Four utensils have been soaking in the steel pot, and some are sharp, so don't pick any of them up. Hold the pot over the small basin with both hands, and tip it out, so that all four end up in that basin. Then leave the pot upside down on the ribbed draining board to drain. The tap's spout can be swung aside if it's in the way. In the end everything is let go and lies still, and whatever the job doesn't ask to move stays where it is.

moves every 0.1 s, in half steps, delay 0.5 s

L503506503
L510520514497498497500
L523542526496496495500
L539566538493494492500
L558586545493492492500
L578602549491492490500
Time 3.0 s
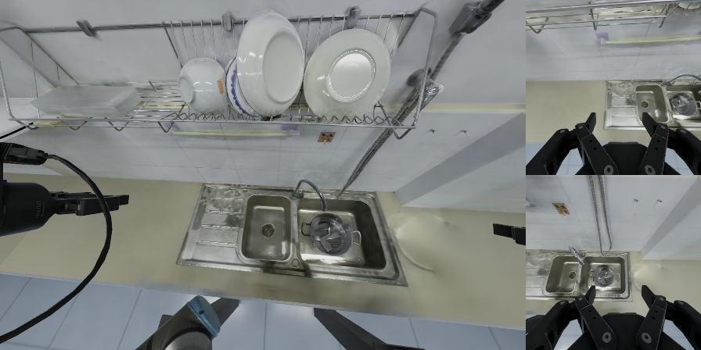C559 R626586270505589545600498494088 L408579290501587549600504492087

L596616546491490490500
L612626537491488490500
L624630522491488492500
L630628508494488494500
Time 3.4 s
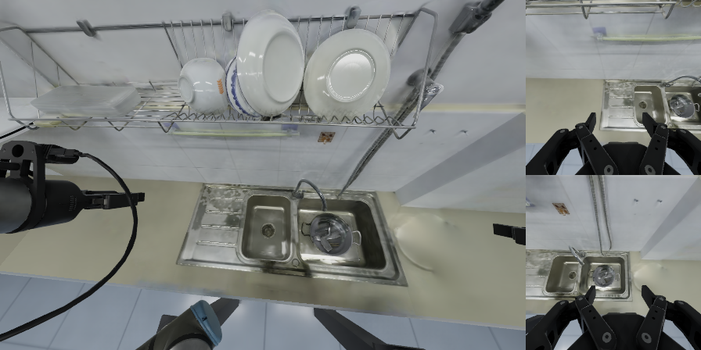C559 R626586270505589545600498494088 L413588295502589546600500494087

L630624493494488495500
L623614479496488495500
L609602468496490495500
L592584465499492496500
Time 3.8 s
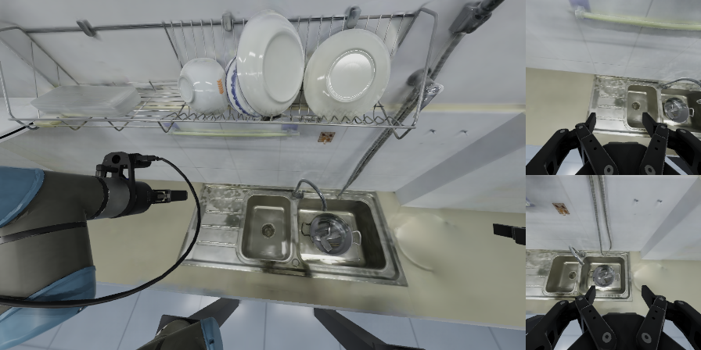C559 R626586270505589545600498494088 L430609302505591542600494501087

L568562470499494498500
L542538479
L518516490
L503504497
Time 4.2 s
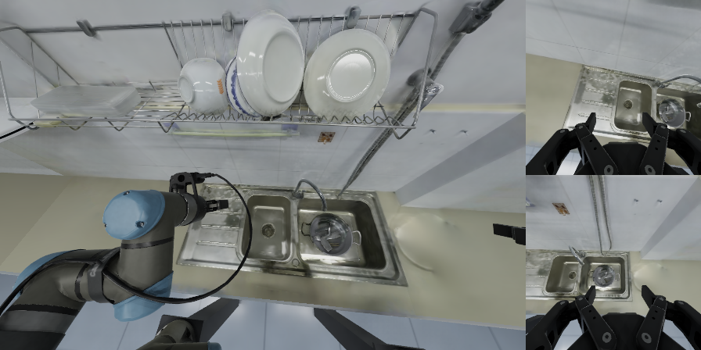C559 R626586270505589545600498494088 L453630301505592539599491509087

hold
hold
hold
hold
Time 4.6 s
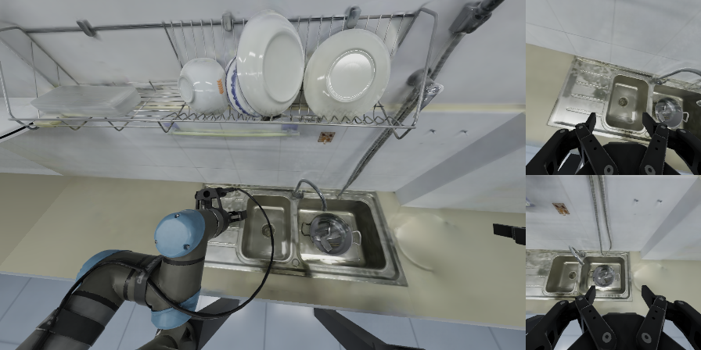C559 R626586270505589545600498494088 L464641296505592539599490512087

L506502505
L519510513499498498500
L542524527497496497500
L566542536496494495500
L591560543496494493500
L612580543496492493500
L629600539493492492500
L645620528494490494500
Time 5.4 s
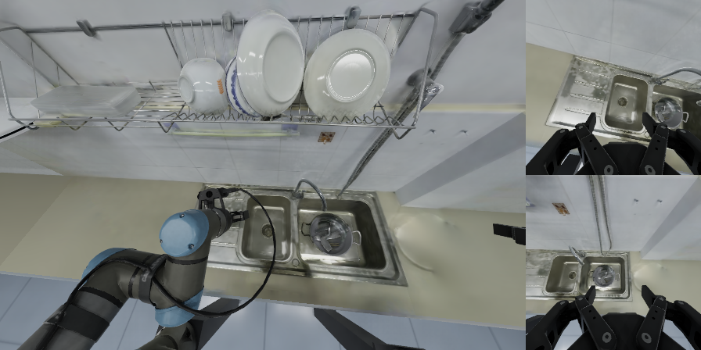C559 R626586270505589545600498494088 L466642297505592538599489513087

L655640513493490492500
L661656494494490494500
L659668474493490492500
L652674455494490494500
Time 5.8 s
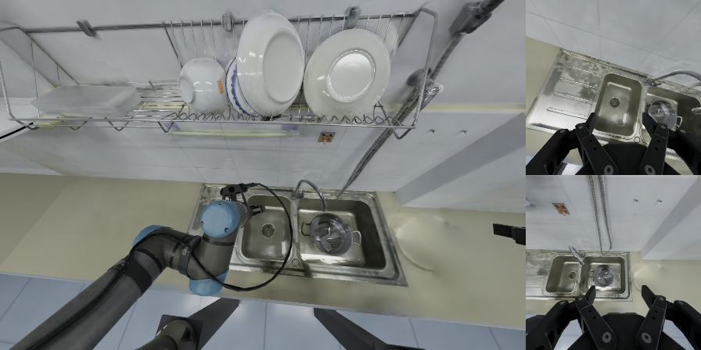C559 R626586270505589545600498494088 L483654304507593536597486517087

L636676439494490494500
L616668429494492495500
L594652425497492497500
L572628429497494499500
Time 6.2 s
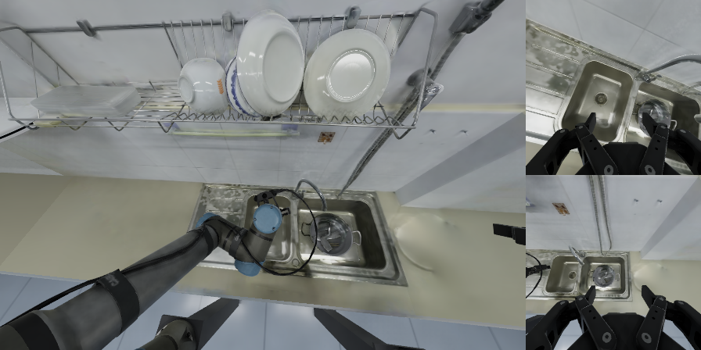C559 R626586270505589545600498494088 L510679306510594533595482524087

L551600442497494499500
L530562461
L513528481
L505506494
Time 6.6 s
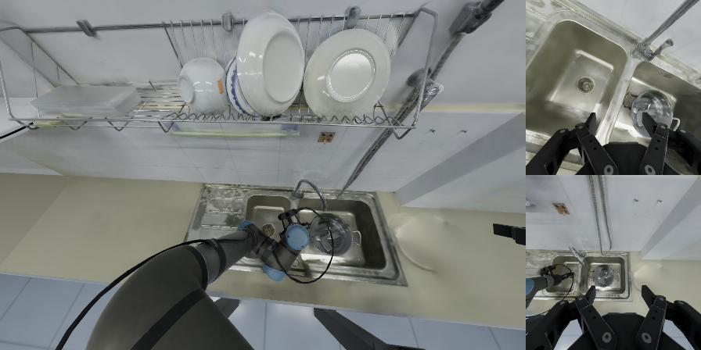C559 R626586270505589545600498494088 L534709296511595530593479530087

hold
hold
hold
hold
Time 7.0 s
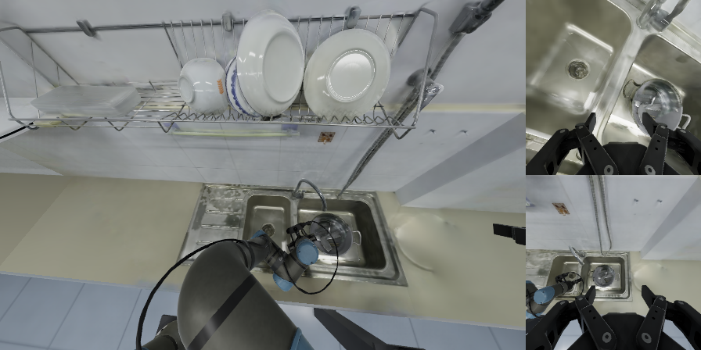C559 R626586270505589545600498494088 L542726286511595529592479534087

R500504506
R496516522497502499500
R494536548496504499500
R493560571493506498500
R491584593491506497500
R491608605488508495500
R491634614486510494500
R493658613486510494500
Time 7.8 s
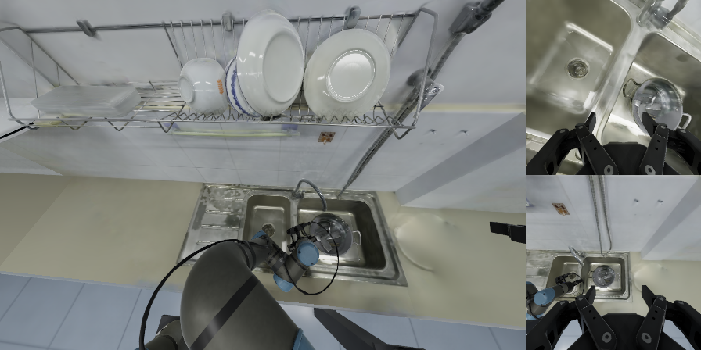C559 R625587273505589545600498494088 L543726286511595529592479533087

R494682609483512493500
R499704599483512493500
R503722583483512493500
R507736563483512493500
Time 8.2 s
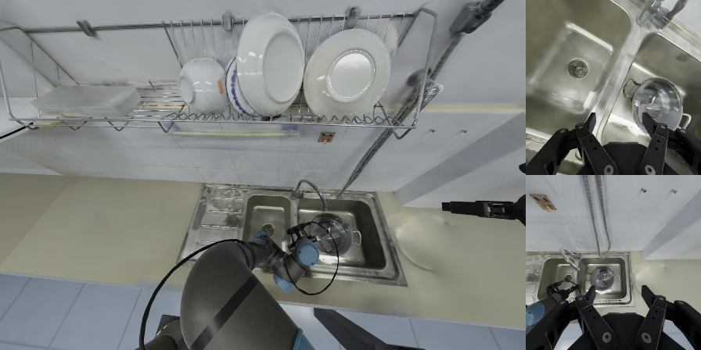C559 R623602289509592539599495490088 L543726286511595529592479533087

R512744540482512491500
R520748517482514491500
R525744492482512491500
R528734470482512491500
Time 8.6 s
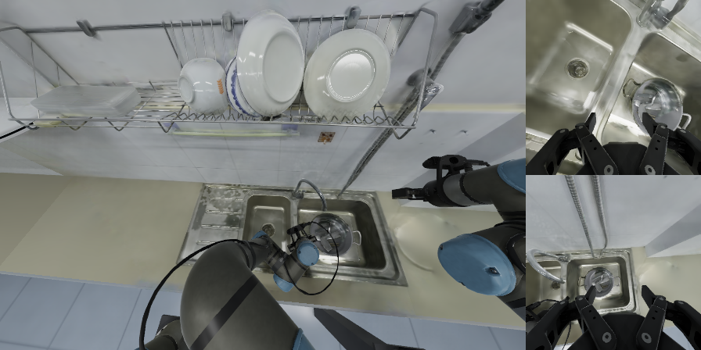C559 R623635309515594529598489483088 L543726286511595529592479533087

R529720453484510490500
R531702438484510490500
R533680429487508491500
R531654425487508493500
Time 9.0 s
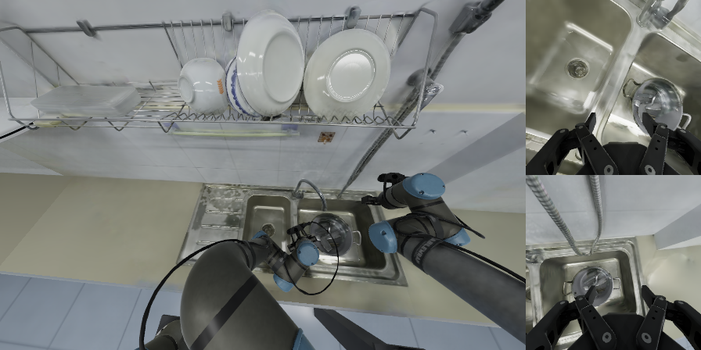C559 R625678316522596518596482478088 L543726286511595529592479533087

R528630428489506493500
R525602438492506494500
R518574450494504495500
R511544467
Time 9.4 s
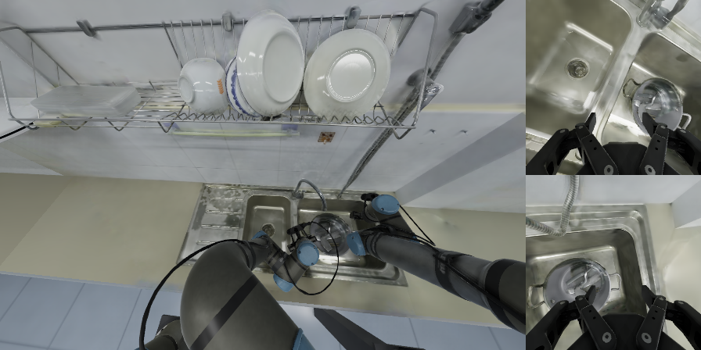C559 R630717307528596507593475474088 L543726286511595529592479533087

R505520484
R505506494
hold
hold
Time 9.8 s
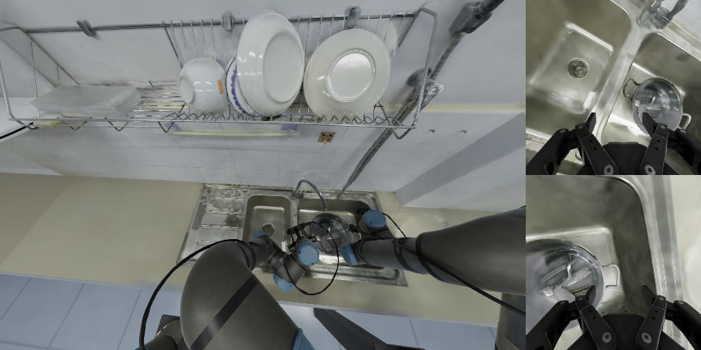C559 R634739296532595500591469472088 L543726286511595529592479533087

hold
hold
R504512499500500500484
R508524500500500500484
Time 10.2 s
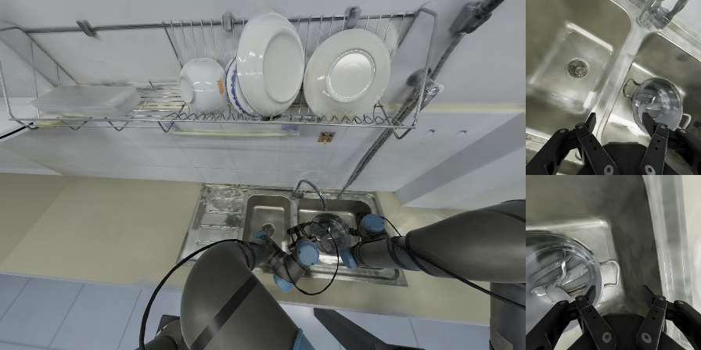C559 R635743293532595499591469471088 L543726286511595529592479533087

R508526500500500500486
R511524501500500500485
R511524501500500500484
R509524501500500500486
R509524501501500502486
R509526501501500502486
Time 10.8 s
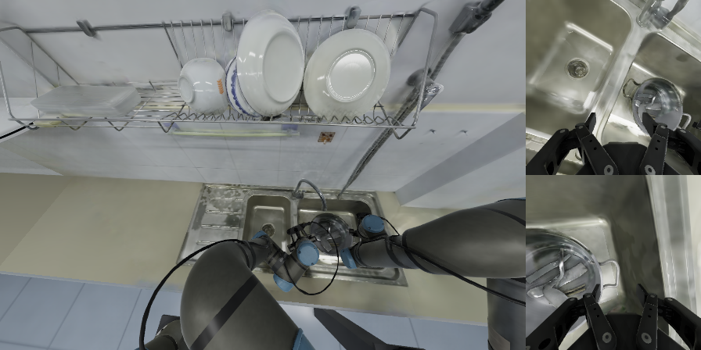C559 R636746292533595499591469471072 L543726286511595529592479533087

R508524500501500502487
R508526500500500500490
R511526501501500502490
R509524501501500502492
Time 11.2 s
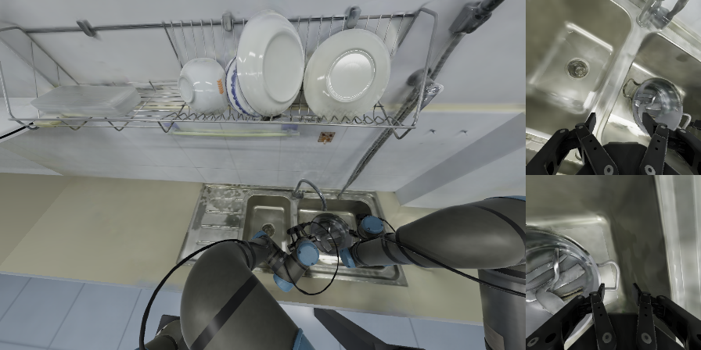C559 R638750292532595499591469471056 L543726286511595529592479533087

R506522500501500502496
R506526500
R506520500
R506520500
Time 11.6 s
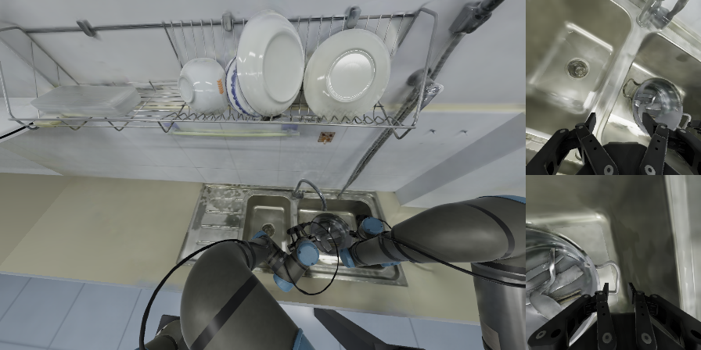C559 R640754292532595500591469471037 L543726286511595529592479533087

R506520500
R509528501
R509526501
R506520500500500500494
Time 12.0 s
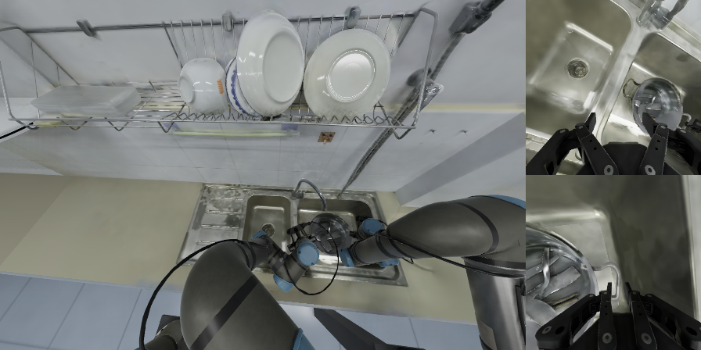C559 R641759292531595500591470471029 L543726286511595529592479533087

R506516500500500500494
R504512501500500500492
R504512501
R503510501
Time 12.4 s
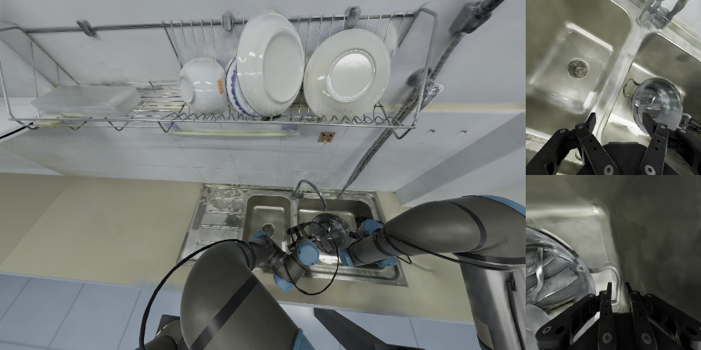C559 R642763292531595500591470471029 L543726286511595529592479533087

R503508501
R503506501
R502504499
R500502500500500500480
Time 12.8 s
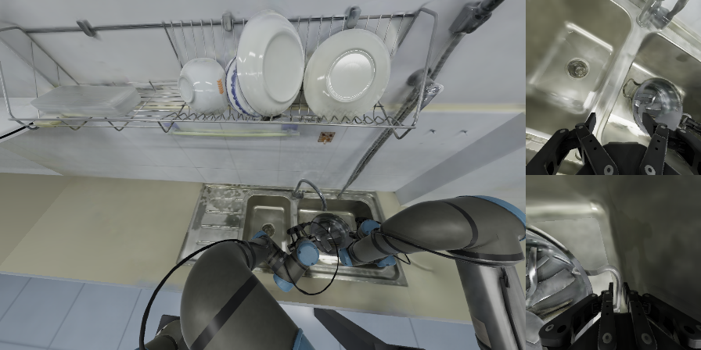C559 R643766292531595500591470471021 L543726286511595529592479533087

R500502500500500500480
R501500502500500500482
R500500500500500500488
R500500500500500500488
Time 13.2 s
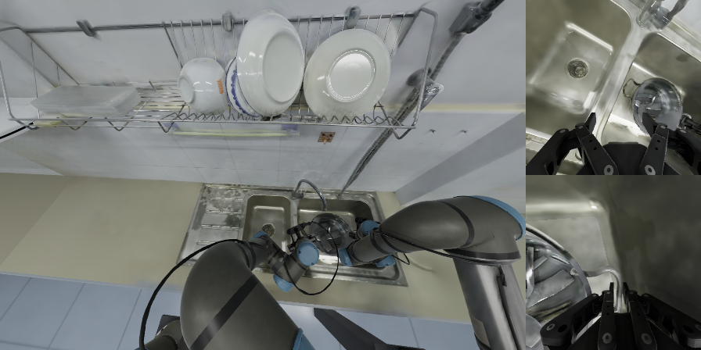C559 R644767292531595500591470471020 L543726286511595529592479533087

R500500500500500500488
hold
hold
hold
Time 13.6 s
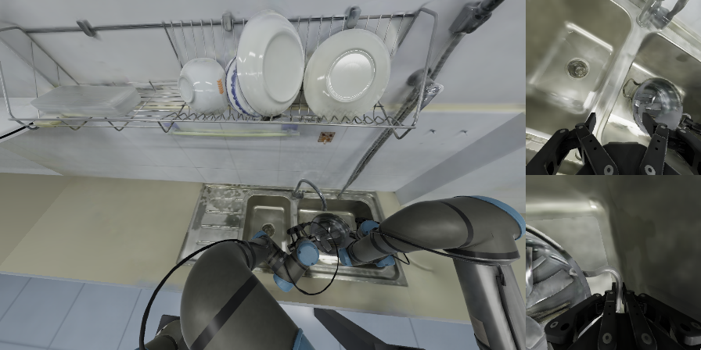C559 R644767292531595500591470471012 L543726286511595529592479533087

hold
R500500513500494500490
R501500525500488500490
R501500523500488500490
R502500520500488500490
R501500523500486500490
R501500523500488500490
R501500523502488499490 L508502498500500500491
R499500525503488501490 L515504495500500500491
R501500523503488501490 L513504496500500500492
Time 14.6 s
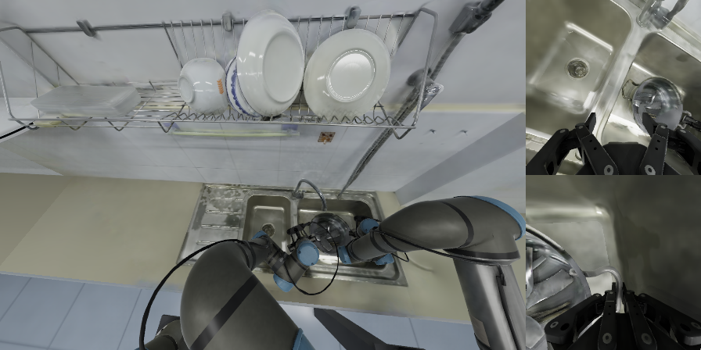C559 R644767296531595502593470477012 L543726286511595529592479533087

R499500523503488501490 L513506496500500500492
R498500526503486501490 L515508493500500500491
R498500521503488501490 L513506496500500500492
R498500521503488501490 L513508496500500500491
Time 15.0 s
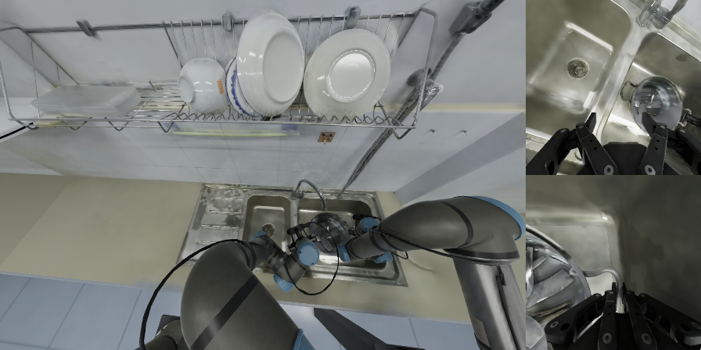C559 R644767300531595504594470484012 L544726286511595529592479533082

R497500524503486501490 L515510495500498500491
R498500521503488501490 L513510496500498500492
R496500522503488501490 L511510495501500502492
R495500525505486503490 L513512496501500502492
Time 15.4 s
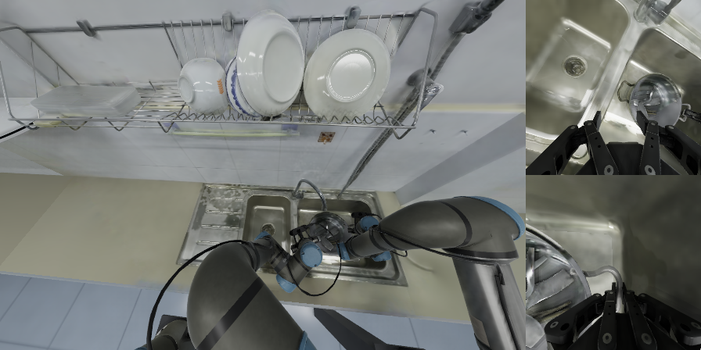C559 R644767304529595508595471491012 L546727285512595529592479533070

R496502522503488501490 L513510496501500502492
R496502522505488503490 L511512496500498500493
R495500525505486503490 L513514494498498501493
R494500523505486503490 L511512496500498500494
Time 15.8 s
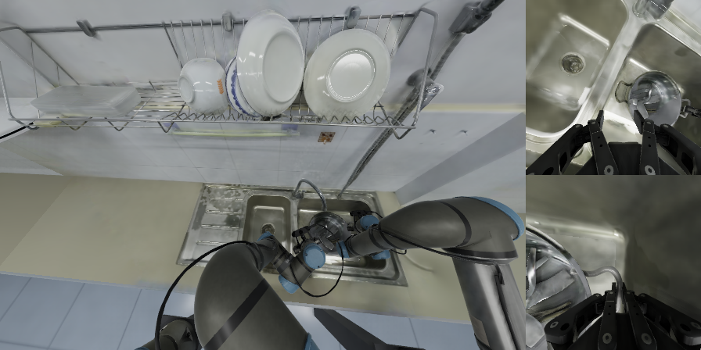C559 R643767308528595512596472498012 L549729284511595529592479534060

R494500523506486505490 L513514496499498503500
R493500525508486504490 L511516496
R494500521506488505490 L511516495
R494500521506486505490 L509516495501498502500
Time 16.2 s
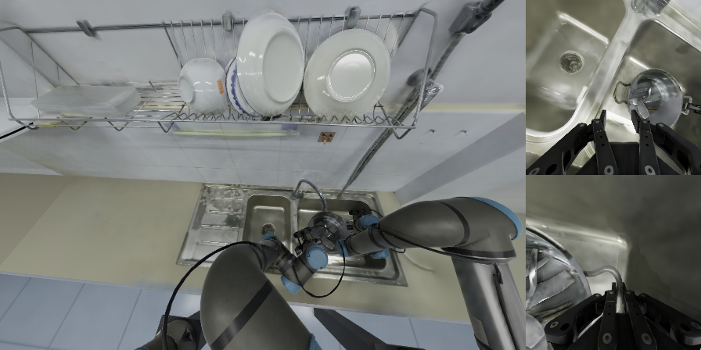C559 R643767312525595516596474504012 L551731283511595529592479534049

R493502525506484506490 L513518496
R494500523508486504490 L511514496
R492500521506488505490 L510516497499498503500
R492500521506486505490 L510518497497496505500
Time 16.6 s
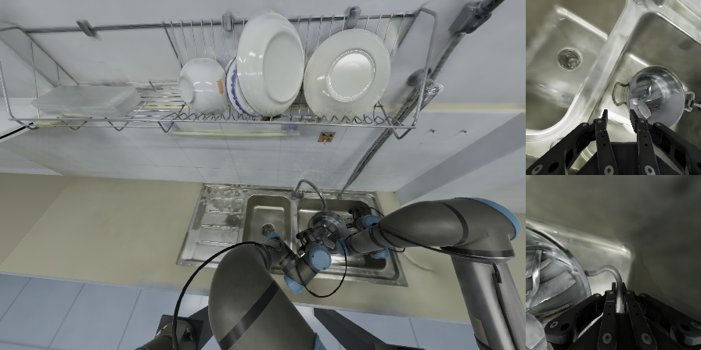C559 R641767316521595522596476512012 L553733282509595528592481535046

R492502521504486505490 L511518496
R494500521506488505490 L509516495499496504500
R494500521506488506490 L507518496
R492500521506488506490 L510518497499496504500
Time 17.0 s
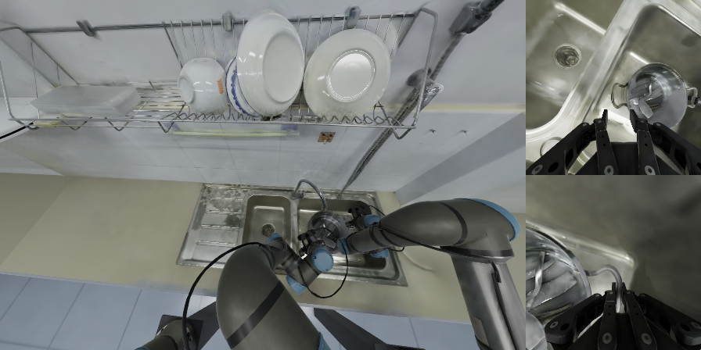C559 R640767320516595527596478520012 L555736281508595529591481536046

R493500519504488507490 L508518498499496504500
R493500517504488505490 L508516498499496504500
R493500519504488507490 L506518498499496504500
R492500515504490505490 L506514498
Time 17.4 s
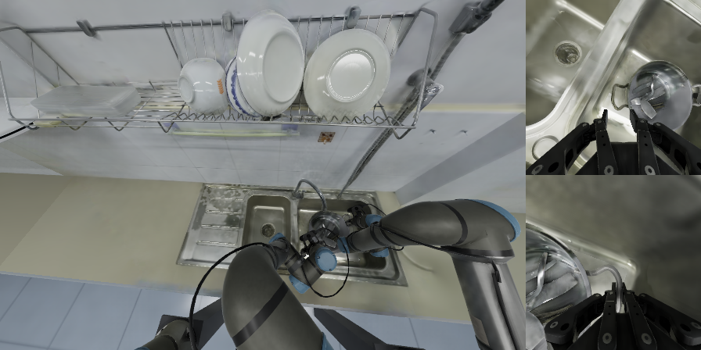C559 R639767324511594531594480527012 L557739280505596528591484538046

R494500514504492505490 L506512498499496504500
R495500512504492505490 L503512497
R495502512502494506490 L504512499499496504500
R497500511502494506490 L502512499
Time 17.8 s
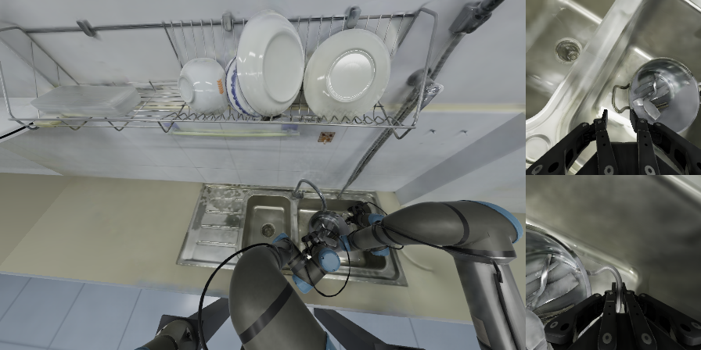C559 R637766327505594535593483533013 L559742280502596527591486540046

R495500510501494504490 L504510501499498503500
R497500509503494503490 L502508499499498503500
R496502508 L502506499
R498502507501496504490 L501506497499498503500
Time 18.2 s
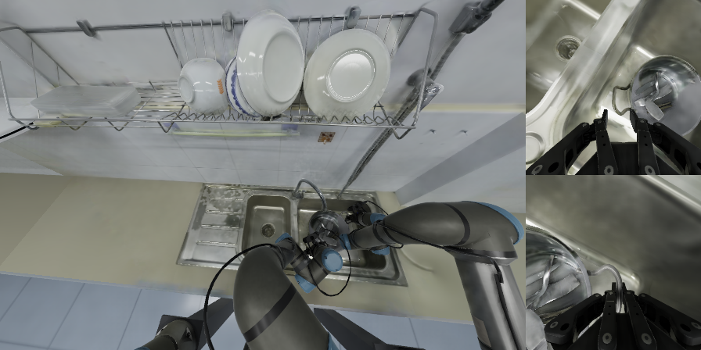C559 R636766330500593537591485538013 L560745279500596527590489542046

R497500505 L500508500
R497500505501496504490 L500506500499498503500
R497500505 L500506500
R498500507501496502490 L501504502499496503500
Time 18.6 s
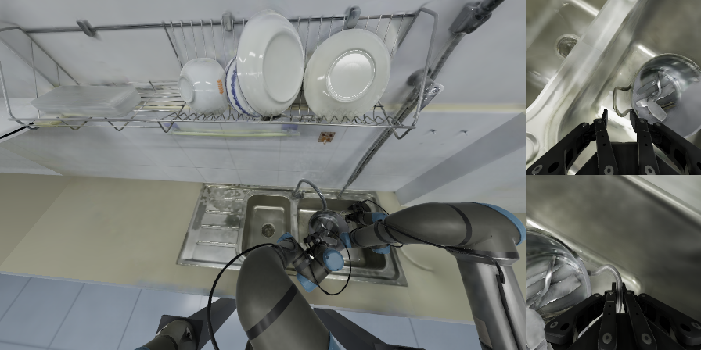C559 R635766331496592538590487541013 L560746279498597526590490543046

R497500505501496502490 L502506499
R497500505501494504490 L500506500
R497500505 L500506500501500502500
R498500507 L501506502
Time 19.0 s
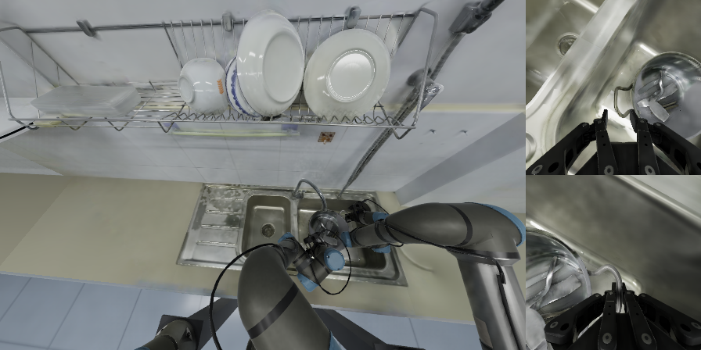C559 R635766332494592538590489543013 L560748279496597525589492544046

R497502505501498502490 L503506501501498504500
R497500505501496504490 L502506499
R497500505501496504490 L502506499499498503500
L500504500
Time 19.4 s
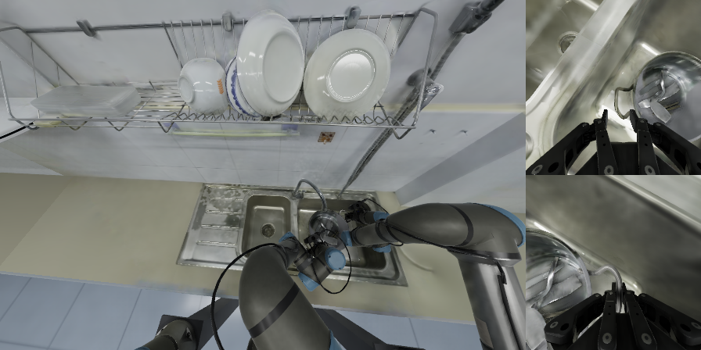C559 R635766333491592539589490545013 L560749279495597525589493546046

hold
hold
hold
hold
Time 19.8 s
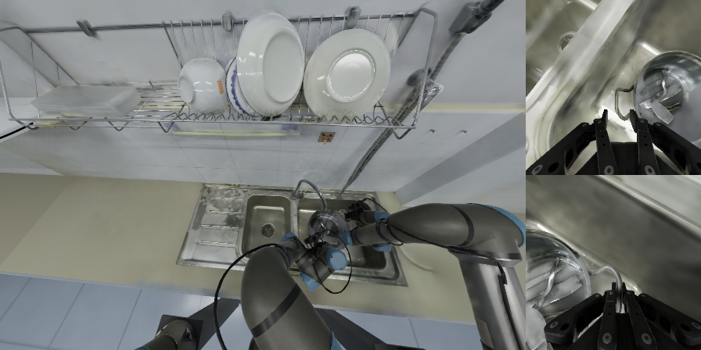C559 R634766334489591539588491546013 L561749279493597525588494546046

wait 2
L499512503499500504494
L498522507498500507494
L497528509498500507495
L497526509498502507495
L495528510499502509495
L497526509499502509495
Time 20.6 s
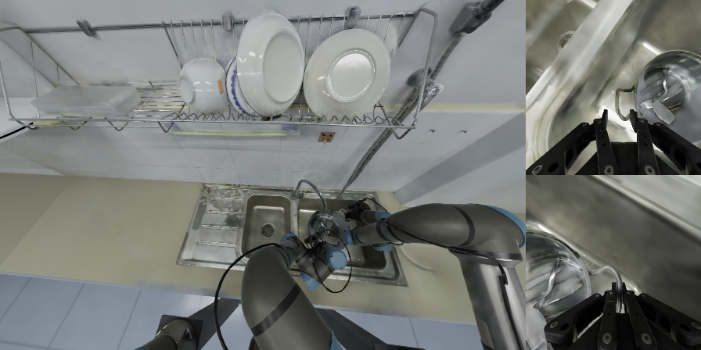C559 R634766334488591539588491547013 L561750279493597524588495546045

L497528509499500509500
L499528509498502507500
L497526509498502507500
L496524508499502504494
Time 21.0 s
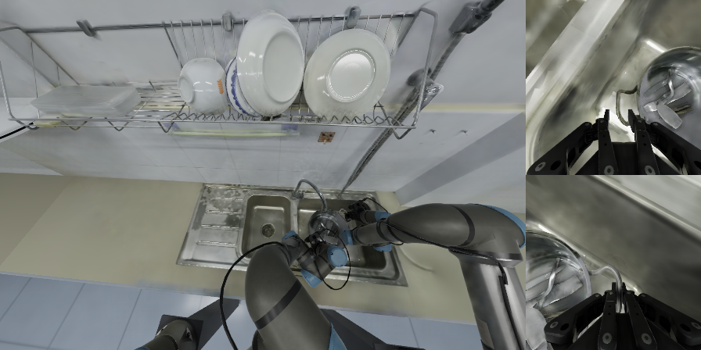C559 R634766334488591539588491547013 L560755280489597523589499546037

L494524506501500502494
L495526506500500500493
L495524506
L497520505
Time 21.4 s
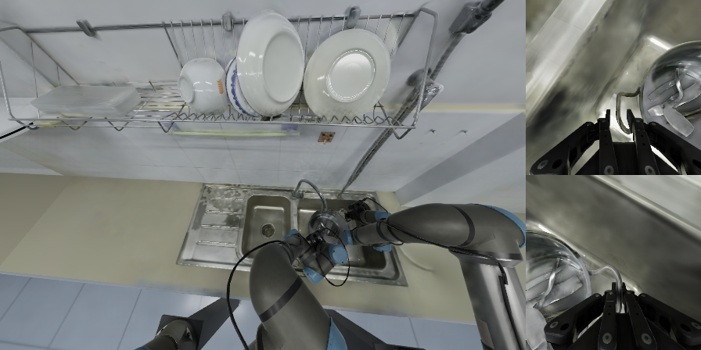C559 R634766334488591539588491547013 L560760282484596522589504546035

L497518505
L499512504500500500495
L499510503500500500495
L498504501500500500473
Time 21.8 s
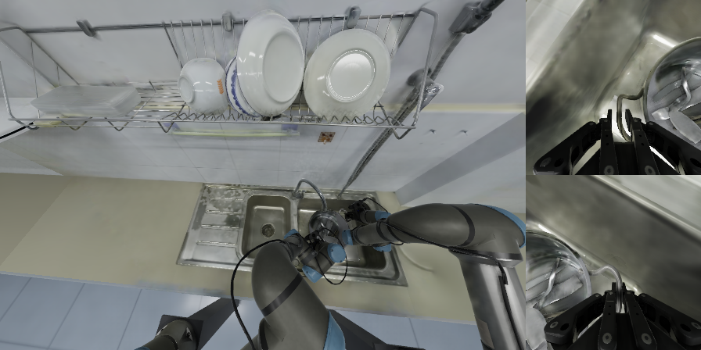C559 R634766334488591539588491547013 L559764283483596522589505545028

L498502501500500500478
L500500500500500500480
L497500499501500502488
L497500499501500502488
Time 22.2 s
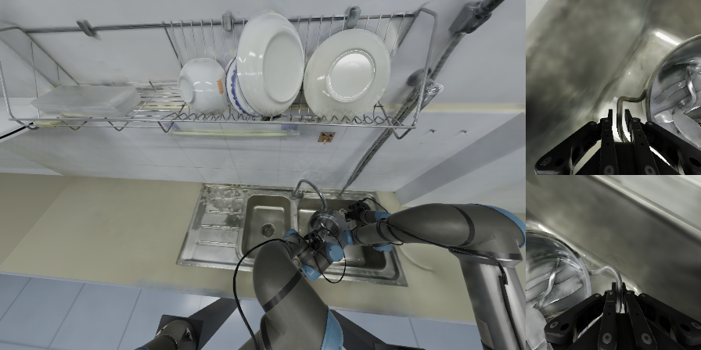C559 R634766334488591539588491547013 L559767284483596522589506545024

L497500499500500500488
hold
hold
hold
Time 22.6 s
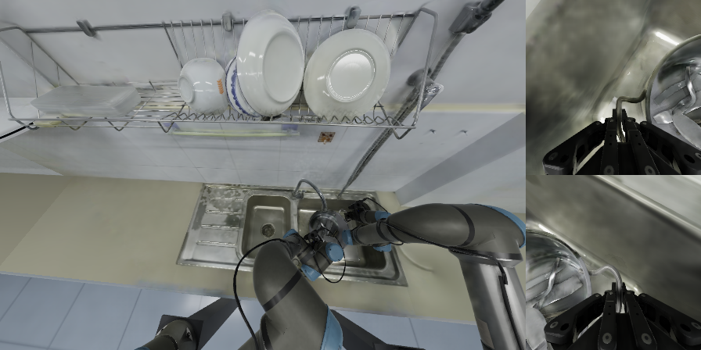C559 R634766334488591539588492547013 L559767284483596522589505545012

hold
R501494502 L499496498
R501490502 L499490498
R500478500 L499478498
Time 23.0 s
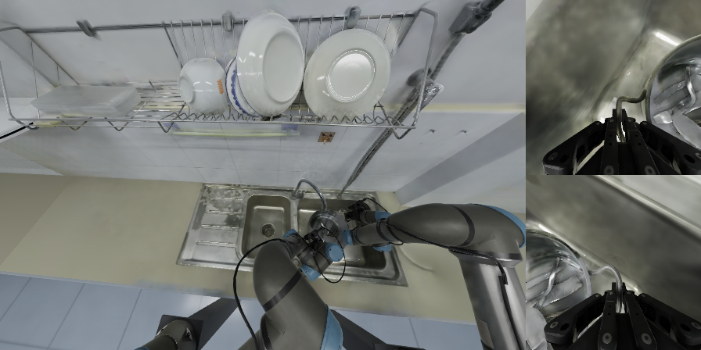C559 R634766334488591539588492547013 L559767284483596522589505545013

R499466504 L500466500
R502438499501502502490 L497440503502504499490
R503418495499506504490 L495418506503506497490
R504404484491510513490 L492404507505510490490
R504406478486512517490 L490406507506510486490
R501410468480514525490 L485410507506514479490
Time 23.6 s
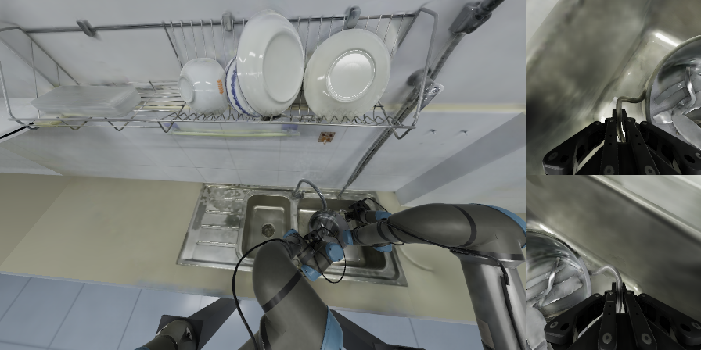C559 R634765334488591539588492547013 L559765284483596521589505545013

R497410463479516525490 L481414506506516477490
R493414456478520530490 L478416509506520471490
R492416452480520529490 L474420510507520469490
R488424447483522533490 L473422513508522464490
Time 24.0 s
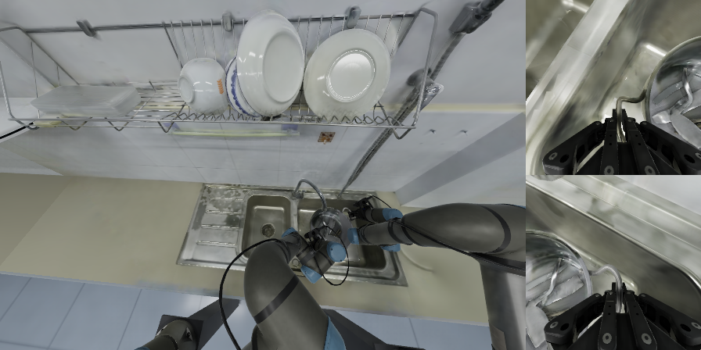C559 R634752331485592536590497544013 L558752285488596524591501542013

R485426446485520532490 L470424511508524464490
R478430442487520531490 L468428510506524465490
R475430441486520529490 L465430509505524467490
R468434439488520529490 L463434507503524468490
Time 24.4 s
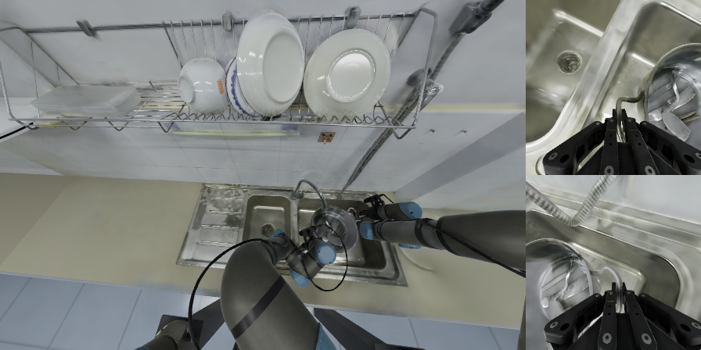C559 R633737324473593525593518533013 L554737286505596528594486532013

R467436439490520530490 L462436506503524468490
R460440439492518530490 L459438502501524470490
R456440440494518527490 L460438500499524471490
R453442441493516525490 L458438500498524473490
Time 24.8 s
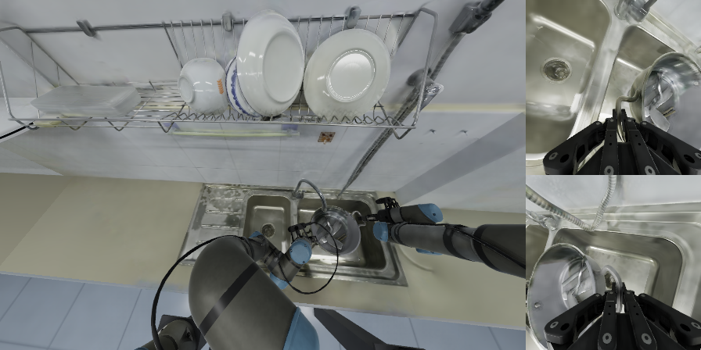C559 R630725313458589520590539519012 L548725287530591528592465518012

R449442444496516526490 L458440498496522474490
R446444446496514526490 L455440497497522476490
R442444447498514526490 L454442493497522476490
R460462466498508515490 L474460496499514484490
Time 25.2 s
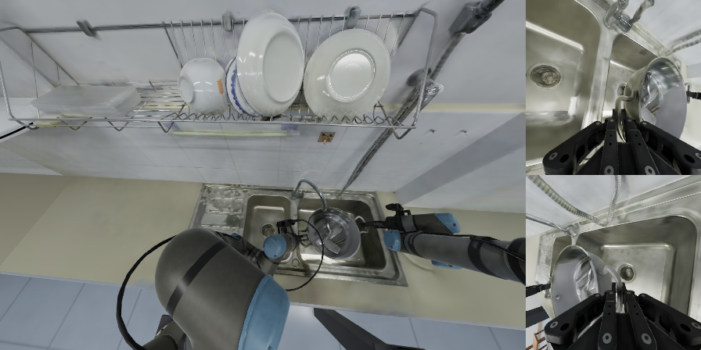C559 R624714302445581520583555505013 L540714288550583523585448505013

R479480488500504506490 L491480497500506492490
R495494504 L506494498
R494494502 L506494498
R494494502 L506494498
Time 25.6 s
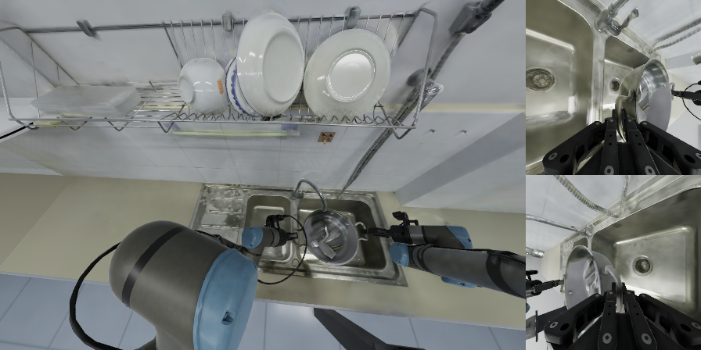C559 R616705292435573523574567495013 L532705288565575513576435496013

R494494502 L506494498
R494496502 L505494496
R494494502 L505494496
R484496496501500504490 L493496498501504497490
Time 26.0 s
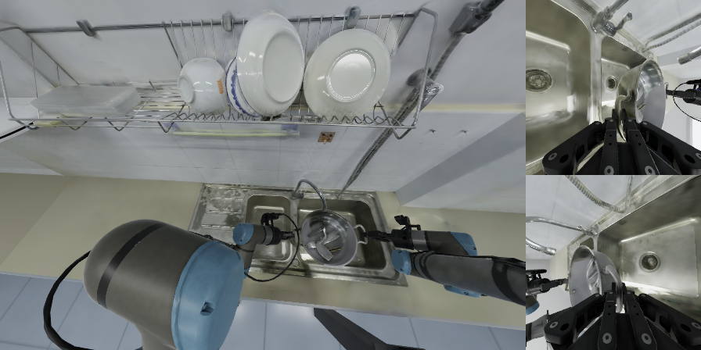C559 R613702289433570525571570492013 L529702287569572510573432493013

R472496492502502506490 L484496501501506496490
R463496488502504508490 L473496502500508494490
R463498488500504506490 L473494502500506494490
R463498488500504506490 L473494500500506494490
R465498488500504506490 L475496499501506496490
R465498488500506506490 L473496502500506494490
R467498489500504506490 L477496501501506496490
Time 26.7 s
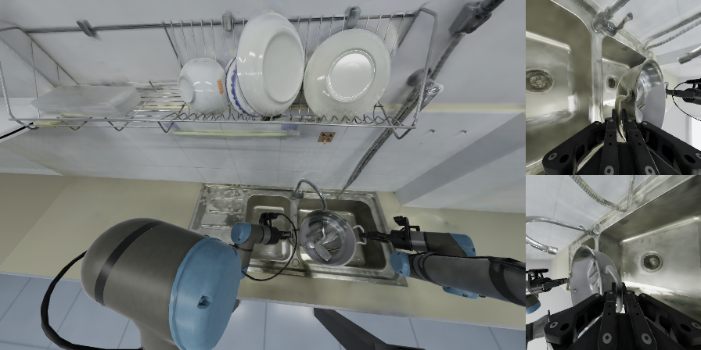C559 R611702288432569526570571492013 L527702288569571509572431492013

R466498492500504506490 L477496501498506494490
R466498492 L475496499499506496490
R462496493501502504490 L473496500499504496490
R462498493501502504490 L473494500501504496490
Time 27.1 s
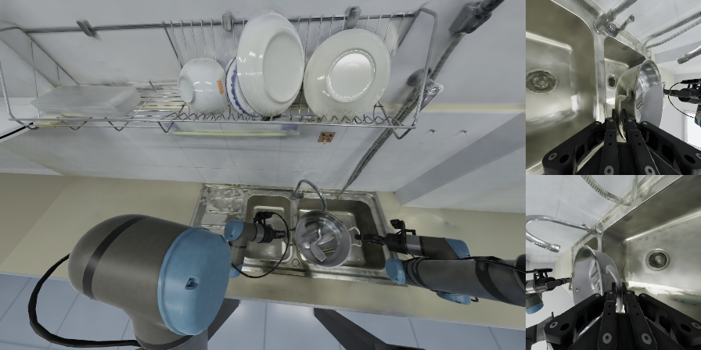C559 R605702286431567528567574490013 L521702288572570506570429490014

R464498492 L473496502501504496490
R464498490500502506490 L471496501500506494490
R464498490 L471496501500504494490
R467500494500502506490 L475496501501504496490
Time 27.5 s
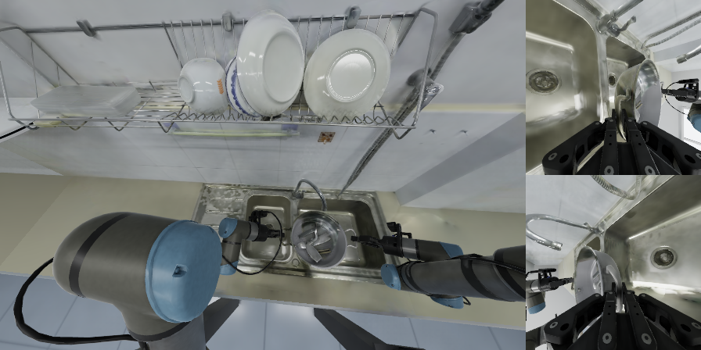C559 R600702284430565530565575489013 L516702289573568503568427489014

R468498497 L475496501499502498490
R466498498 L475496499
R464498499499502503490 L470496499497500497490
R464500499 L470498499
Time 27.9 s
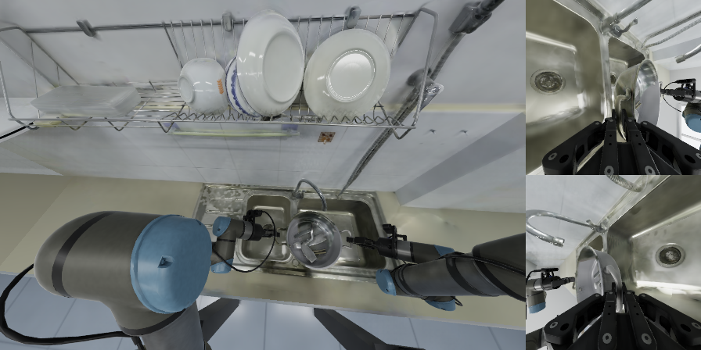C559 R594702283429563531563577488013 L510702289575566501566426487014

R464500499 L470498499
R462498499 L470498499499500496490
R462498499499500503490 L468498499
R466498500 L473496500
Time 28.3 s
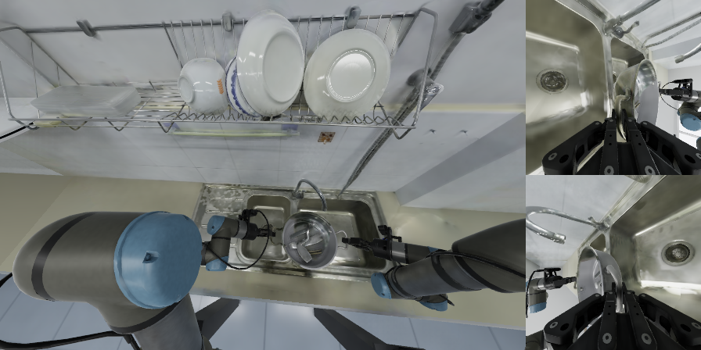C559 R588702282428562532562578487013 L505702289576565500565425487014

R466500500497502503490 L473496500497500497490
R467500502497504503490 L473498500495498497490
R463500503495504504490 L471498501493498498490
R463498503495504504490 L471498501496496499490
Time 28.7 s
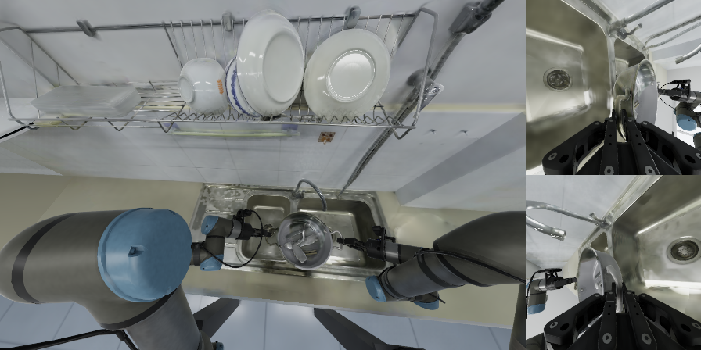C559 R582703282428562532561578486013 L499703289577564499564424489014

R463498503495504504490 L469498501496498499490
R463498501495504504490 L469500501495496497490
R463498501497504503490 L469500501493498498490
R465498502497502503490 L473500500495498497490
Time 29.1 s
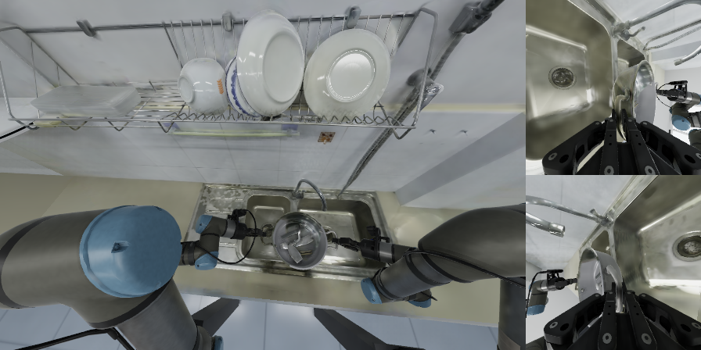C559 R577703282428561532559579483013 L494703290578563498563423491013

R465498502495504504490 L473498500493498498490
R465498502493504504490 L473498500493496498490
R463498503493506504490 L469498501491494499490
R463498503494506506490 L469500501491494499490
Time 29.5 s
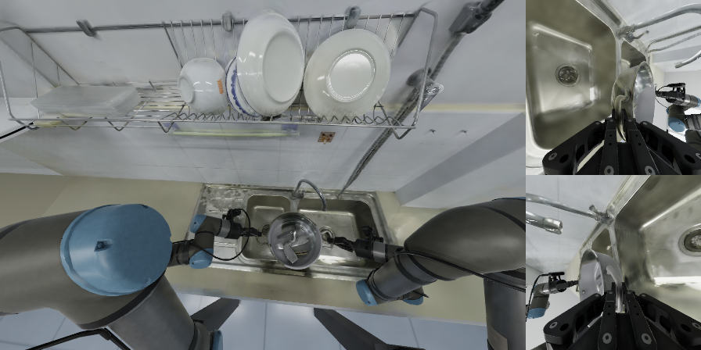C559 R571703283428561532558579479014 L488703290578562498562422496013

R463498503494506506490 L469500501491494499490
R463498503494506506490 L469500501491496499490
R463498503493506504490 L469500501492496500490
R470498503493506504490 L475500501494496500490
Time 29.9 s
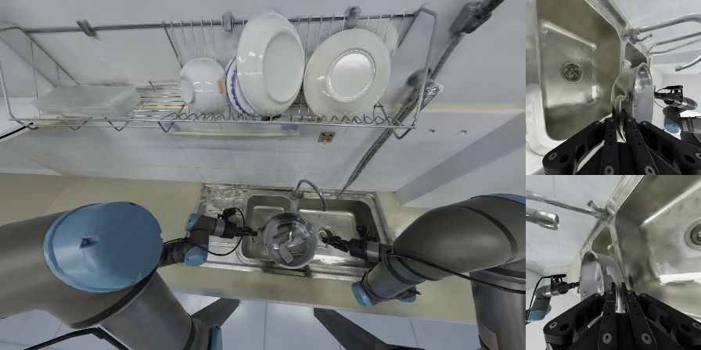C559 R565704283428561532556579474014 L482703290579561497562421501013

R470498503491506505490 L477502501491494499490
R468500504490508507490 L475502499487492498490
R463500503488510508490 L471502501485492498490
R463500501488510508490 L468502499485492498490
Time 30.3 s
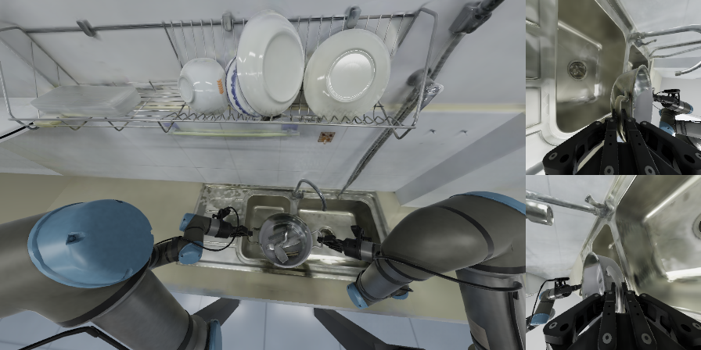C559 R560704284427560533552579469015 L476703291579561496561421507013

R465498502489510505490 L471502501487492498490
R465500502486510509490 L470502499483490499490
R465500502484512509490 L471504501481488500490
R463502503481514512490 L470504499479488498490
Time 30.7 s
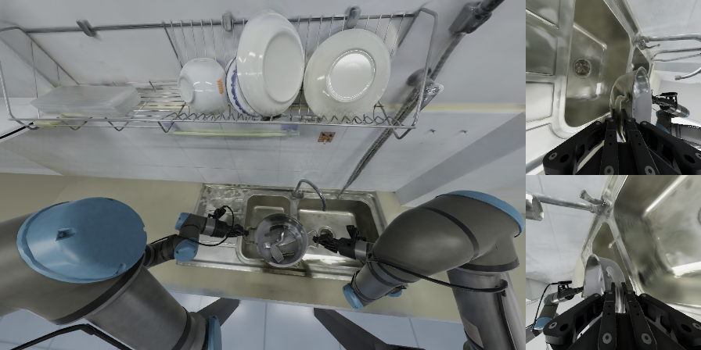C559 R554704284427560532548579461015 L471704291580560496560421515013

R471500501486512509490 L477502501485490498490
R471500503482514510490 L477504499480488498490
R469500501478516511490 L475504499477486499490
R471500503478516511490 L477504499477486499490
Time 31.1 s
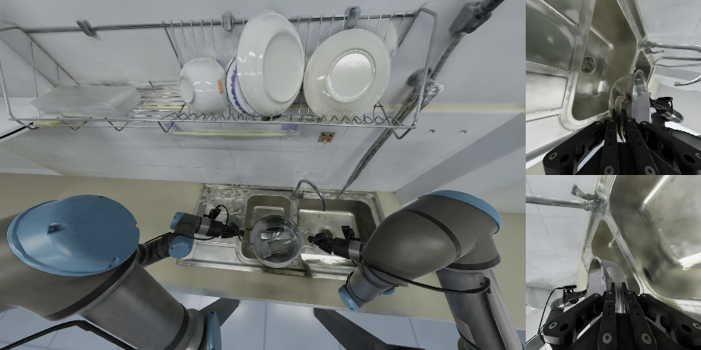C559 R549705285427560533542577452015 L466704292581559495558423526012

R475502501476518512490 L480504498475486499490
R475502501474520512490 L480504498470482499490
R475504501467524514490 L480506498464478499490
R480504502467526514490 L483504499463476501490
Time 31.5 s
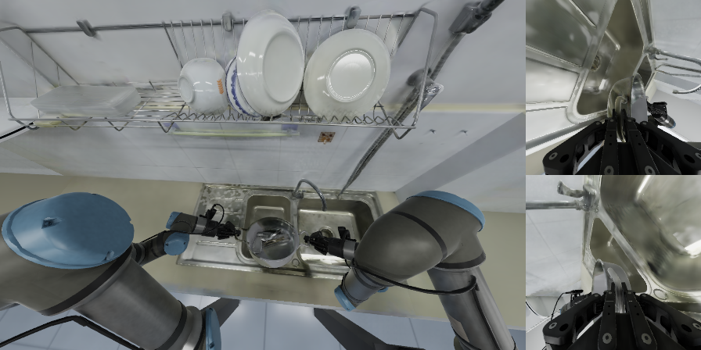C559 R544705285426559532533573440015 L461705292581558494555426539012

R484504501467526514490 L489506497463476501490
R484502501469526514490 L487506500462476499490
R485502500469526514490 L491506499464476499490
R488502502467526514490 L492504500464476499490
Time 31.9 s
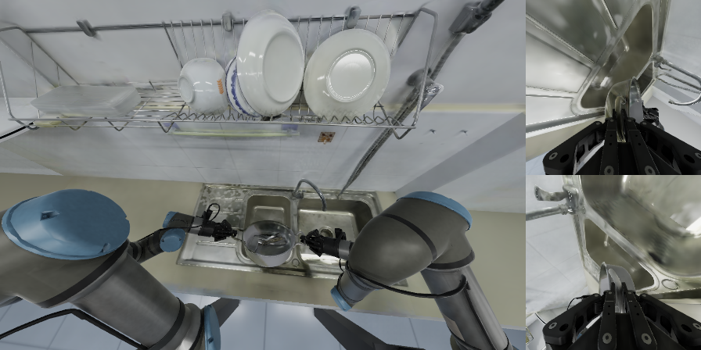C559 R539706285426559532519564426015 L457706292583556493550434557012

R492502500467526514490 L496502499463476501490
R494502500469524514490 L497500499463476501490
R494500500469524514490 L498498501463476503490
R496498499469524514490 L498498501463476503490
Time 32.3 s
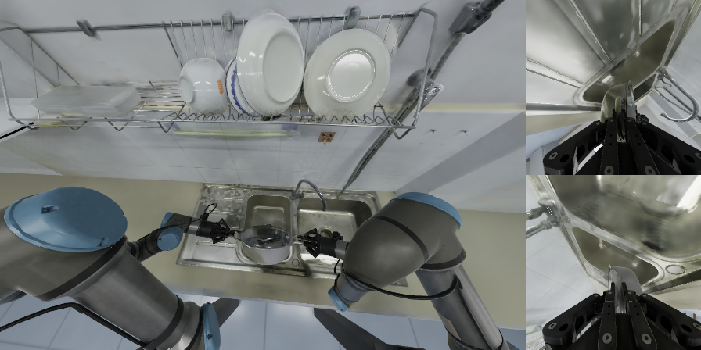C559 R537707286426559532501549413016 L454707292584554492540450577012

R496494501469524514490 L501496502463476503490
R497492503470524511490 L501494502463476503490
R497492503472522511490 L501492502463476503490
R497492503472522511490 L501492502463478503490
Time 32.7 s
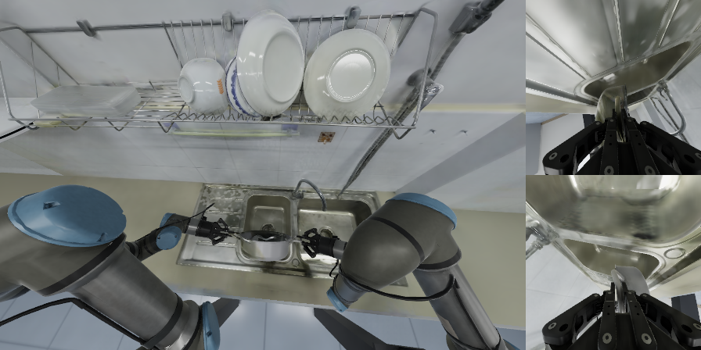C559 R536707286426559532483529406016 L453708292584553492527470592013

R499494503472522511490 L501494504463478503490
R499494503472522511490 L499496504463476503490
R499498504472522511490 L500498506463476503490
R497498505472522511490 L500500506463476503490
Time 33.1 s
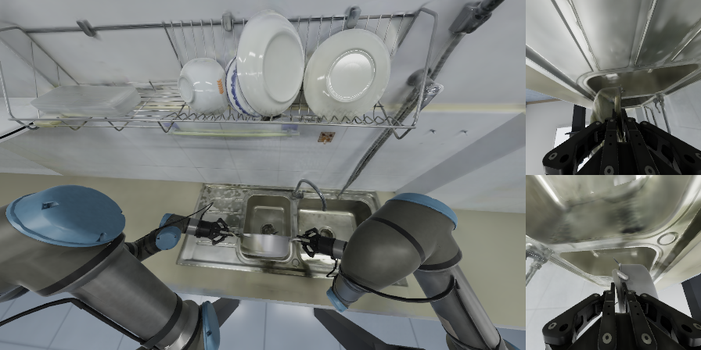C559 R535707286426560532467509406016 L453707292584553492513493599013

R499500509474522510490 L501504510463478503490
R499500511473522508490 L501506510463476503490
R500504513476520510490 L502506512464476505490
R500504513474522510490 L502506512464476505490
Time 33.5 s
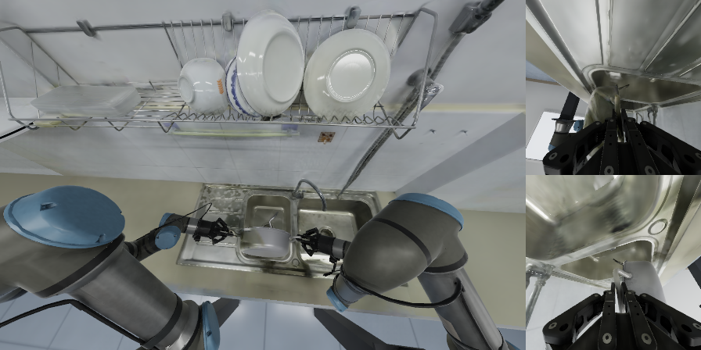C559 R535707287427561531454491411015 L453706292585553492499517599013

R501508516476520512490 L502512512464478507490
R501512516476520512490 L503516516464478507490
R500514521478518511490 L503518516465476509490
R500516519478520511490 L501518518466476511490
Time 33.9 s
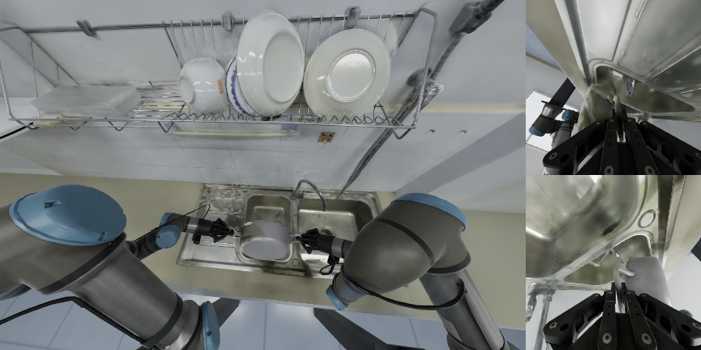C559 R535708288428562531444474422014 L453707294585553492484539591012

R500516519478520509490 L501518518466476513490
R500516519478520509490 L501518518466476513490
R498516521477518507490 L500518519466476513490
R495516525477518507490 L498518520467474514490
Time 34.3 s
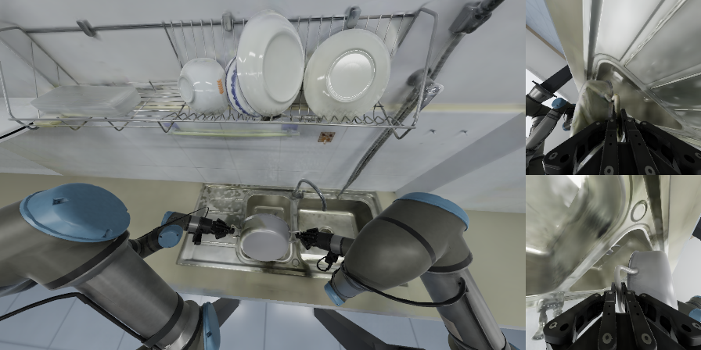C559 R536710291428562531437459434014 L453709296584554492470557576012

R494516521475520506490 L496518520467474514490
R491514519475522506490 L493518517467474514490
R484512515475522506490 L485516513470474511490
R473508515477522507490 L476514512472472511490
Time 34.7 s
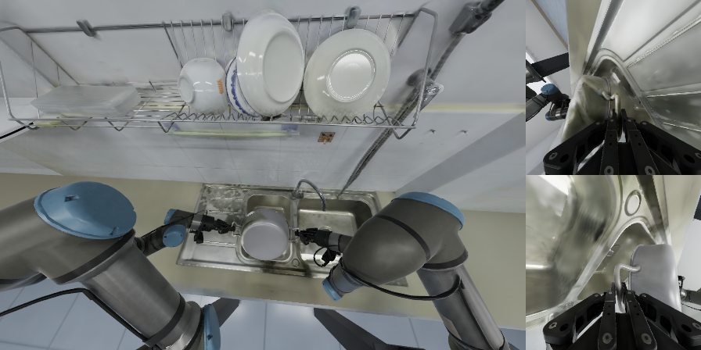C559 R536713295428562531432447449015 L453713300581559493454569556012

R478504509483514505490 L481508506481480508490
R475502508487512504490 L478506505485484507490
R473502506489510504490 L476506503489488505490
R465502509487512504490 L468508506485484507490
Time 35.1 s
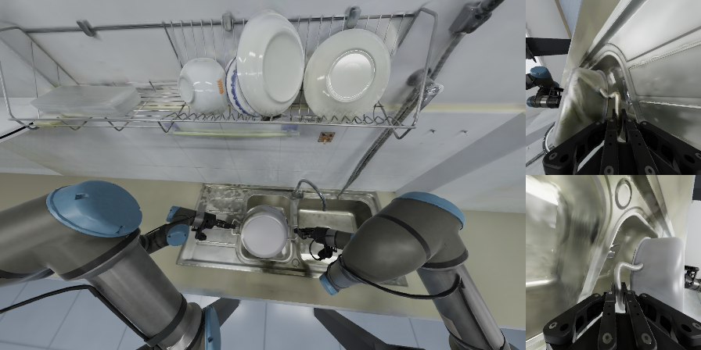C559 R535717298430565530429438467015 L452716303576564493441574533013

R464502507487512504490 L468508506487484506490
R464502507490510503490 L468506506489488505490
R464498507494508502490 L468504506494490506490
R464498507496504501490 L468504504495494506490
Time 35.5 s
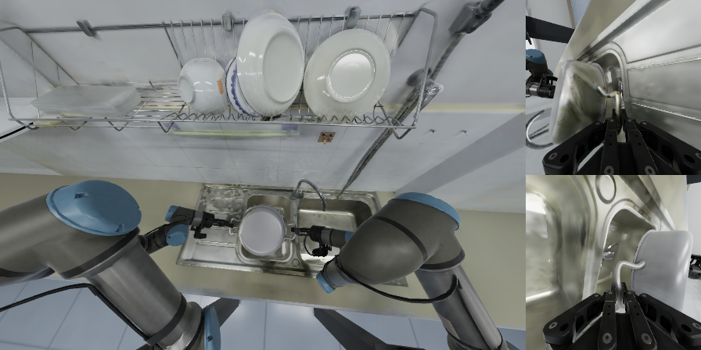C559 R532719299431567529428434481015 L448718305574567495434574516013

R464498505494504502490 L468504504495492506490
R462498506494504502490 L466502506495494506490
R463496507494506502490 L468502506495492506490
R463496507494506502490 L466502506495494506490
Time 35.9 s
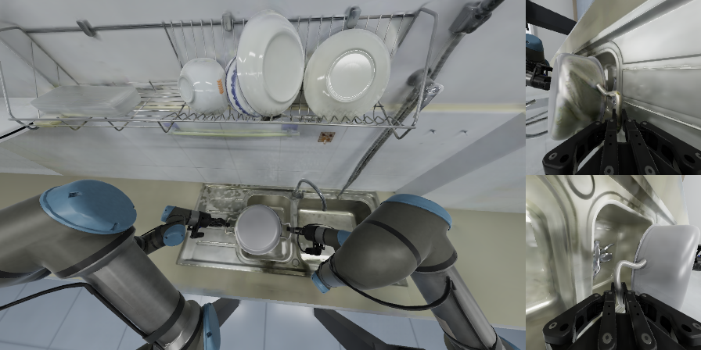C559 R526720301432568529428431492015 L442719306572570496431572504013

R468496506496504501490 L474502504497494503490
R468496506496502501490 L474502504497496503490
R468496506 L473502502
R462496506498502501490 L468502504499496504490
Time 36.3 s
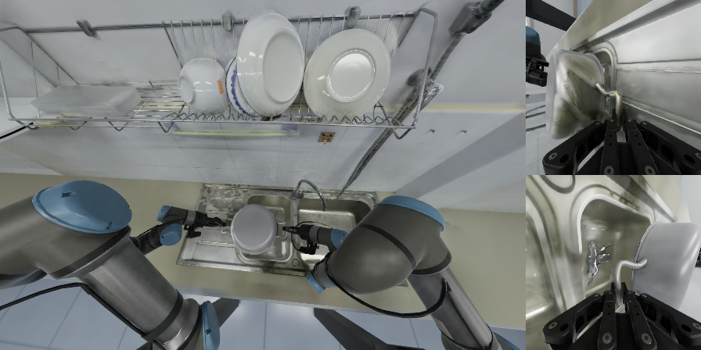C559 R520721301433569528427431496015 L436720307569572497428569499013

R462496506498504501490 L468502504
R462496506 L468502504497496505490
R462496506 L468502504
R462496506498502501490 L467504502497496505490
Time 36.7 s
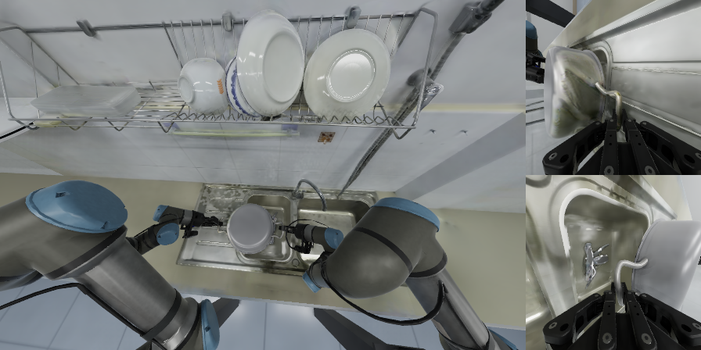C559 R515722302434570528427431500015 L431720308568573498427568495013

R466496504 L470502503
R466498504 L471502503
R466496506 L470502503501500502490
R462498506 L468504504499498504490
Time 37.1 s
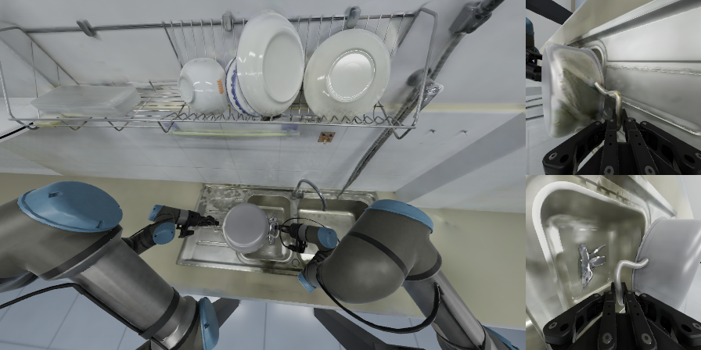C559 R509722303435571528427432503015 L425721309566575499425566493013

R463500503500500500490 L469504501
R463500503 L468502504499498504490
R463500503497500499490 L467502502
R463500503 L468502504501500504490
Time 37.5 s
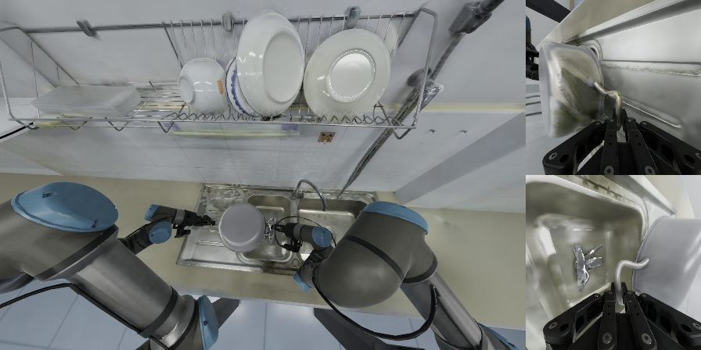C559 R504723304435571528427432504015 L419721310565576500424565491013

R465500502 L471502503
R466496504 L471502503
R466498504 L471502503501500504490
R463500503 L470502503
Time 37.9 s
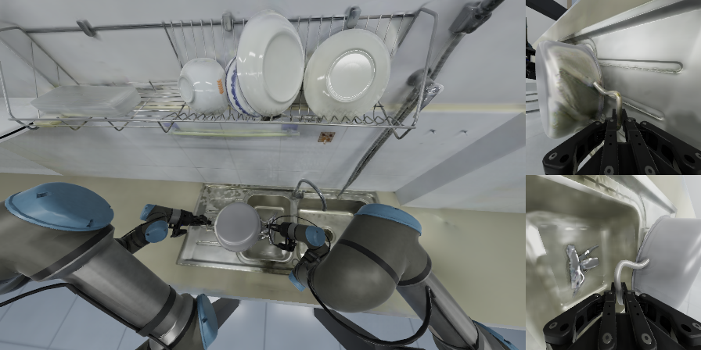C559 R498723305436571528427432505015 L413722310563578500423563490013

R463502503500500500490 L468502504
R461500504 L467500502501500502490
R463502503 L467502502
R463502501499500498490 L469502501501500504490
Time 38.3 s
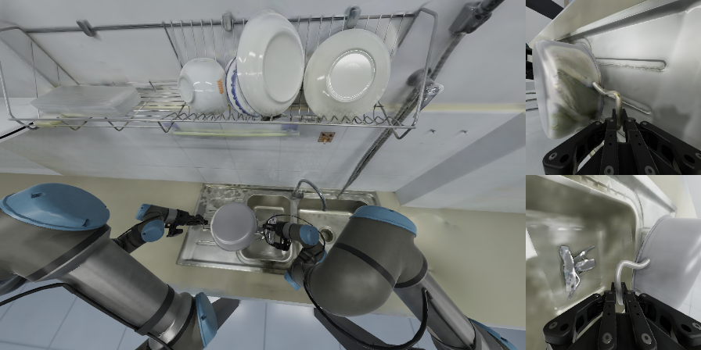C559 R493724305436572527426433505014 L408722311562579501422562490013

R467500502 L471502503
R467502502 L471502503
R466500504 L470502505501500502490
R463504503 L468504504
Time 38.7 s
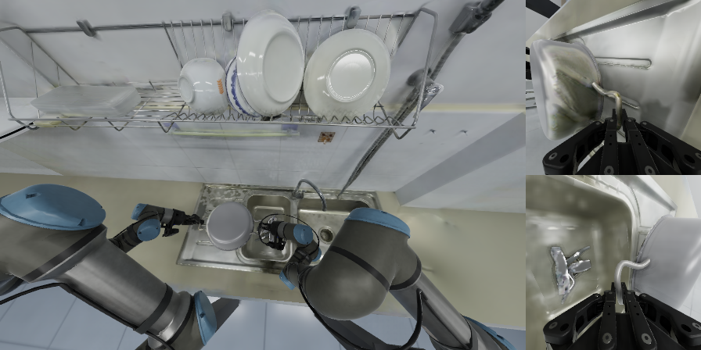C559 R487724306436572527426433505014 L402722312560580502421560490013

R463504503 L470504503
R463504501 L469504501
R463506503 L469502501501500502490
R465506500500498500490 L471502501
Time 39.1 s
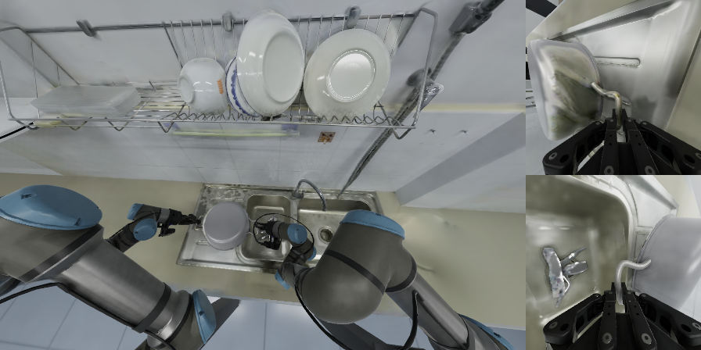C559 R481725307437573527425434506014 L396723312559581502420559491013

R467504502 L473502502
R471506501 L478506503
R477510501 L482508501
R479514500 L486508502
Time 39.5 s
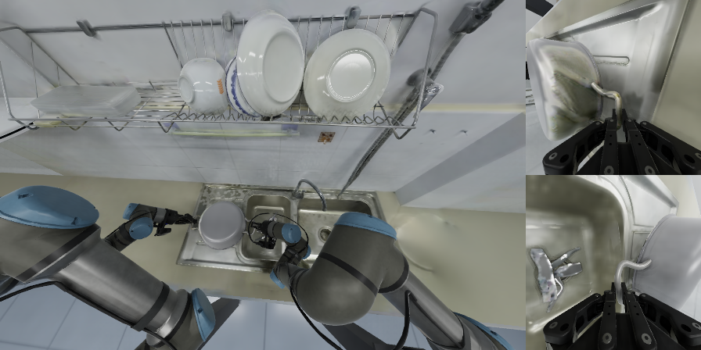C559 R475727307437573527425434505014 L391723313558581503419558491013

R481512500 L487508500
R483510499 L488506502
R485508498 L489506499
R485508500 L492504500
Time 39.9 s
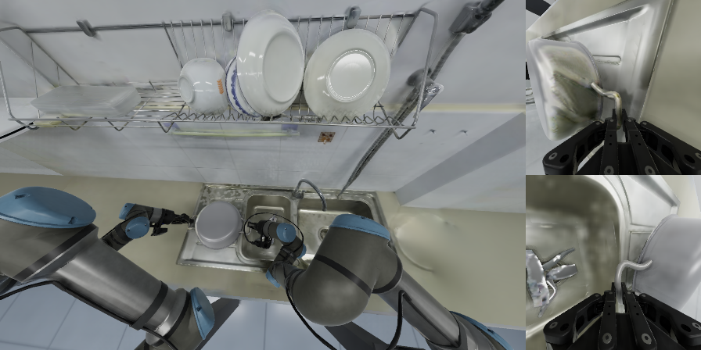C559 R471728308437573526425434505014 L386724314558582503419558491013

R485508500 L492506500
R487506500 L494506500
R489504499 L494504500
R489504499 L496502499
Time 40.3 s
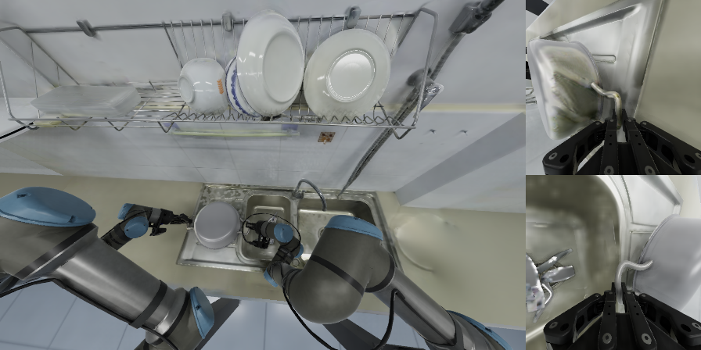C559 R468731308437573526425434505014 L383726314558582503419558491013

R489504499 L496502499
R489504499 L496504499
R491502499 L496504499
R491502499 L496502499
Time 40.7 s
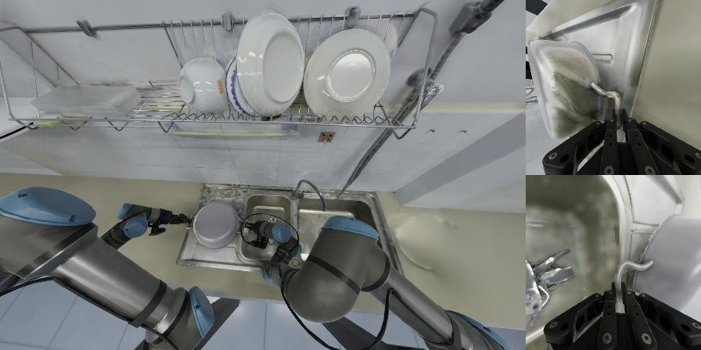C559 R466732308437573526425434505013 L382726314558582503419558491013

R491502499 L497502499
R491502499502500499490 L497502499
R492502500 L498502501
R491500499 L498502501
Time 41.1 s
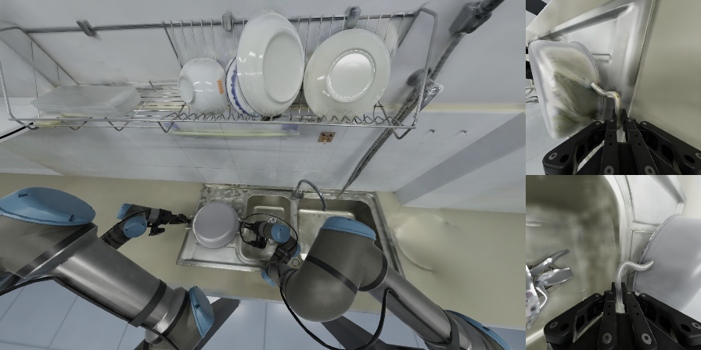C559 R465733309437573526425434505013 L380727314558582503419558491013

R491500499 L498502501
R493500498 L497502499
R491500499 L497502499
R491502499 L497502499
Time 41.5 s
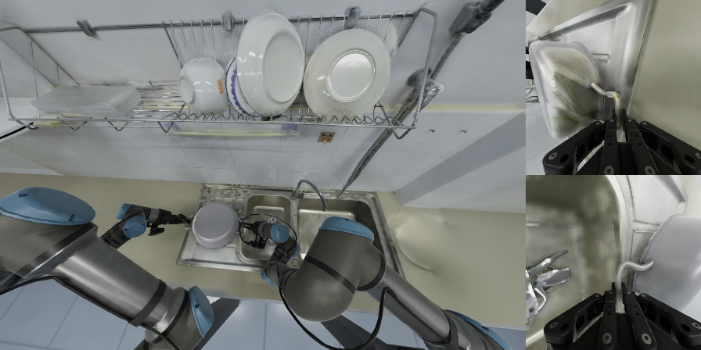C559 R464734309438573527425434505013 L380727314558582503419558491013

R491502499 L497502499
R493500498 L497502499
R494498500
R496498499
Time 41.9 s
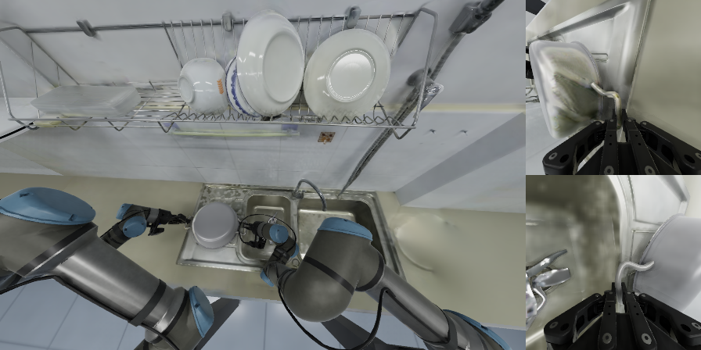C559 R464735309438574527425435504013 L379728314558582503419558491013

R496498499
R497496499
R497496499
R497496499
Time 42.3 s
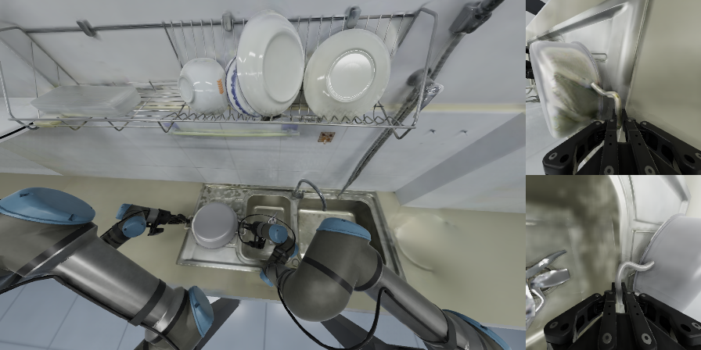C559 R463735309438574527425435504013 L378728314558582503419558491013

R497496499
R497496499
R497498499500498500514 L502502499498500501514
R497500499 L502504499
R497498499500498500509 L502502499500500500509
L502498499
R500494500500500500504 L501494502501500502504
R500490500501500502507 L503490501500500500507
R504484499501500502510 L498484501500500500510
R509480495 L492480500
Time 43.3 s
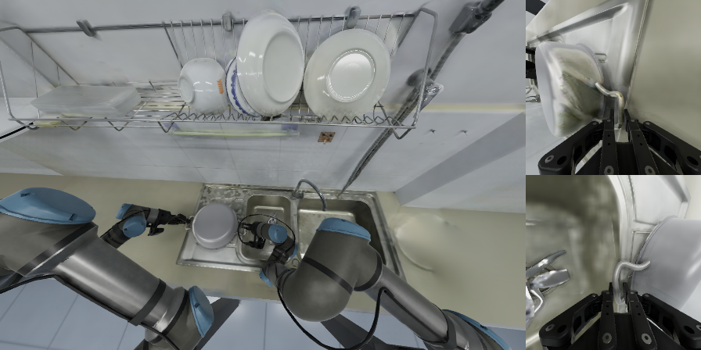C559 R463736309438574526424435504025 L378729314558582502419558490024

R520468492 L479466500
R528458489 L471456501
R545440482 L456436499
R554428479 L448424499
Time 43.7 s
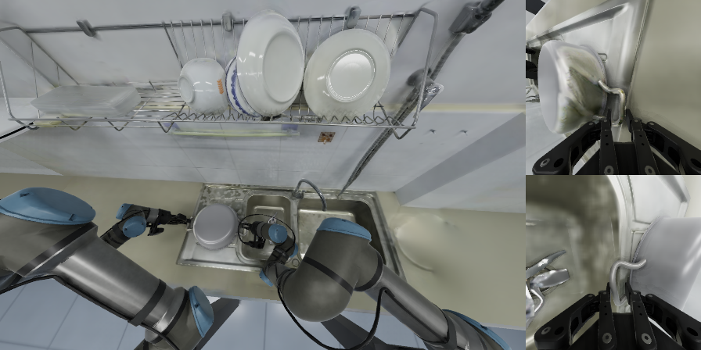C559 R463735308438573527425434504030 L379728314558582502419558490030

R563420474 L439414498
R562420477 L439412498
R541448483 L460442500
R517476495 L484474501
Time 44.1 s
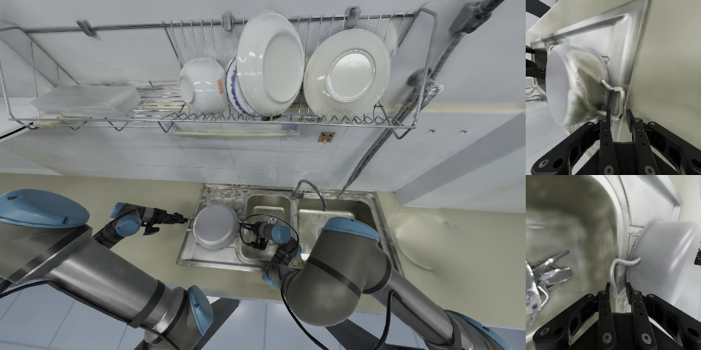C559 R467730307437573527425434504033 L375722314558581503419558490033

hold
hold
hold
hold
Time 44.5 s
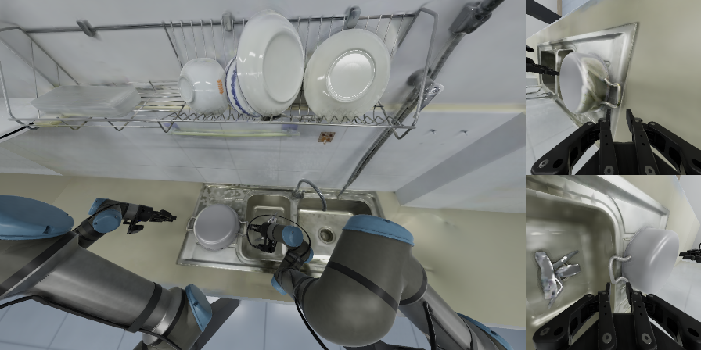C559 R477717302437573527425434504033 L365708314558581503419558490033

hold
hold
hold
hold
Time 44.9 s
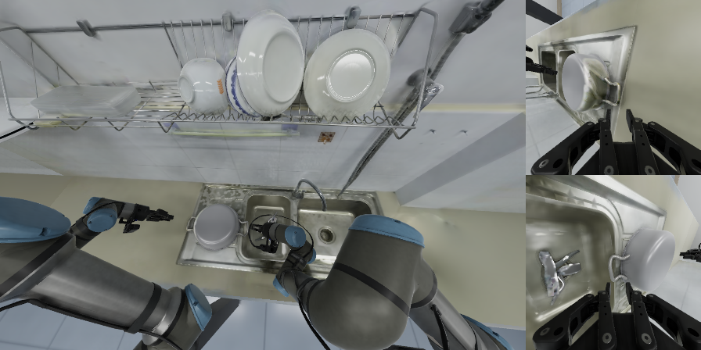C559 R478715302437573527425434504033 L364706314558582503419558490033

hold
hold
hold
hold
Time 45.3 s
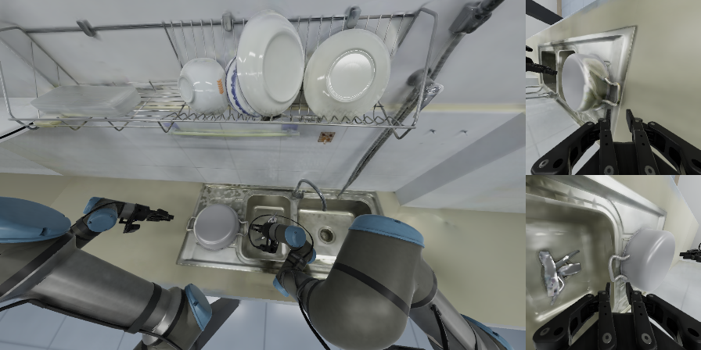C559 R478715302437573527425434504033 L364706314558582503419558490033

hold
hold
hold
hold
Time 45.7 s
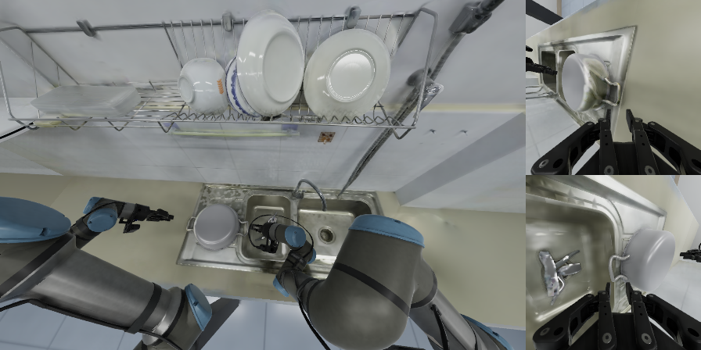C559 R478715302437573527425434504033 L364706314558582503419558490033

done
